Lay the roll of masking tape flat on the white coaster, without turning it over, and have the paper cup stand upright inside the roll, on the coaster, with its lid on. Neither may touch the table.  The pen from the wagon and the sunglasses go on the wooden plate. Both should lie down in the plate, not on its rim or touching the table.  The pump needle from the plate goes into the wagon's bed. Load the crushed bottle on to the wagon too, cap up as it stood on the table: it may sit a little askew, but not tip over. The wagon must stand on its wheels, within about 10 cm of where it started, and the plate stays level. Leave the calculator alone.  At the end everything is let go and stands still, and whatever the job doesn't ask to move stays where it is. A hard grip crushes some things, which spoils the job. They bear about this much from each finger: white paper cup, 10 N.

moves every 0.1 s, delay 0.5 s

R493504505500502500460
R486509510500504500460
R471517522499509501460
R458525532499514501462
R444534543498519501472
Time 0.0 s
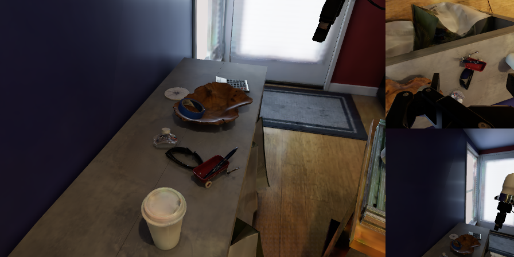C535 R570555406476596485455476414084e698488373

R435540550497521500482
R428543553497523499491
R424543555497523499500
R420542555497523499500
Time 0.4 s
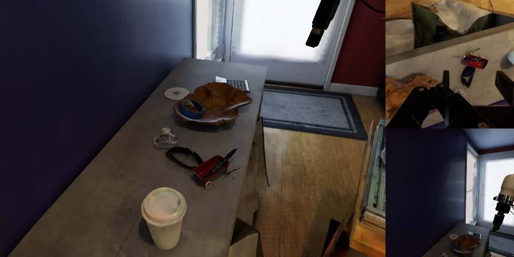C535 R566557409474596486452475416055e694485374

R419542555497523500500
R418542555496523501500
R418542555496524501500
R418543555496524501500
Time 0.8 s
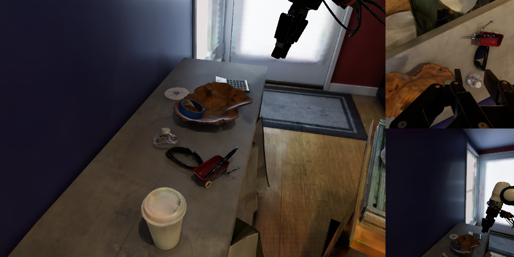C535 R552568422470595491437473427032e675475380

R418544556497524501500
R423547552498521501500
R428550547498519502500
R438552537499513502500
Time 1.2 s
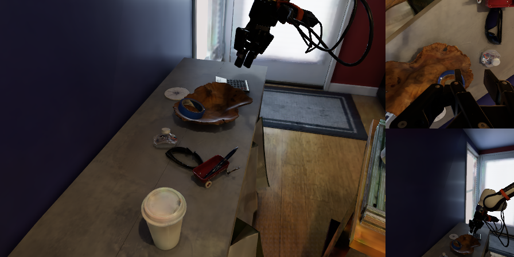C535 R532580437469595496423472443032e648469393

R447552530500509502500
R460543521500505501500
R469534515501503501500
R478518511
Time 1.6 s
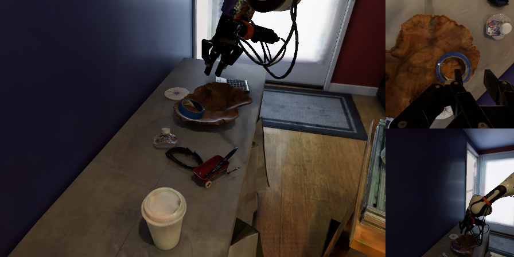C535 R512593450468595500413470462032e625474407

R484506509
R489498507
R491495507
R493495506
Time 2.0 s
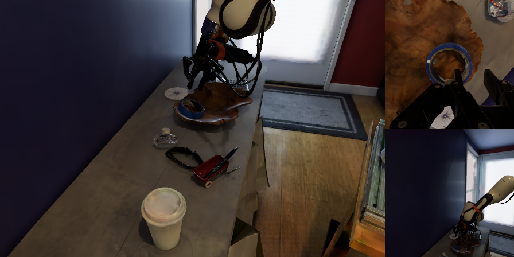C535 R500609457468595501410470469032e609483417

R494496506
R495497505
R497499503
R498500501
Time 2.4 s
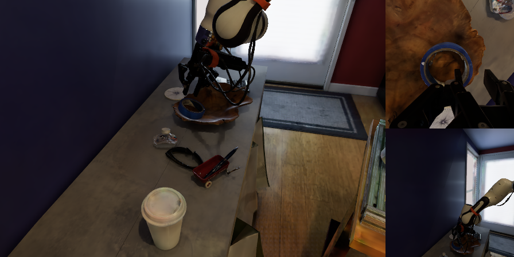C535 R497613458468595501410469469032e605487419

hold
hold
hold
hold
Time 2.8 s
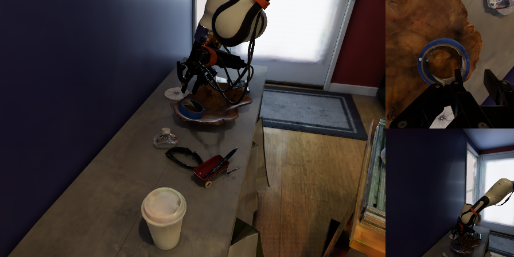C535 R496612459467594502410469470032e605487419

hold
hold
R497508501
R493517502
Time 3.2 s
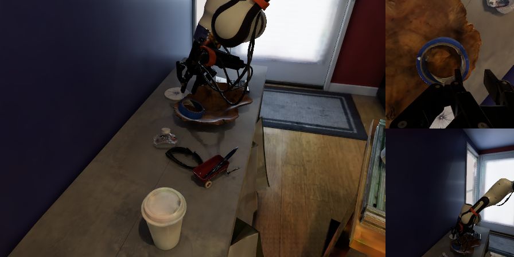C535 R496612459467594503410469470032e604487419

R488530504500499500500
R483540505501498500500
R483539505
R485534504
R487525504
R489518503
R492510503
R495504502
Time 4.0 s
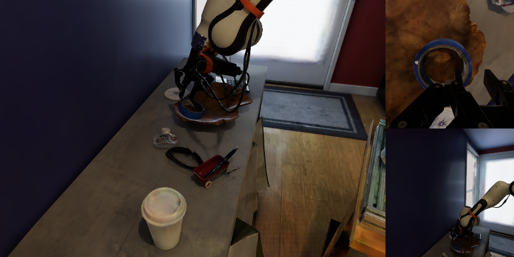C535 R493619460467594503410469470032e600491421

R497501502
R499499501
R500499501500498500468
R500499501500498500468
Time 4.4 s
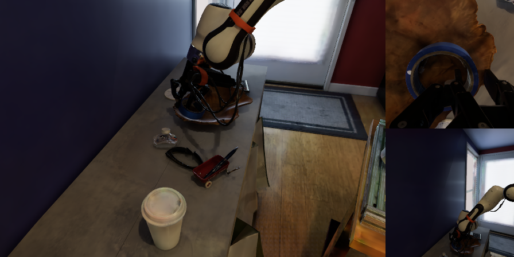C535 R490628460467594503410469470032e595497423

R500500501500498500472
R501500500500498500482
R501500499500499500488
R501500499499499500488
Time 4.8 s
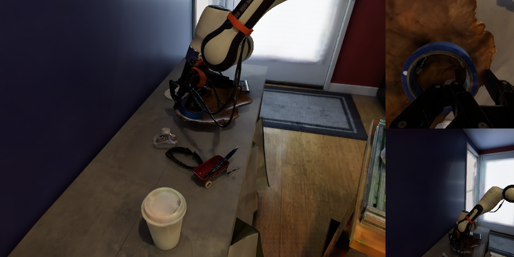C535 R489628461467594503410469470030e594498424

R501500499499500500488
hold
hold
hold
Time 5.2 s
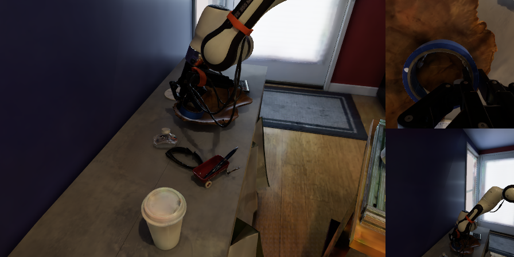C535 R489628461467594503410469469012e594498424

hold
R503492499
R506484499
R508471498
R510458497
R510456504500493497490
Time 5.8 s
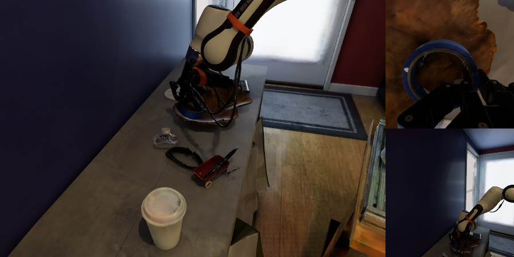C535 R489628461467594503410469468012e594498424

R510459511500486495490
R508471521501474492490
R503482529502464490490
R498491534503457489490
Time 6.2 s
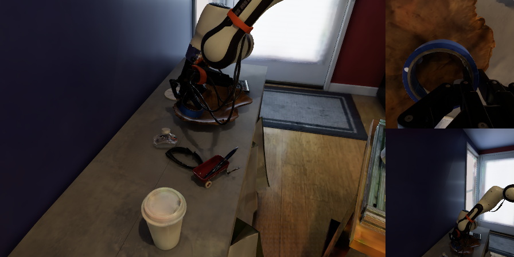C535 R489626462466594503410468469012e595497424

R493497537504454488490
R489503538505453489490
R486506539506453489490
R485507539508453491490
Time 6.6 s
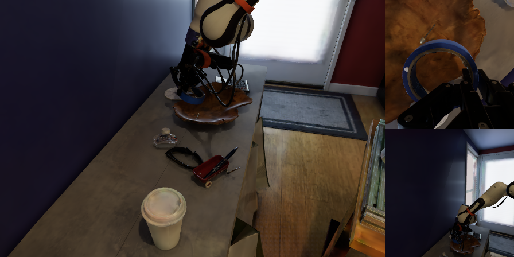C535 R490616466469595498416472454012e599494425

R484506540510453491490
R485507541510453492490
R485507541511453492490
R486517539509464494490
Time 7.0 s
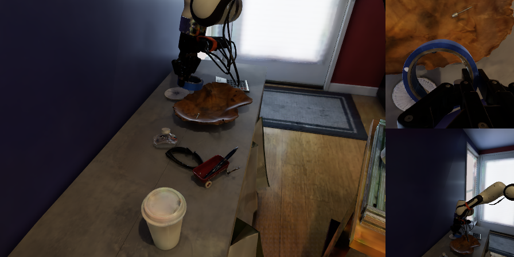C535 R491613476483598491443482420012e599499432

R486527537507475495490
R488537529505486496490
R490542522504492497490
R492537515503496498490
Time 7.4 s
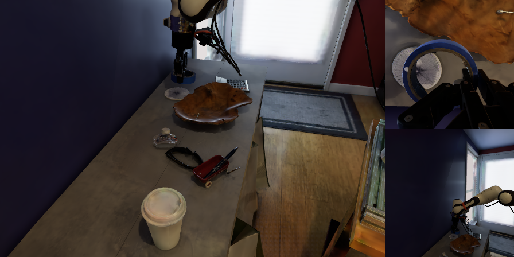C535 R489614486494600493486493401012e593510437

R493529510504498498490
R493519507504499498490
R493513506505499498490
R494506505505499499490
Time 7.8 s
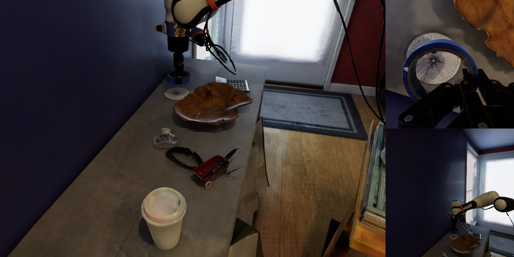C535 R487621496498600497512497401012e589522441

R495502504505499498490
R495500504505499498490
R495499505505499499490
R496499504505499498490
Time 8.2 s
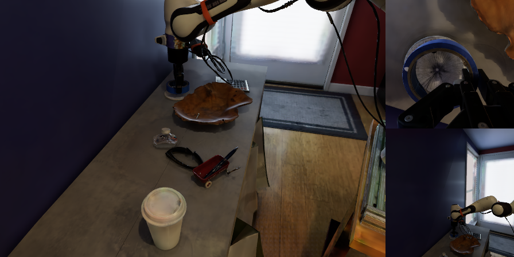C535 R487631497499600495514496401012e587531443

R497499504505499498490
R497499503504500498490
R498500501503500499490
hold
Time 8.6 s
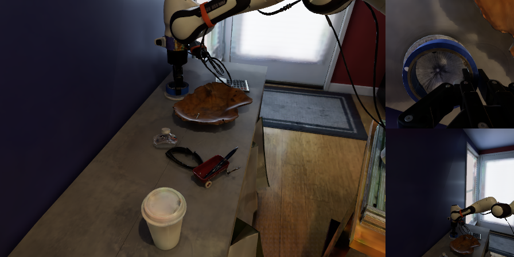C535 R486633498499600495514496401012e586533443

hold
R502500501
hold
hold
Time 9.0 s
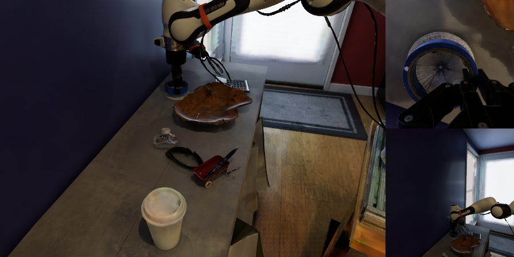C535 R485632498500600499516499401012e585533442

hold
hold
R500503500
R499506501
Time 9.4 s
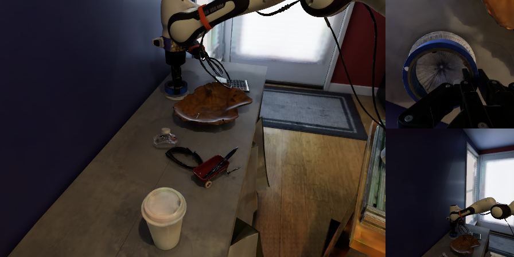C535 R485633499500600500516500401012e585534441

R499509501
R498510502
R497508502
R497505503
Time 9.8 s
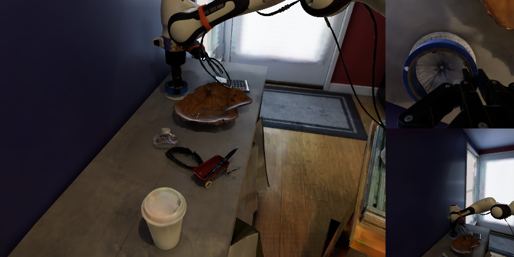C535 R486633499500600500515500401012e585534441

R496503503
R496501502
R497501502500500501520
R497501501500500501520
R497501501500500500520
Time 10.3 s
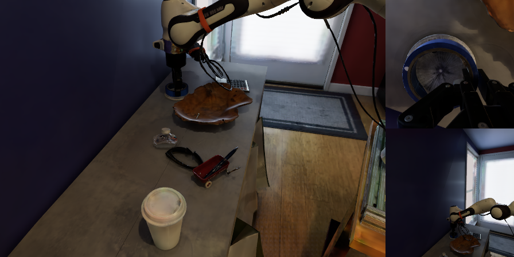C535 R486635498501600500515499401012e585535442

R498501500500500500511
hold
hold
hold
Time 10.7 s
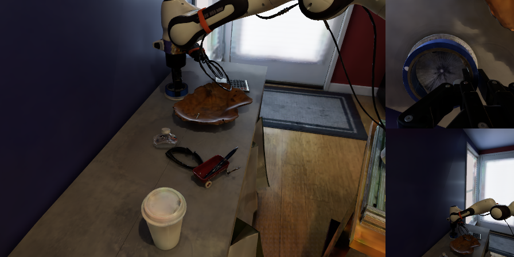C535 R486635499501600500514500401016e585536442

hold
hold
hold
R502499500
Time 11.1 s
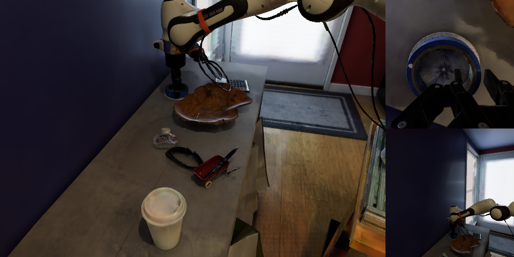C535 R485636499500600500514500401032e585537442

hold
R501491500
R501482500
R501468500
R502455499
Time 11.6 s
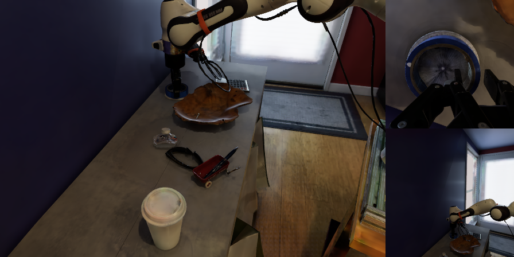C535 R485636499500600500514500401032e584537442

R509451479500497499500
R516453460500494498500
R527465435500490496500
R537475418500487494500
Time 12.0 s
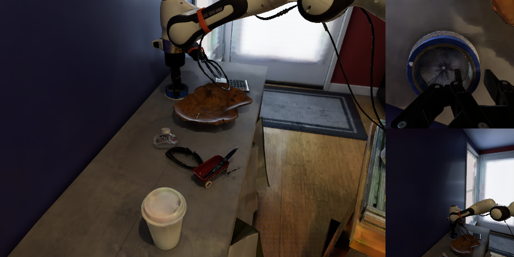C535 R485634500500600500514500401032e584536441

R544482411501485494500
R549486409502484494500
R553487411503484495500
R554487412503484495500
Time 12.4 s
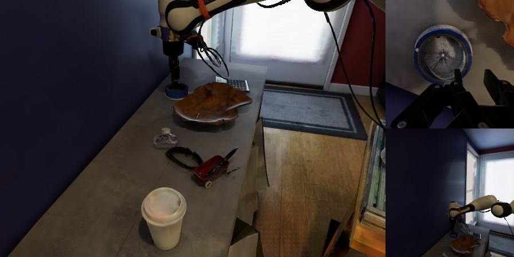C535 R484622496500600501517501401032e586528439

R554486414504484496500
R553485415504485496500
R551485416505485497500
R550486417505485498500
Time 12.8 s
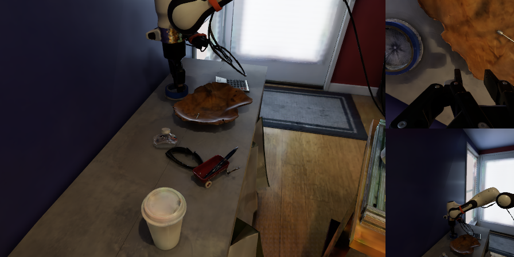C535 R489617472507600501531498405032e589510431

R549486419505485498500
R548487420505485499500
R547488422505485499500
R546489423505485499500
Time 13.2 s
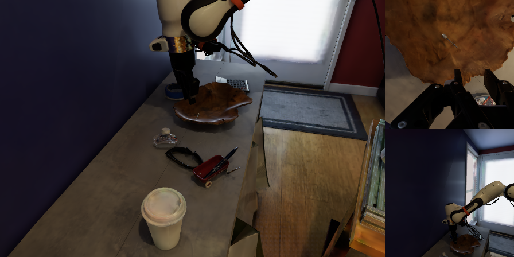C535 R499614447514599504546497411032e595496421

R542497433505487499500
R539506442504490500500
R532513462503494501500
R524519478502497502500
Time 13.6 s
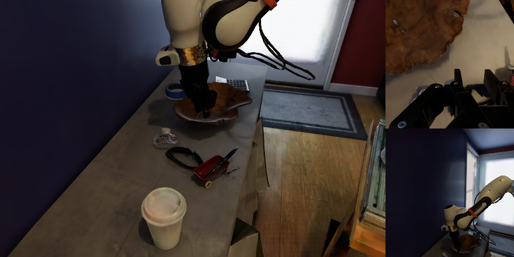C535 R509611421518598510559497419032e601487411

R516515493
R511509499
R508505501
R506503501
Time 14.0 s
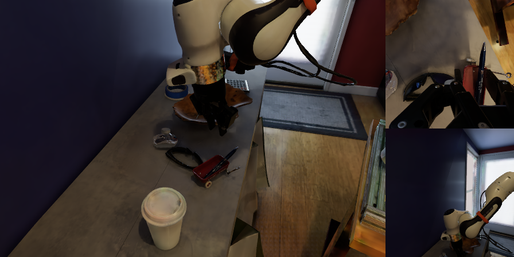C535 R518610400519597516569498428032e605483403

R506503501
R506503501
R507502501
R507500501
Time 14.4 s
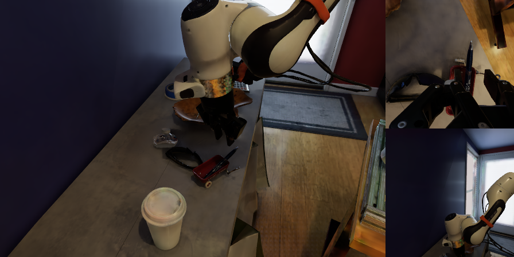C535 R521613396520596517571498429032e605482402

R506498501
R503497501
R501498500
hold
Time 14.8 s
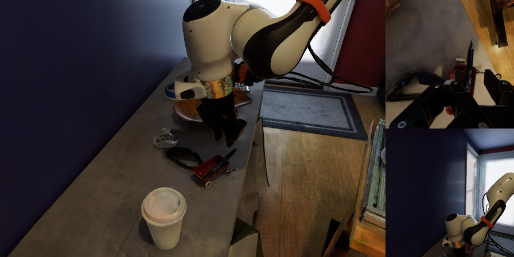C535 R521614396518597517571499429032e606482402

hold
R499501498
R499502498
R499502499
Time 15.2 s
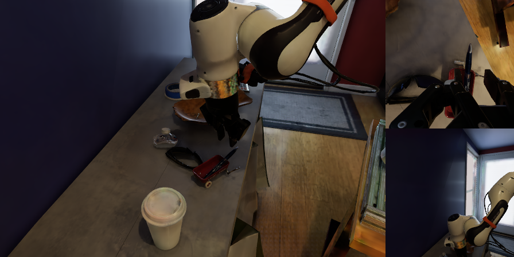C535 R523614396517597517571500429032e607481402

R499502499
hold
R499502500
R499502499
R499502499
R499502499
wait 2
R498500500
R498499500
R498499500
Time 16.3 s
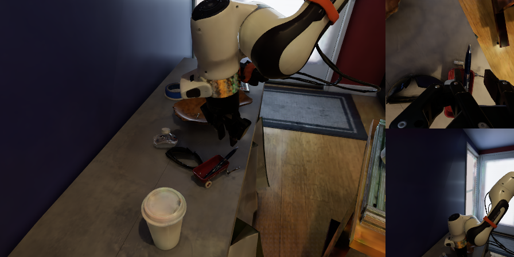C535 R523614396517597517571500429032e608481401

R498508500
R499517499
R501529501
R504539503
R505537505
R506532506
R506524506
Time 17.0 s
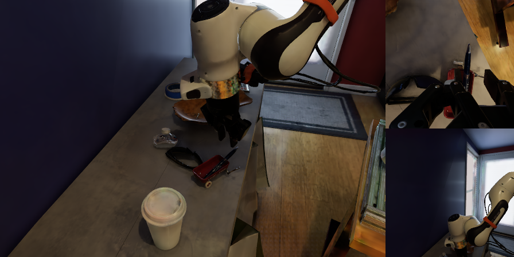C535 R523615396517597517571500429032e607481402

R506517505
R505510504
R505505504
R505502503
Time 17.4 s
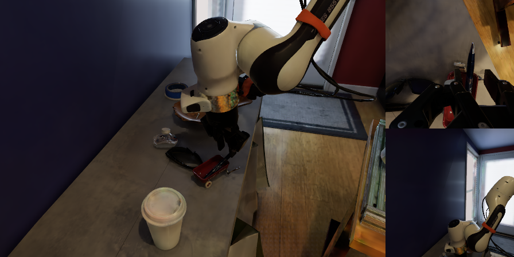C535 R523624396517597517570500429032e602485404

R505502503
R505502503501500500468
R505502503501500500468
R506503502501500499471
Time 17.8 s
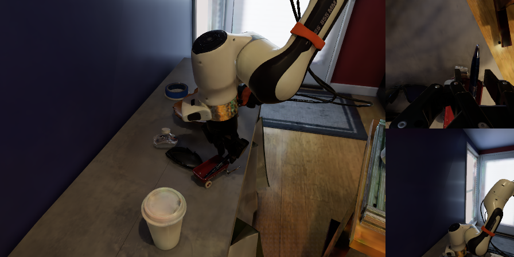C535 R524629397517597516570499429032e599487405

R507503501501500499481
R507503501500500499490
R507503500500500499490
R507503500500500499490
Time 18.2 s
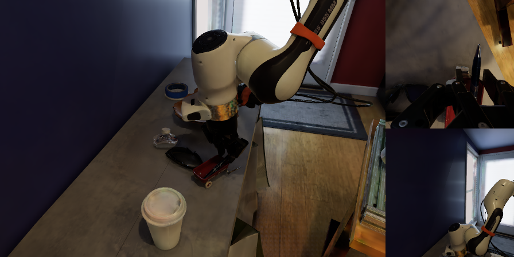C535 R524629397517597516570500429024e600487405

R507503500
R507503500
R507503500
R507503501
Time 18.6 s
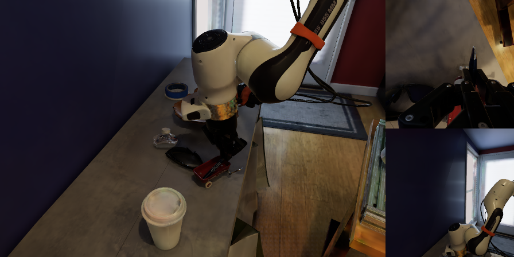C535 R523629397517597517570500429010e600487405

R506494502
R505486504
R505471507
R505456511
R508456535499498499490
R512461557498495500490
R516473577497493500490
R519483588496493501490
R517490588494492502490
R514493585494492503490
R512493582494491503490
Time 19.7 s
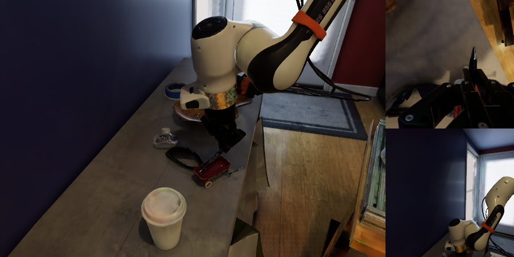C535 R522622402515597517570501428010e603484405

R510492581494491504490
R508493580494491504490
R505493581494491504490
R501504572494492503490
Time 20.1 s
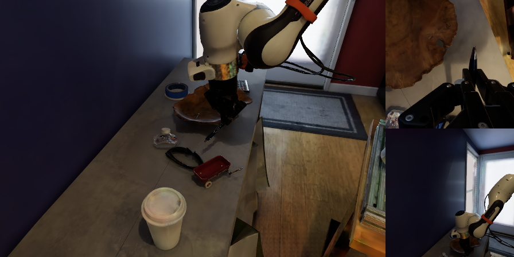C535 R526619429514598516573501432010e610481410

R497516563495493503490
R492530542495495502490
R489538526496496502490
R487536512497496501490
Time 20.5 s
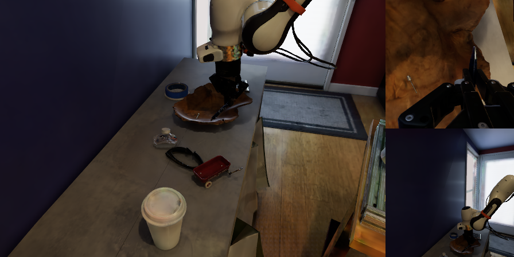C535 R531618455510599513577500437010e612481417

R487529506498497501490
R488519505499497501490
R489511506500497501490
R490504507500497501490
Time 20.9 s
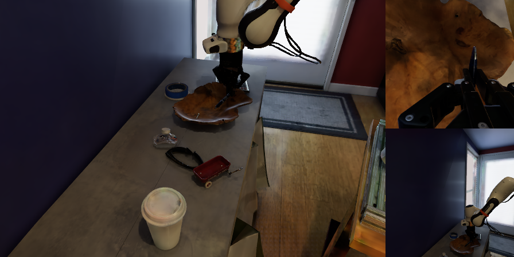C535 R535622473508599511580500440010e612485425

R491499507
R492498506
R492498506
R492498506
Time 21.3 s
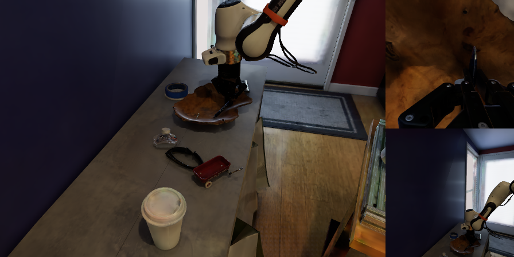C535 R534632474507599508580499440010e608490429

R492498506
R493498505
R496499503
hold
hold
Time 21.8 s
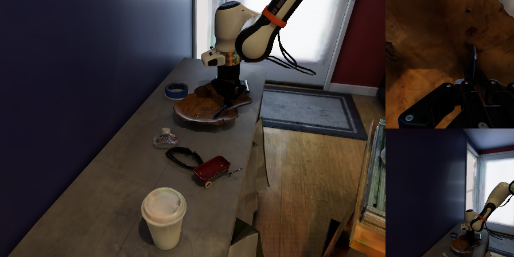C535 R533633474507599508580499440010e607490430

hold
hold
R501499499
hold
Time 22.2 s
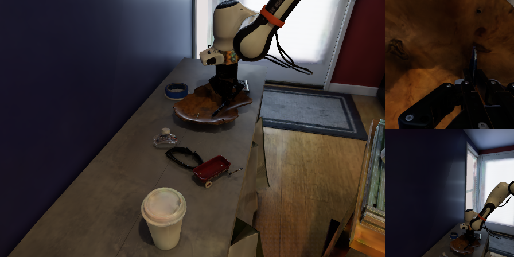C535 R531633476506599509582500442010e607491430

hold
R501499499
R501499499
R501499499
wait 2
R501499499500500499514
R501499499500500500512
R500499500500500500512
R501499500
hold
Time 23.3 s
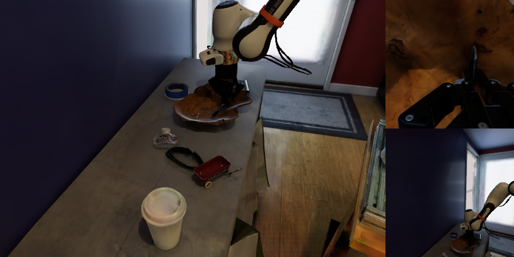C535 R531633476506599508582500442010e606491430

hold
hold
hold
hold
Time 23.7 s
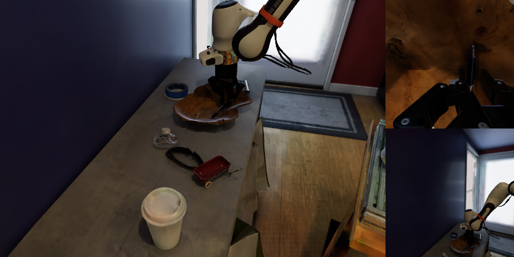C535 R531633476506599508582499442022e606491430

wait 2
R500491499
R500483498
R499469497
R499458496
R482460484498492503500
R466466473497485506500
R450480461494477509500
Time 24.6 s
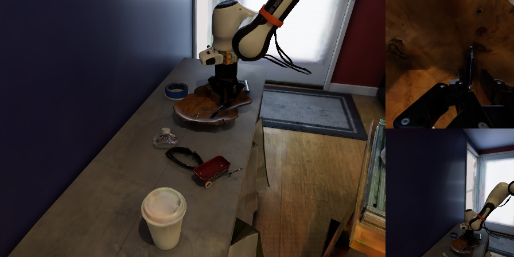C535 R531632476506599508582500442022e607491430

R441491456492472510500
R443506462492475509505
R447519471494480509505
R459528484495488506500
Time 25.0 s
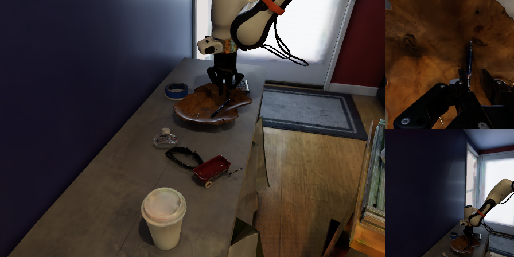C535 R528622475504600508583501445022e609487427

R468533492497494505500
R477526499498497504500
R482517501499499504500
R485510502500499504500
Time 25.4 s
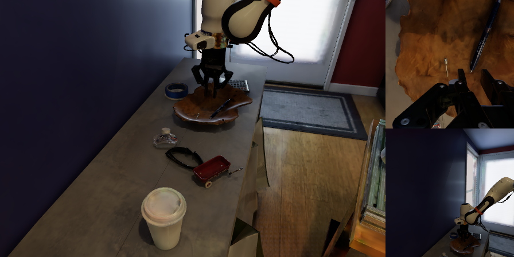C535 R514617461496600502594505467025e609487425

R487505502500499503500
R488504502501499503500
R489505502500499503500
R490505501
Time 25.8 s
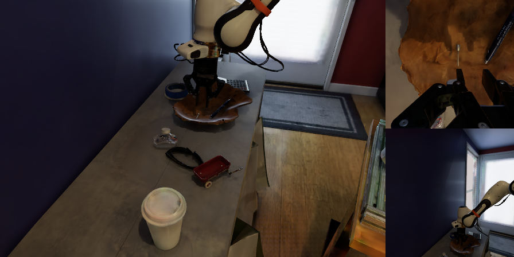C535 R508623458494600498596506474027e604491428

R494505501
R497504502
R499502502
R501500502
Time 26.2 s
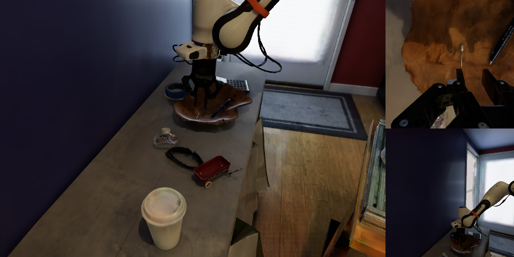C535 R507624458492600498596507475027e604493429

R501498501
R501498500
R501498499
R502499499
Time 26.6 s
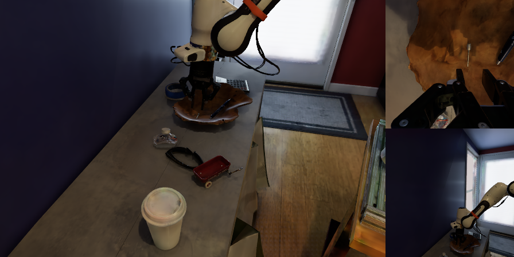C535 R504626458491600498597508475027e603494430

R502499499
R502499500
R502499500
R502499500
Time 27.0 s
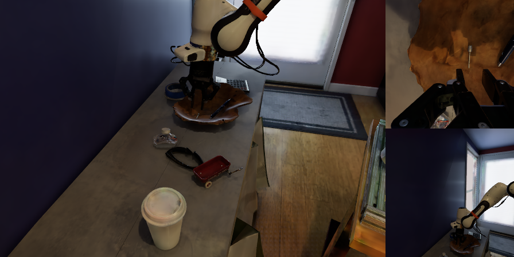C535 R504626458490599498596509475027e603494431

R502499500
R502499500
R502499500
R502499500
R502499500
R502499500
R504494506
R505489511
R507499517
R509511520
R506524514
R503533508
R498535502
R493532500
R491523501
R490514503
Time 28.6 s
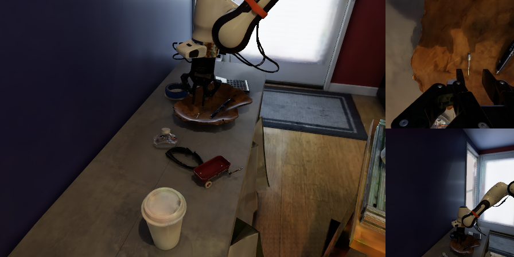C535 R506625463490599498596509474027e604494432

R489510504
R489510504
R490512503
R490514503
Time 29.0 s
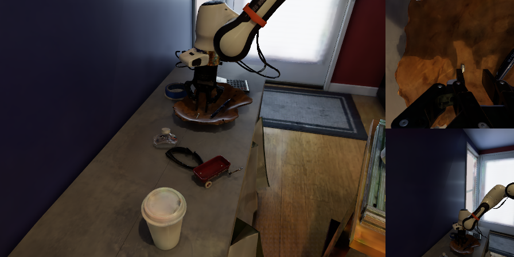C535 R508632463492600497596507475027e602497434

R490515503
R490515503
R490513503
R491511503
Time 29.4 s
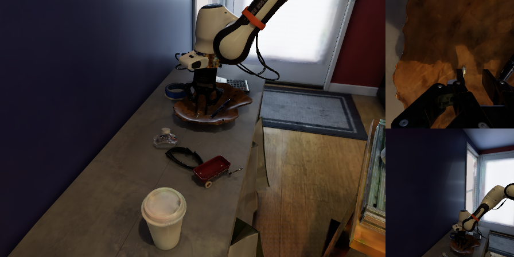C535 R508634463492600497596507475027e601498435

R491509504501500501486
R491507504502500501486
R491507504502500501489
R491507503
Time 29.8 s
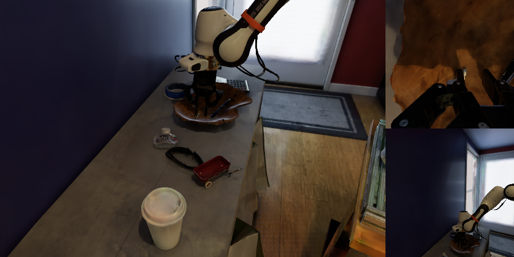C535 R508636463492600497597507475027e601499435

R493507502
R495506501
R496506501
R497506500
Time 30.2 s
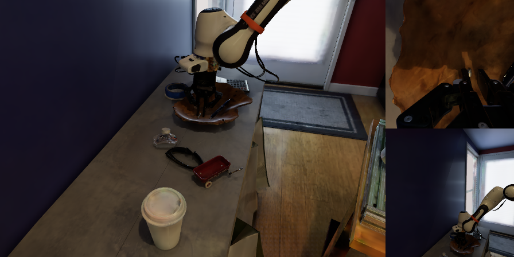C535 R508636464492600497597508475013e600500435

R498506500
R499506499
R500506499
R501506499
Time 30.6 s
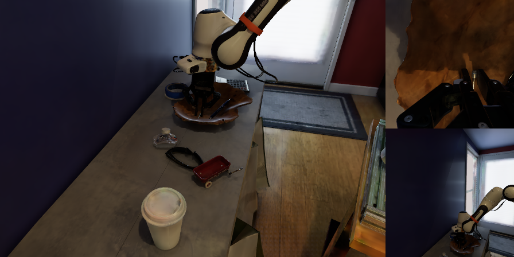C535 R506637464491600499597508476013e599500435

R501506499499500500487
R501506499499500500487
R501506499499500500490
R501503498499500500495
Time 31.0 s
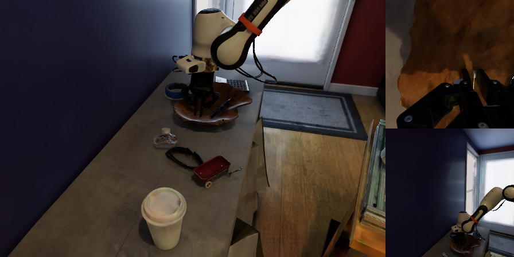C535 R505637464491600499597509476013e599501435

R501503498499500500495
R501503498499500500495
R501503498
R501503498
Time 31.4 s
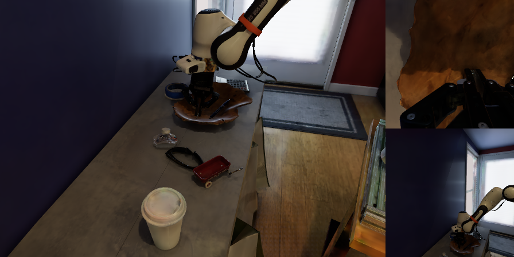C535 R505637464491600499597509475005e599501435

R501503498
R501503498
R501495498
R501486498
R501470498
R502455498
R505442484499503499495
R511434469498506498495
R518444443498513496495
R526458422498518494495
R532471407498522493495
R535478402498524492495
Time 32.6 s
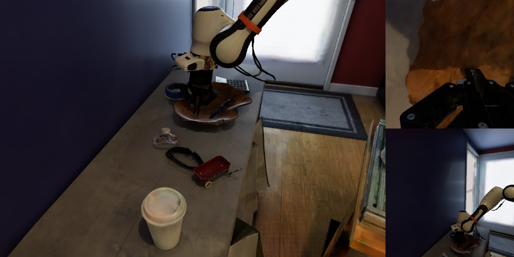C535 R503634465489599500596511475005e599500434

R537480406499526493495
R537480412499527493495
R537479417500527493495
R536479419500527493495
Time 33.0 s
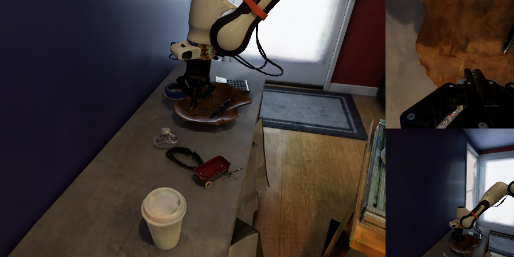C535 R501622452489599500593510464005e602492426

R535482424500525494495
R534486428500523494495
R531497447500516495495
R528508463500510495495
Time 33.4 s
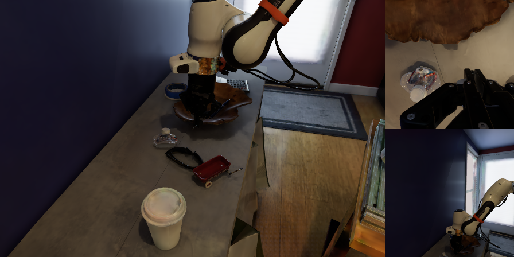C535 R505621422494600500581505442005e603487415

R524511484500506496495
R518513496500503497495
R513512503
R510511504
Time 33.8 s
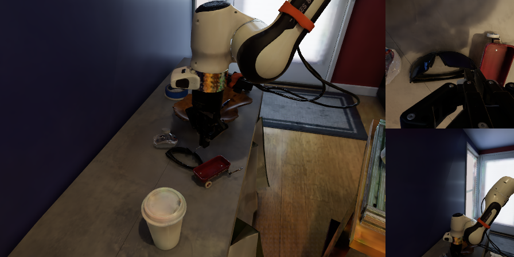C535 R508620397497600500566502425005e603484406

R509505503
R508500502
R508495502
R507492502
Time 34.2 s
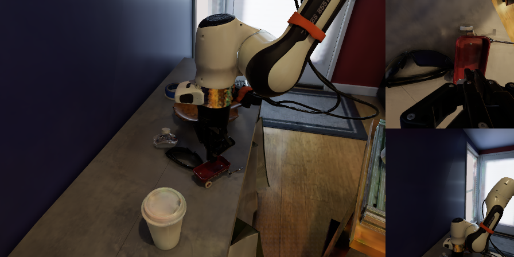C535 R513625389500600499562499421005e602485403

R507492502
R507492502
R507492502
R507492502
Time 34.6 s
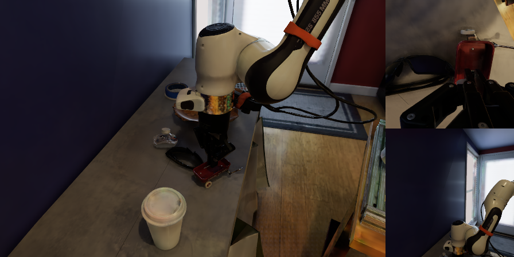C535 R513629390501600499561498421005e600487404

R507492502
R507494502
R505496501
R504499501
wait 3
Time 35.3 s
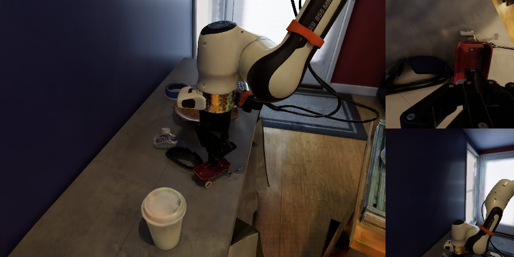C535 R514627390500600499561499421005e601486404

hold
hold
hold
hold
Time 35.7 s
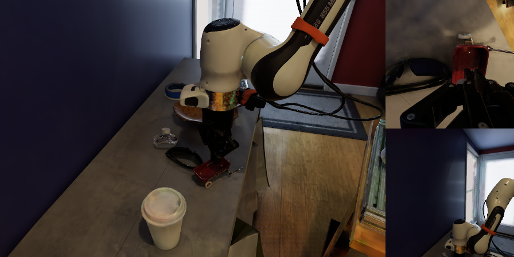C535 R515626390500600500561500421005e602485403

hold
R498501500
R498501500
R498501499
R497501499
R497501499
R497505499500502500495
R496508499
R496512499500503500495
R495514498500503500495
R494514498500503501495
R493514497501503501495
R493510498
R493507498
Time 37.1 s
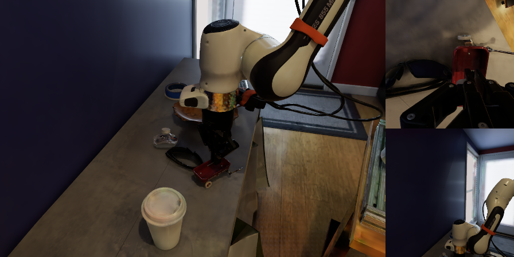C535 R515627390501600500560499420005e602485403

R493504498501500503514
R494502499500499503507
R495502499500499503506
R495502498
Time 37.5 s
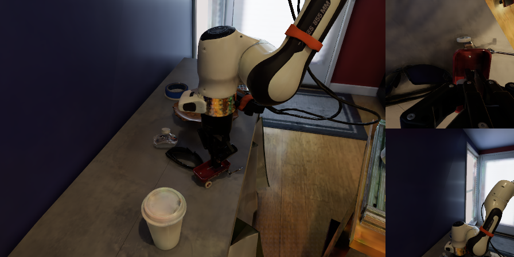C535 R516631390503600499557498418005e599487404

R497502499
R499502499
hold
hold
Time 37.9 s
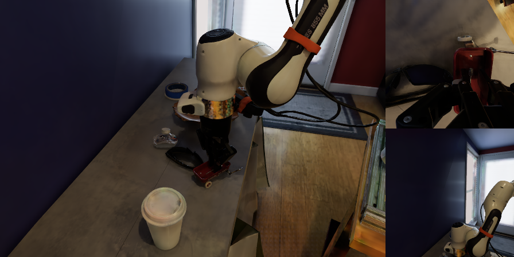C535 R515632390503600500557498418013e598488404

hold
hold
hold
R501491500
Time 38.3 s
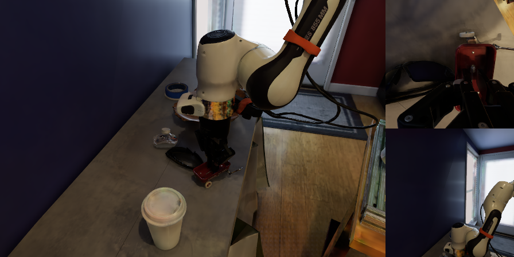C535 R514632390501600500557499418012e598488403

R501482500
R501468500
R502455500
R501452503500507499500
R500454506500513497500
R497464511499526497500
R493473513499536497500
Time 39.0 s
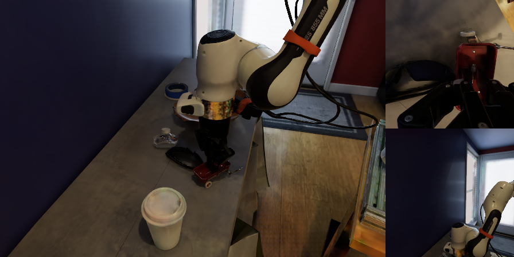C535 R513631390500600500557500418012e599487403

R490480515498543497540
R489484515498547497540
R487485513498548496540
R486486511498548496540
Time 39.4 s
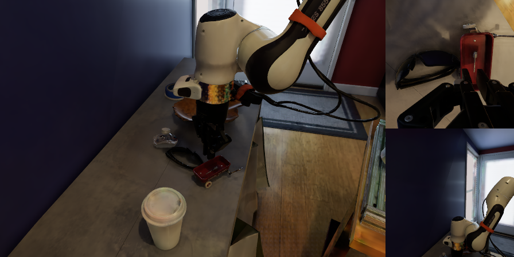C535 R510621391498600501551502414012e603484402

R484487510497548496540
R482490510497548497532
R482499511497542497523
R481507512497535496514
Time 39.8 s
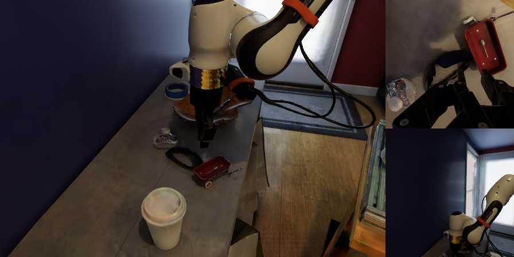C535 R506615397497600502511502401029e605483402

R485516508497522496505
R488521505497512496500
R492516500497506496500
R495510497497503496500
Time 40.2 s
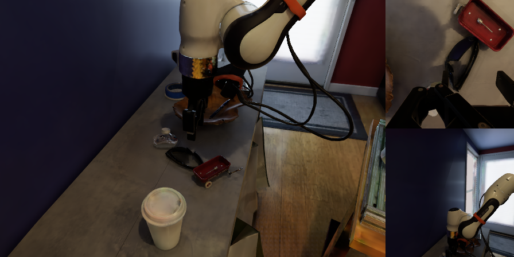C535 R501611402497600502463501407066e603484401

R496503495497502497500
R498499494498501498500
R499498494498501498500
R500498495498501497500
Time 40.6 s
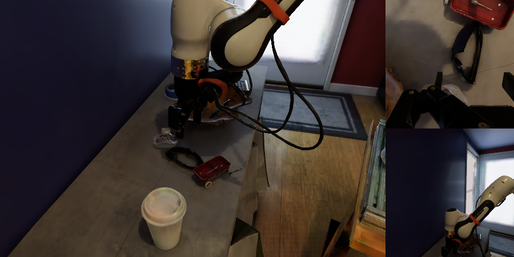C535 R497615406498600502443501418076e599487402

R501498496498501497500
R501499498
hold
hold
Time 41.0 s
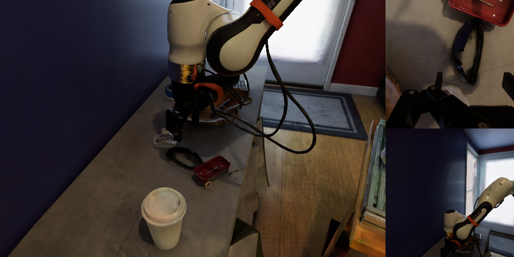C535 R496617406498600502442500418076e597489402

hold
hold
hold
hold
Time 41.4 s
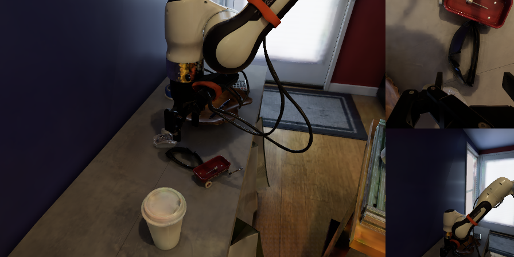C535 R496616405500600500441500419076e597489402

hold
R501508500
R500517501
R500532501
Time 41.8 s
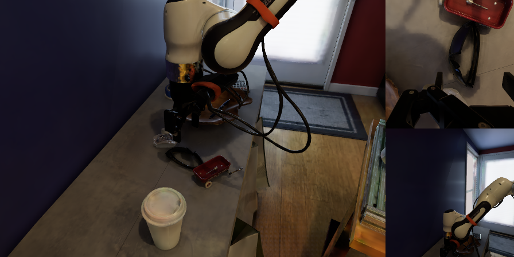C535 R496617405501600500441501419076e596489402

R498543501
R495549501
R493551501500499503500
R492542501500499504500
R491533501501499504500
R491523502501499504500
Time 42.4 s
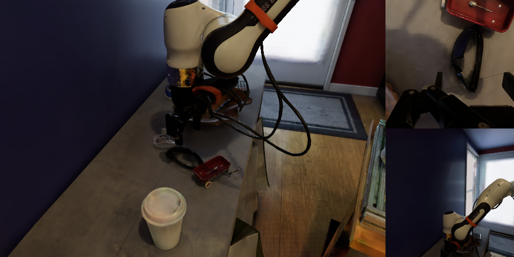C535 R497621405503600500441502419076e595491402

R492517501501499503500
R492510501501499503500
R493506502501499504500
R493503502501499504500
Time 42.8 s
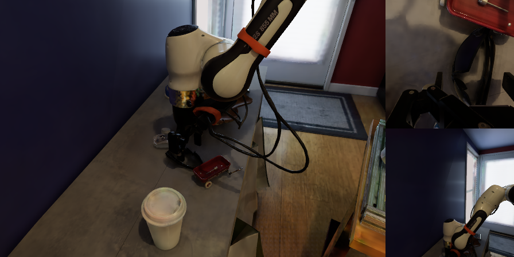C535 R498635405504600499441501419076e589497403

R494502502501499504500
R494501501501499503460
R495501501501499503460
R496501501501499503460
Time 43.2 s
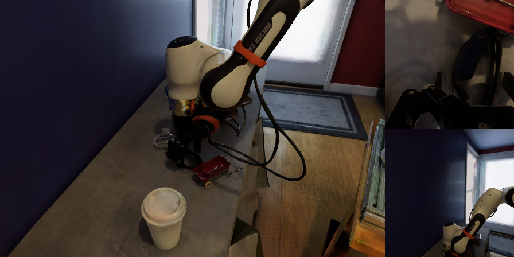C535 R497640405504600499441501419076e586500403

R498502501501499502460
R500501501501499501460
R502501500501500500460
R503501500500500500460
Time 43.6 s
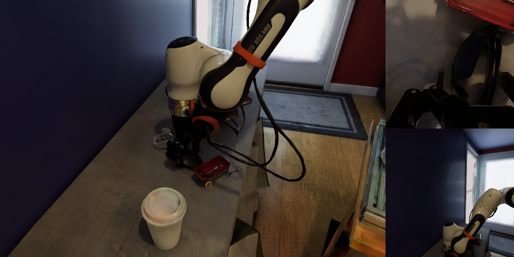C535 R496640405502600499441501419068e586500403

R503501500500500500460
R503501500
R503501500
R503501500
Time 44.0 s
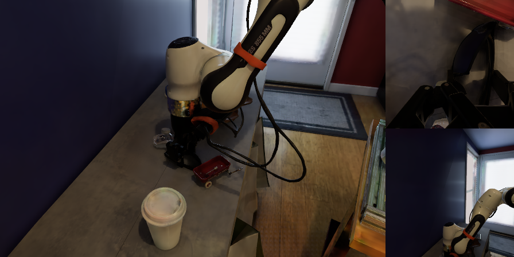C535 R495640405500600500442500418051e586501403

R503501500
R498497501
R492493503
R492480503
R492467503
R495448504
R499432504
R507432520499511498490
R514439536498522500490
R521458551498536501490
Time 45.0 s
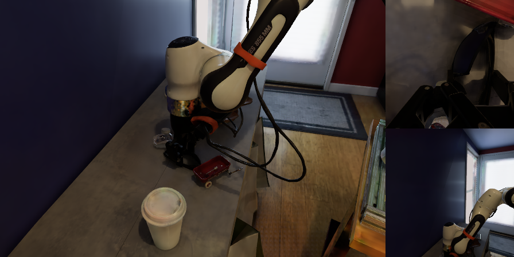C535 R494639405499600500442500418051e586500403

R528476559497544502490
R530487560496549502490
R527492558496551504490
R523492557497552506490
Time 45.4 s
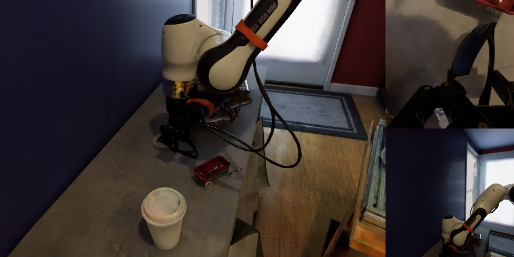C535 R491626409497600501439499420051e591495403

R521491556499552506490
R521490555500552506490
R520489554500552506490
R519490553501552506490
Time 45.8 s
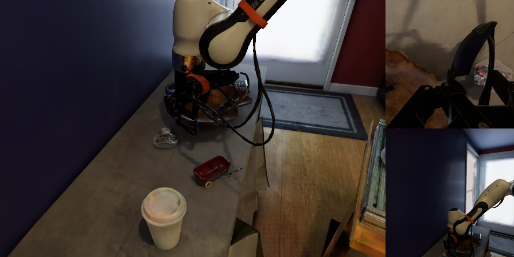C535 R496620429495600503413497451051e596490406

R517492553501552507490
R514505547500542506490
R511519542499532505490
R506531528499519503490
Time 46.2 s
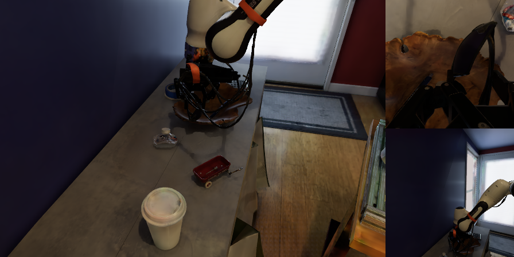C535 R502620449492599508400492500051e598489408

R502539518499511502490
R497535508498507501490
R493528502498505501490
R490518499497504502490
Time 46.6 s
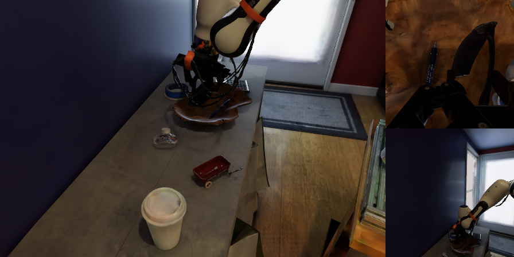C535 R508619467492599515411486543051e597490410

R488510498497503502490
R488504498497503502490
R489500499497503502490
R489499499497503502490
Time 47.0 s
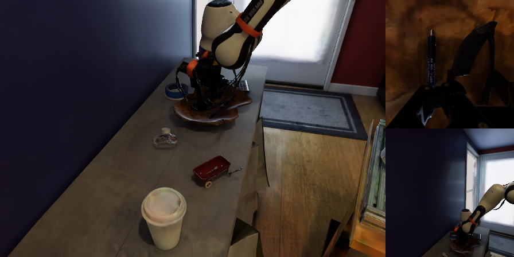C535 R512630474493598517416485552051e593494412

R490498498497503502490
R490498498497503502490
R490499498497503502490
R492499498498502501490
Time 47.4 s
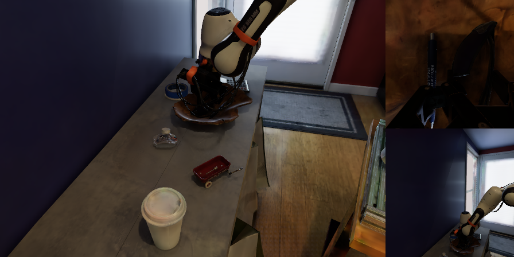C535 R512634474493598517416485553051e591497412

R495500499
R498500499
hold
R502500498
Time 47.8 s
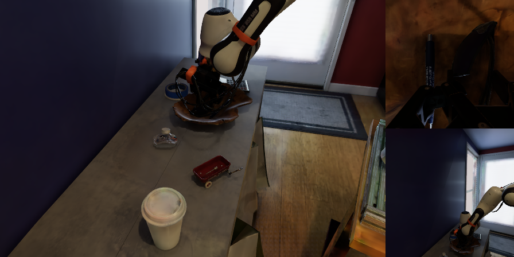C535 R510634474492598517417484553051e590497412

R503500498
R502499499
R502499499
hold
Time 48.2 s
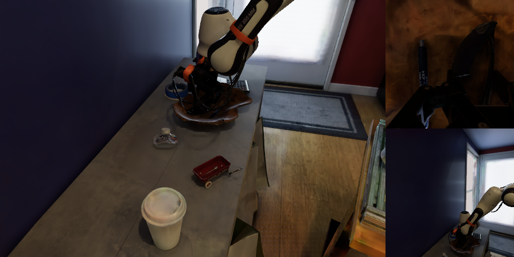C535 R508634474491598516418483555051e590498413

hold
hold
R501499500500500500514
R501499500500500500513
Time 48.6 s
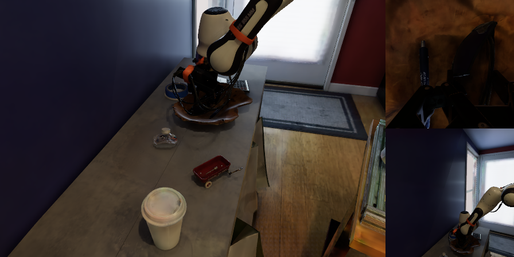C535 R509634474492598515418485555051e590498413

R501499500500500500513
R501499500500500500507
hold
hold
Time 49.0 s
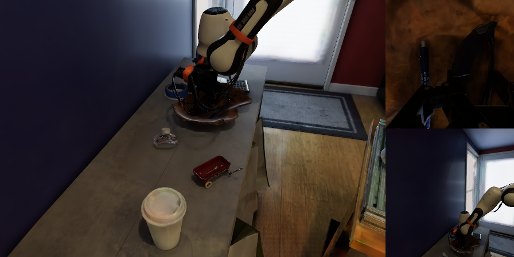C535 R509634474492599515418485555051e590498413

hold
hold
hold
hold
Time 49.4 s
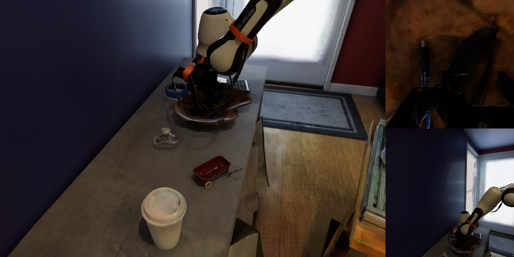C535 R509634474492599515418485555064e590498413

hold
R501491498
R502483497
R503469496
R504458495
R499453485500493499500
R494454475499487498500
R488465463499474497500
R483476456498463496500
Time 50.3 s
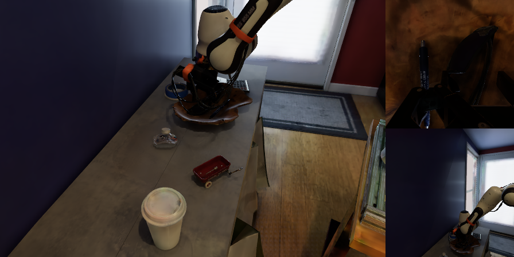C535 R508632474492599515418485555064e591497413

R479486453498455495490
R476490454497452495490
R473491458498450495493
R471491460498450495500
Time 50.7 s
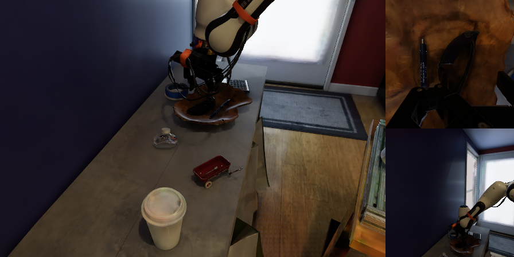C535 R506619470491599513415485551064e596491411

R470491461500450495500
R469493462501450494500
R467496462501450494500
R465500462501450494500
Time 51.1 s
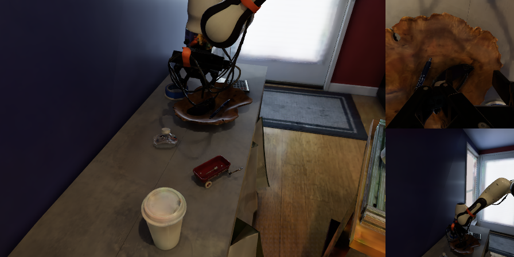C535 R499614455491599506401490513053e599489409

R464510464501457495500
R464518466501465496500
R471526477501477497500
R477530485501486498500
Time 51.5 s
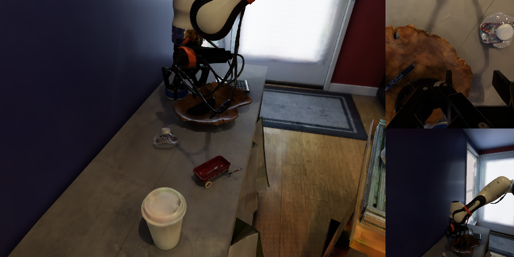C535 R493608441494600500406495466054e598489409

R483526495501492499500
R488519500501494499500
R490512502502495500500
R491508502502496500500
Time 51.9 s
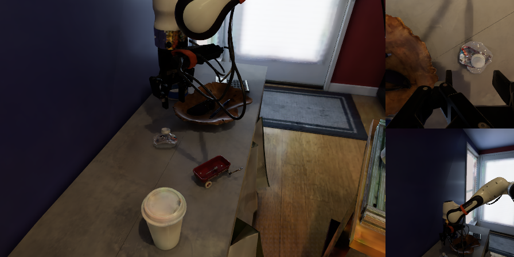C535 R485607428499600499426498433054e594493408

R492507502502496500500
R493508501501496500500
R494508501501497500500
R496507500
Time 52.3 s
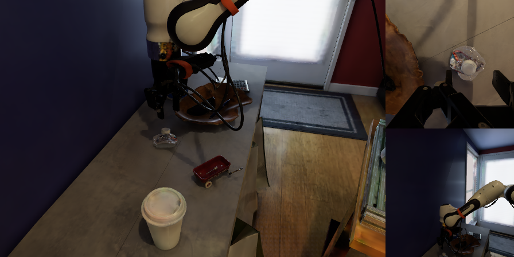C535 R482612425501600498430499428054e589497408

R497504500
hold
hold
R500498500
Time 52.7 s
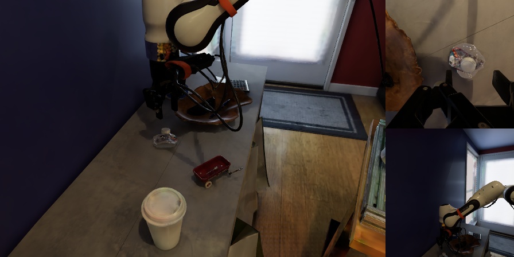C535 R481613425500600499432500427054e589498408

R501498500
R502499500
R502499500
R502499500
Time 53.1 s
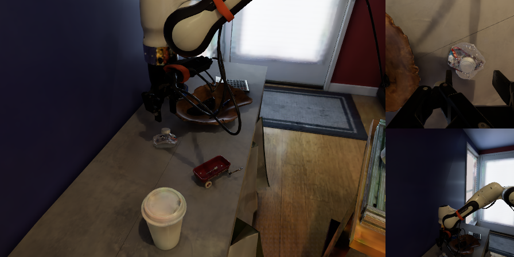C535 R480615425501600500433500426054e587500408

R502499500
R502499500
R502499500
R502499500
R502499500
R502499500
R502499500
R502499500
R502499500
R501507501
R500516501
R499527502
R495536503
R493537503
R492535503
R491529503
R491524503
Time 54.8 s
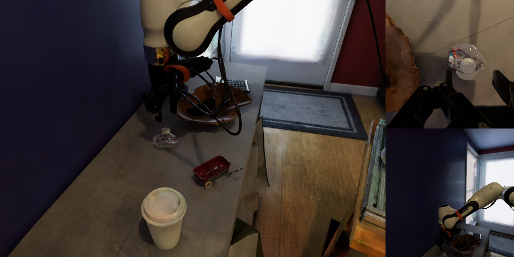C535 R481615425501600500433500426054e587500408

R490516503
R490511503
R490508503
R490507503
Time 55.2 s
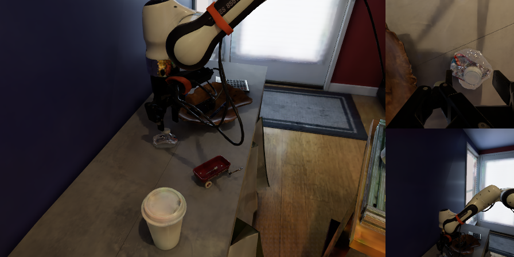C535 R482624425502600499433501426054e585503408

R490507503500500502460
R491507503500500501460
R492506502500500501460
R494504501500500500460
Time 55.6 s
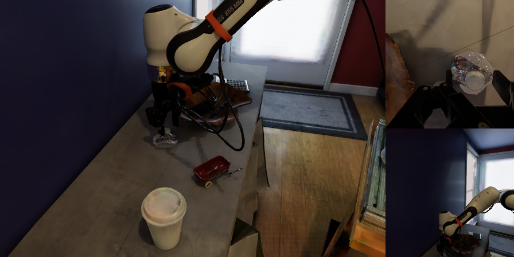C535 R482627425502600499433501426054e584504409

R497502501500500500469
R500502501500500499472
R501502501500500499472
R501502501500500499472
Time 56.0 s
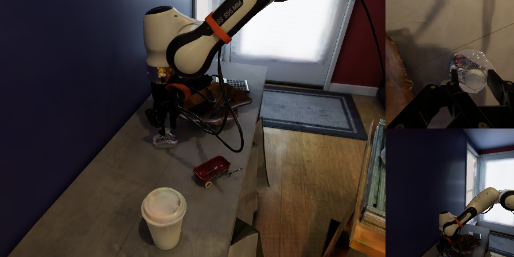C535 R480628426501600500433500426035e583505409

R501502501
R501502501
hold
hold
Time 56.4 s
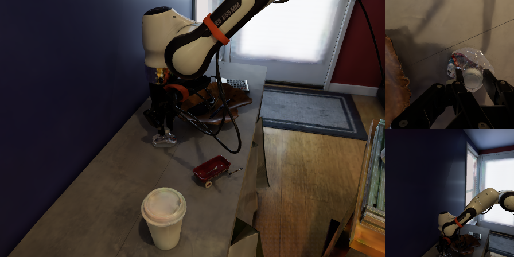C535 R479628426500600500433500426028e583506409

R501493500
R501484500
R501468500
R503454499
R512448493500495498490
R519447487500491498490
R528456479499477497490
R535468473499465497490
R541478471500456496490
R544484471500452496490
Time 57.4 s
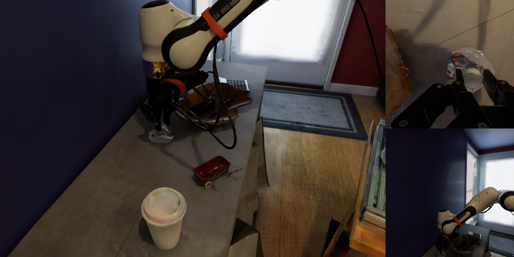C535 R476623427498600500433499426028e584505409

R544486472500450497490
R544485473500449498490
R543485474500448498490
R541485475500448499490
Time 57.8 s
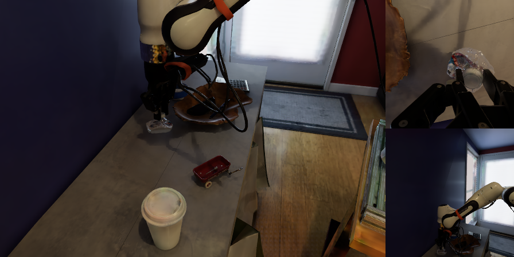C535 R478612423498600500451499413028e588499408

R540485475500448500490
R539486475500449500490
R539486476501449500490
R538486476501449501490
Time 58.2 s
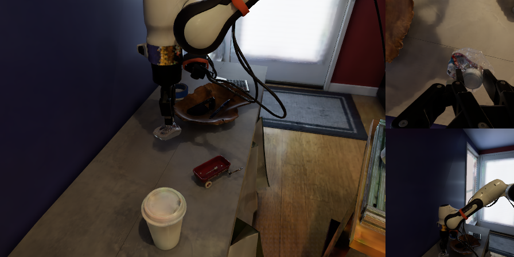C535 R485611415501600499499499400028e592494407

R538487477501448501490
R538487477501448501490
R538488479502448501490
R538488479502448501490
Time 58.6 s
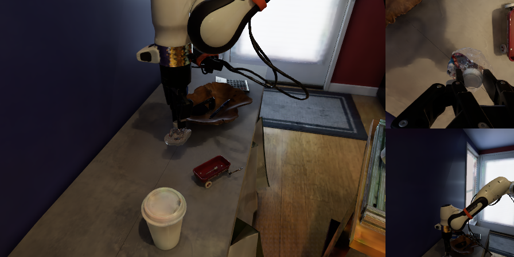C535 R492609408503600498549497413028e596490407

R538491479502452502490
R538493479502456502490
R537503481502470502490
R536513483502482501490
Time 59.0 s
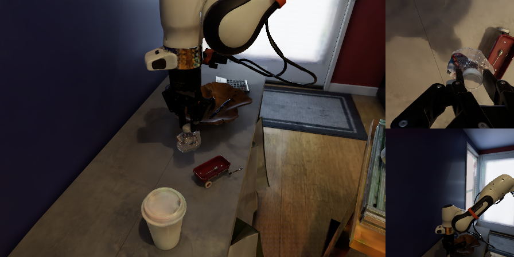C535 R498608401504600498586496449028e601486406

R530517489502491501490
R523518495502495501490
R517515498502497502490
R512513499502498502490
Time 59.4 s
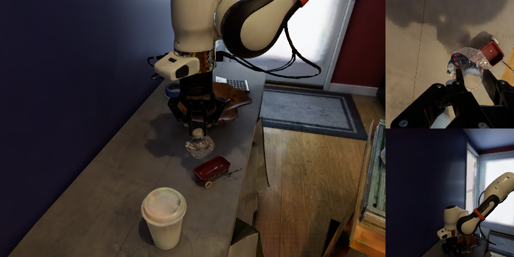C535 R504607394503600499600497493028e605483405

R510509500
R509505500
R508502501
R508500501
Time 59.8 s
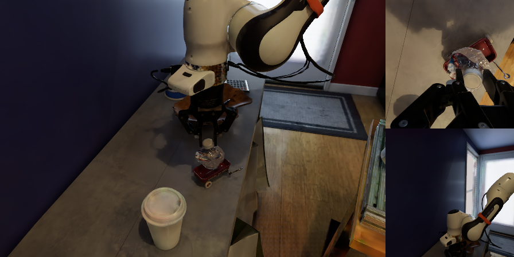C535 R510612390503600500600497503028e606482404

R508499501
R507497501
R506495501
R504494502
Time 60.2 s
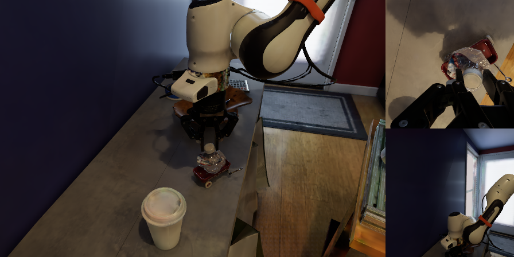C535 R510615390503600500600497505028e605483404

R502495501
R501497501
hold
hold
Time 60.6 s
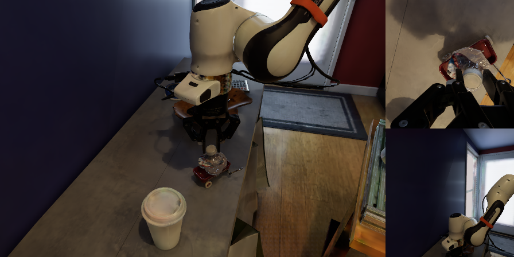C535 R512616390502600501600498505028e605483404

R499502499
R499502499
R499502499
R499502499
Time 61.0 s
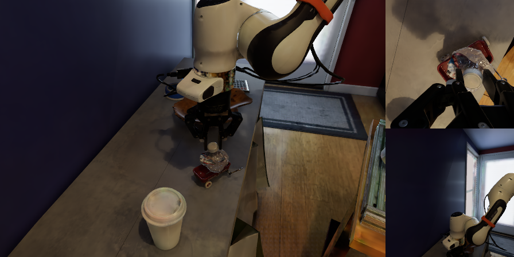C535 R512615390501600502600498504028e607481404

R499502499
R499502499
R499502499
R499502499
R499502499
R498502499
R498501499
R498500500
R497499500
R497499500
R497499500
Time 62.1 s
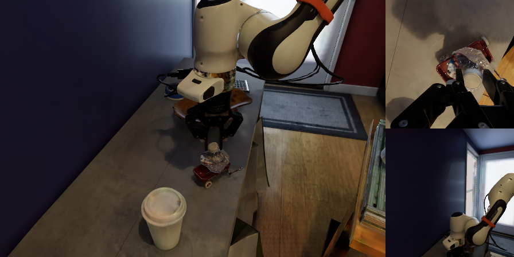C535 R513615390502600502600498504028e607481404

R498499500
hold
hold
hold
hold
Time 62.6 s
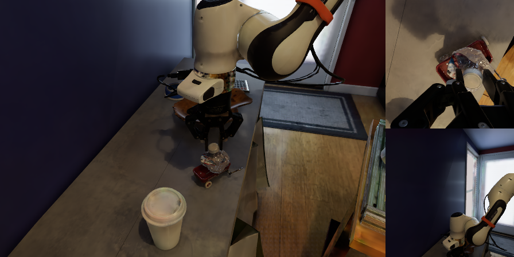C535 R513615390502600502600498504028e607482404

R500503499
R499506499
R498507499500501499490
R497508499
R497506500
R498504500
R499502501501501501526
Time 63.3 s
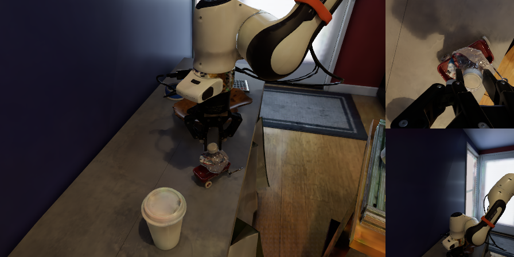C535 R512615390502600502600498504028e606482404

R499500501501501501526
R499499501500500501526
R500499500500500501517
R500500501500500501508
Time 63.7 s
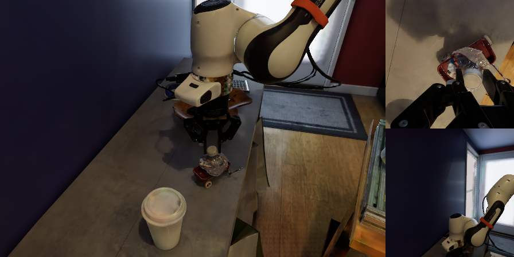C535 R512617390503600501600497504028e605483404

hold
hold
hold
R502500500
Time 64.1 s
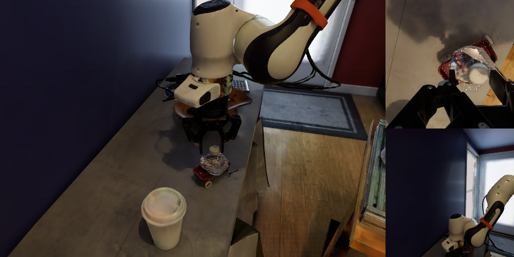C535 R512618390503600501600497503050e604483404

R502500500
R502500500
R502500500
R502492500
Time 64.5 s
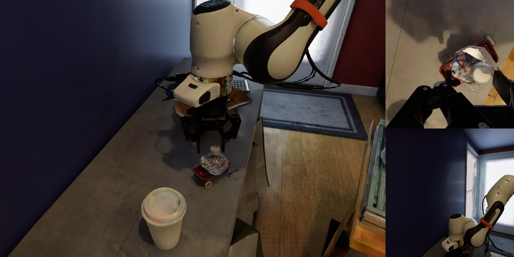C535 R511618390502600501600498503054e605483404

R502483500
R501467500
R502453499
R504452483507495500500
R506456468514489501500
R506469453524481504500
R506481444531477506500
R506489443536475508529
R505492446537475509529
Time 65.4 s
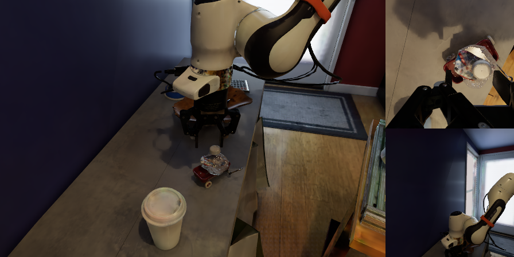C535 R510612390499600503600501502054e607481403

R501494449537476511526
R497496451536477513517
R493496450533477518507
R489496448531477522500
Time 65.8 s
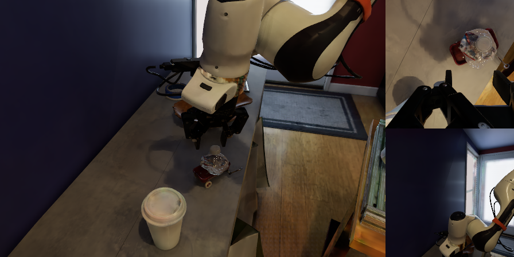C535 R510604377490596525597504523056e611479395

R488495447529477525500
R489495447529477527500
R488500448528478528500
R487506450528478528500
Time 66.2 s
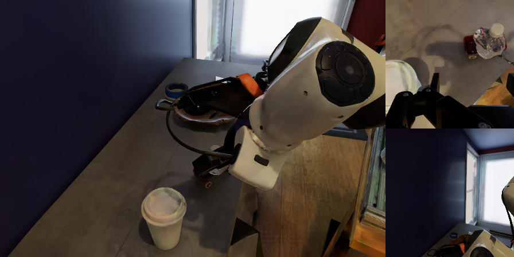C535 R512602359467579552586503551084e609480384

R484524465519486520500
R480539478511494513500
R476545494505500507500
R473544503503503505500
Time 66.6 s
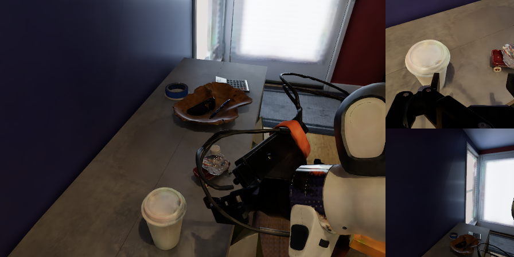C535 R511601342434550557567504574083e605486373

R476532506502504504500
R481522505502504504500
R487509502502504504500
R490499500502503504500
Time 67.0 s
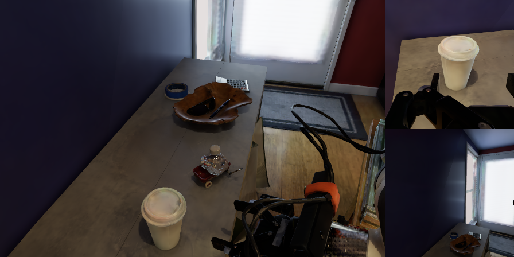C535 R510610330417527549551500586083e599496362

R492494499502503504500
R493492500502503504500
R494492501502503504500
R494493502502503504500
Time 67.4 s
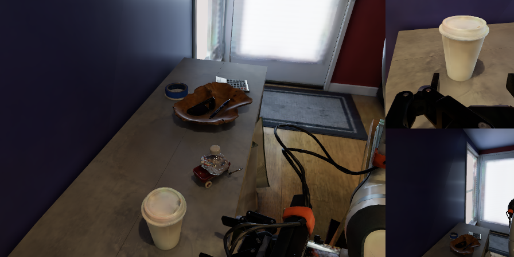C535 R505622332417526550551500586083e592505358

R495495502502503503500
R497498501
hold
hold
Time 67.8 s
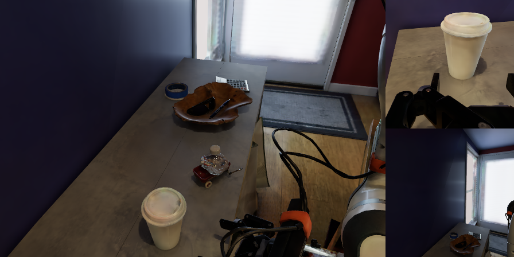C535 R505623331417526550552500586083e591507358

R502500501
R502500502
R502499502
R501499501
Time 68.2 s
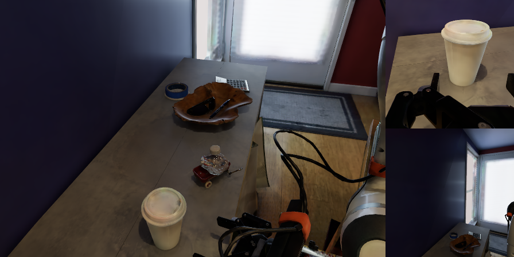C535 R503621331417522552553500585083e591508357

hold
hold
hold
hold
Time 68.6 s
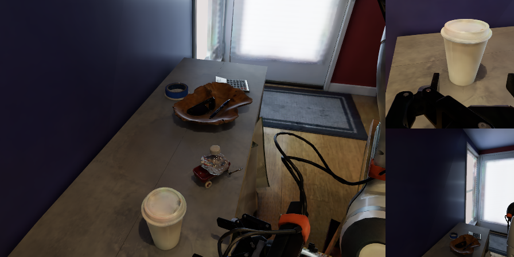C535 R503621332418522553554500584083e591509356

hold
hold
hold
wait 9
R494502504
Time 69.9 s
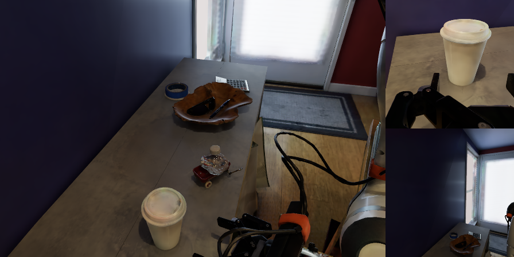C535 R503621332418522553554500584083e591509356

R487503507
R479504511
R472506512
R467509511
R464511511498497499500
R465513509498497499500
R468516508499498499500
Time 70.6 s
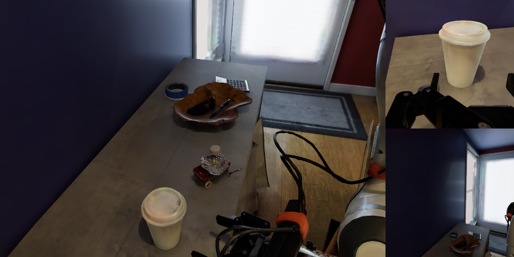C535 R502621333418522554555500584083e591509357

R473517506
R476518503
R478518502499497499500
R479517502498497499500
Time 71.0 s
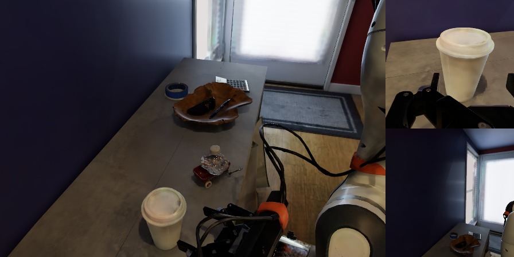C535 R495620338419521554555500583083e590509358

R479517503498497498500
R479516504498498498500
R479516504
R479516503
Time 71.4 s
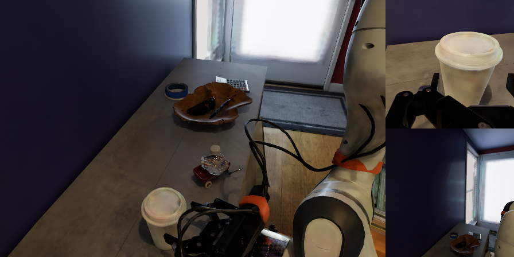C535 R489621342419521555556500583083e588511360

R480517503
R480517502
R484516500
R487515499
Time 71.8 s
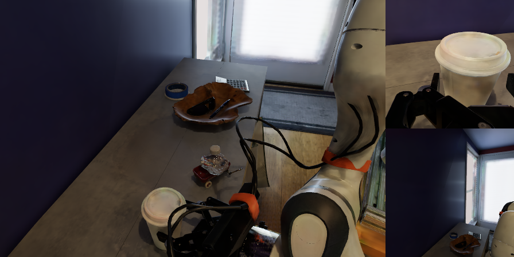C535 R486622344419522554555500583083e587512361

R490514497499497499493
R491514496499497499493
R491514497
R491513497
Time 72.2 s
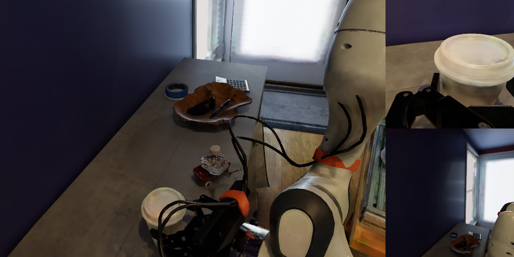C535 R482623346419522554556500583083e585513362

R492512498
R495509499
R497505499
R500501498
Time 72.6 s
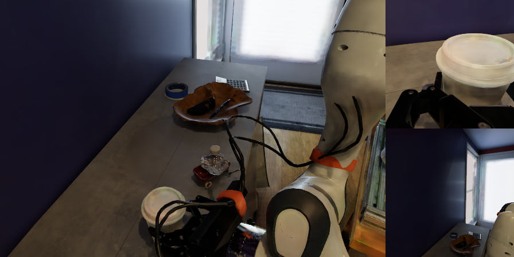C535 R481623346419522554555500583076e585514362

R501499498
R502498498
R502491500503500505500
R503484502506501510500
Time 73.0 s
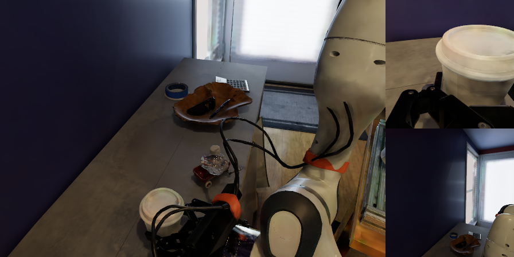C535 R479626346418523552554499584077e584516362

R503476504507501512500
R505472503507501513500
R505469502504500509500
R505466503501500505500
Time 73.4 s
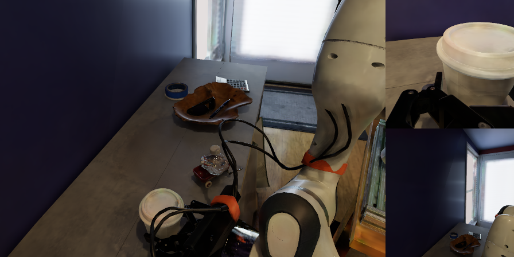C535 R479627345418523552553500585077e583516362

R505457505499500501500
R505448507497501498500
R509441519496502494500
R512438533495504491500
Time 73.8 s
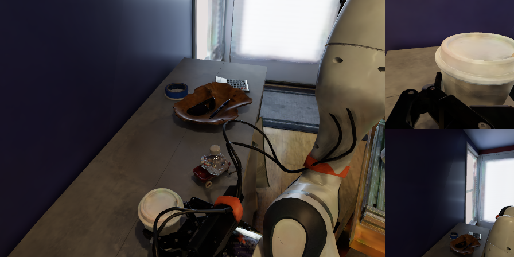C535 R479623345417515553553499585077e584516361

R515452560497509493500
R518467581499514495500
R520485595501518497500
R520496600501519498500
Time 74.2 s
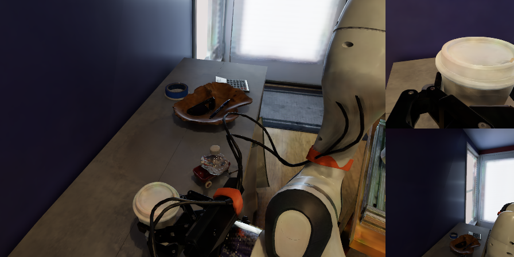C535 R477614344416514553553501585077e586512362

R519499599502520499500
R518496598502520501500
R517493597501521502500
R517491596501521503500
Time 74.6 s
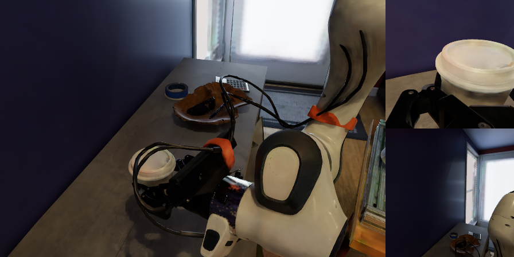C535 R476600358422520559560501580077e590500370

R517491595501522504500
R516491595502522505500
R515491594502522505500
R512492593503522505500
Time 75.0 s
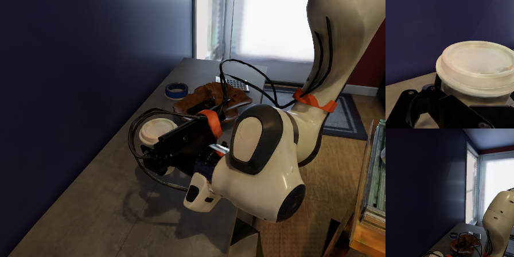C535 R477602387434520573574498567077e589499377

R511495592503523504500
R509498591503523504500
R508499590504523503500
R507499590504523501500
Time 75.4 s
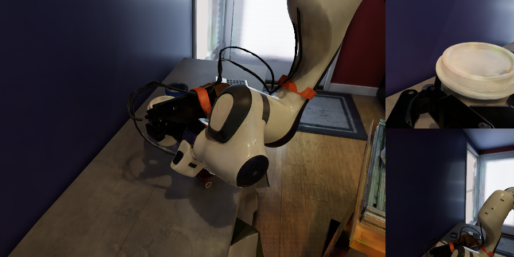C535 R479601416449518584585497552077e587499383

R506499590505523500500
R505498590505523500500
R504498590505523500500
R504499589505523501500
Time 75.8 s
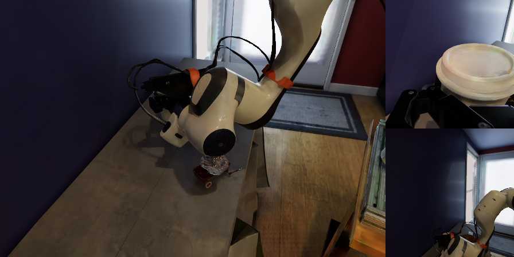C535 R482600444466515593594499534077e584502390

R504499589505523501500
R503500588505523500500
R502509577505520500500
R500518567504516500500
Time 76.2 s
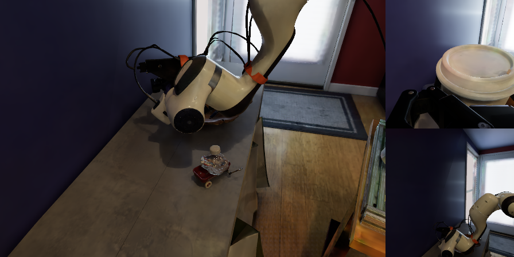C535 R483600472485513598599499515077e579510398

R499524544504511500500
R499525526503508500500
R498516509503506500500
R498506499503505500500
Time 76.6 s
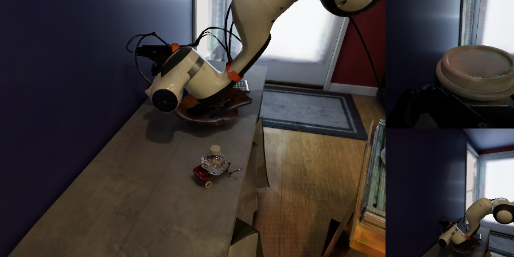C535 R485600499505511599600499495077e575522408

R499497496502504500500
R501493496502504500500
R503492496502504500500
R504493496502504500500
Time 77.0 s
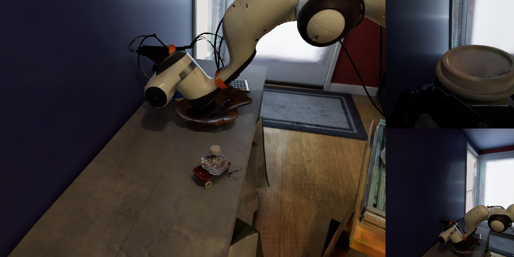C535 R485607515513509599599499487077e572537416

R504495496502503500500
R502497496
R501499498
hold
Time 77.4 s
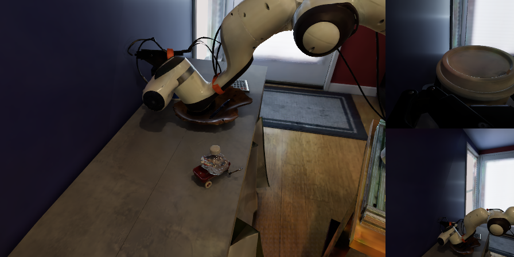C535 R484609516513509599599499487077e572542416

hold
hold
hold
hold
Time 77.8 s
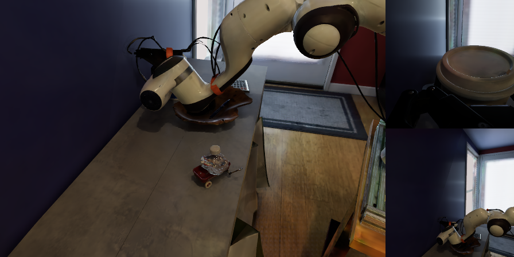C535 R485608514516507598599500484077e571543415

hold
hold
R500500497
R499500494
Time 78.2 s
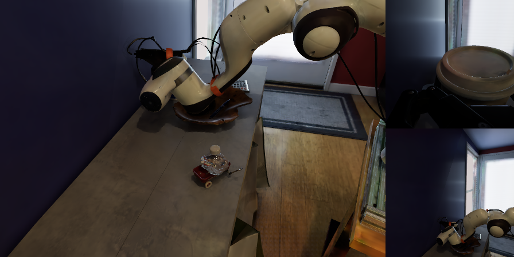C535 R485608515517507598599500483077e571544415

R499500494
R500500494
R499504498
R498507502
R498512502
R498517503
R498520503
R499520503
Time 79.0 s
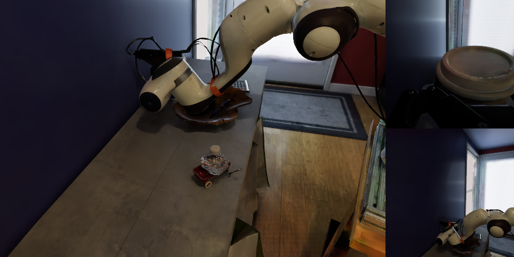C535 R484608514516507598599500484077e571544414

R499519502
R500518501
R501516499
R503514497499501501500
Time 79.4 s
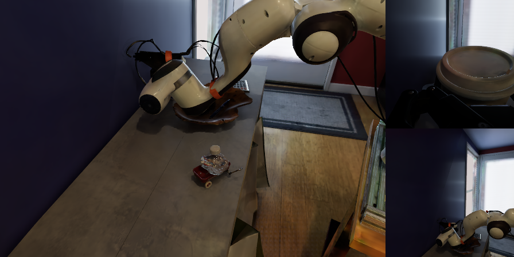C535 R484610514516507598599500484077e571546415

R503516497494501502500
R502520497490501502500
R501523496488500503500
R499525495486499503500
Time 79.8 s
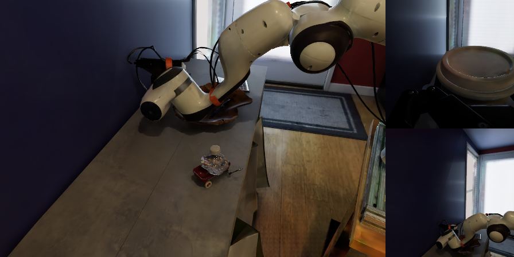C535 R484616514516507598599499484077e571551415

R498520494488499502500
R499514495491499501500
R498509496494499501500
R498506496495499501500
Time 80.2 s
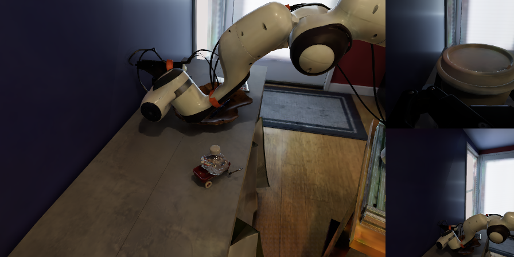C535 R485619514517510598598500483077e571552415

R498506496495498501500
R498506496495498501500
R499504497496499500500
R501501499
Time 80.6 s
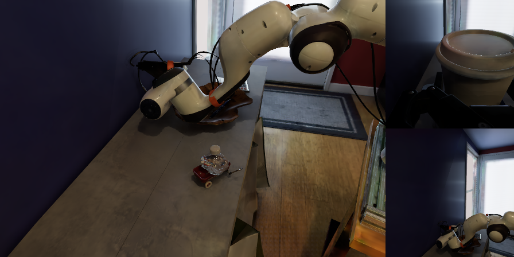C535 R485623513518517597598500482077e571552416

R502500501
R502499501
R502499501
hold
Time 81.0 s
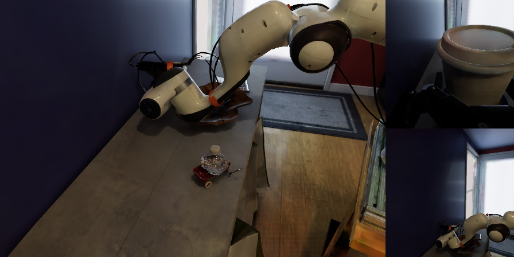C535 R484624512517519597599500483077e571552417

hold
hold
hold
hold
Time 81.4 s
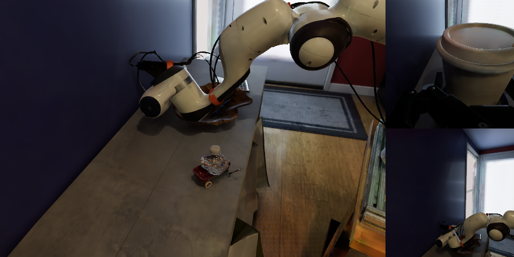C535 R484624512517521596599499483077e571551417

R499500500500500501507
R499500500500500501507
R499500500500500501505
hold
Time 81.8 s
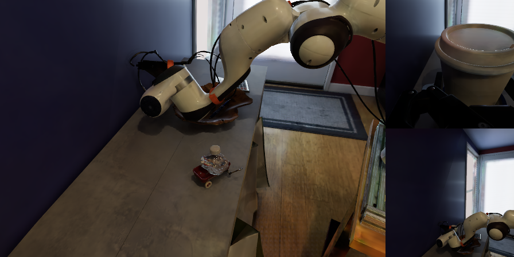C535 R485624513517521596599499483077e571550417

hold
hold
hold
hold
hold
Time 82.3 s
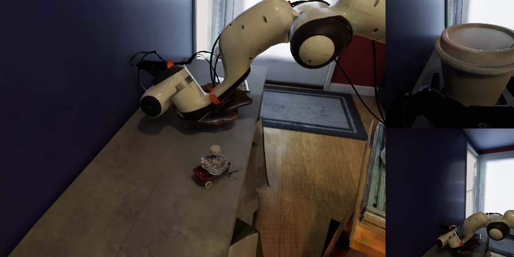C535 R484624512517521596599499483084e571550417

hold
R499499494
R498498489
R498496483
R498495479
R500494477
R502493477
R503490472
R504488467503502499500
R504479464503502498500
R504471463503502498500
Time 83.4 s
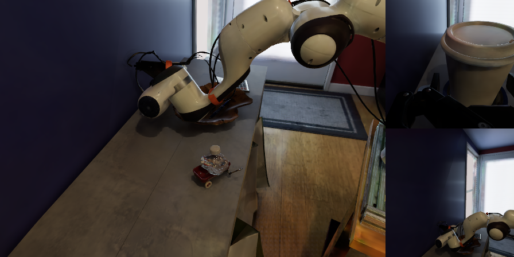C535 R482624509515523596599500484084e571549415

R506470472502503499500
R508471481502503499500
R510480491502503499500
R512489497502503498500
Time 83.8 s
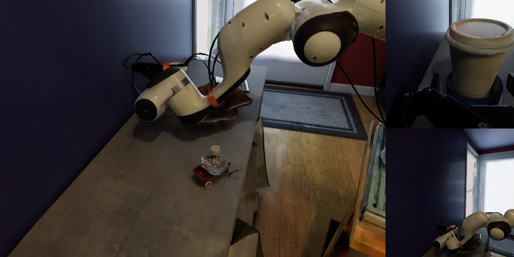C535 R480623501514523596599501485084e570546412

R512495499502503498500
R511497499502503498500
R510497499502503498500
R510496499502503498500
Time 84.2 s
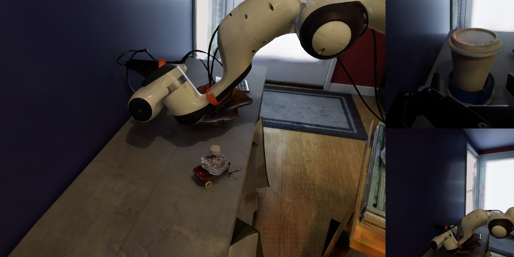C535 R478616493514523596599501486084e570541408

R507496498
R504497498
R502498498
hold
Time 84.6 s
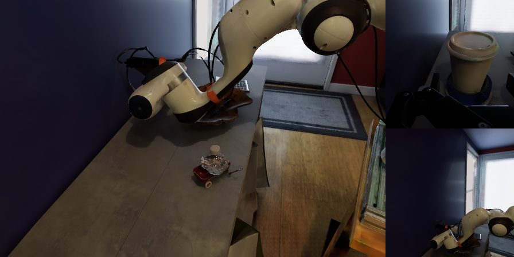C535 R479615492514523596599501485084e570539408

hold
hold
hold
hold
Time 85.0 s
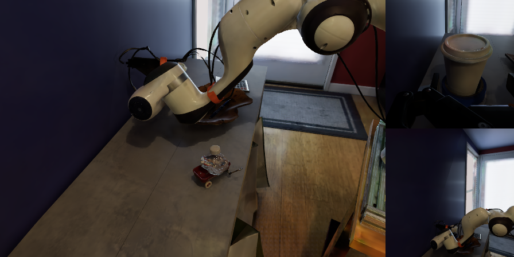C535 R481614492517521596599500483084e570539407

hold
hold
hold
hold
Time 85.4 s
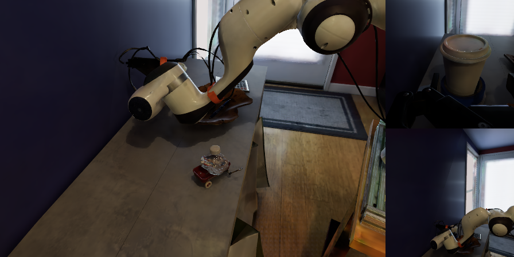C535 R481614492517521596598499483084e570538407

hold
hold
hold
hold
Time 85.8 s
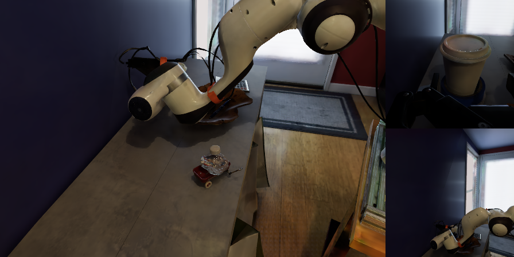C535 R481614492517521596598499483084e570538407

hold
hold
hold
hold
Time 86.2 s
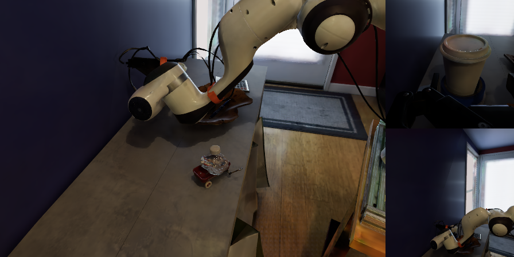C535 R481614492517521596598499483084e570538407

done
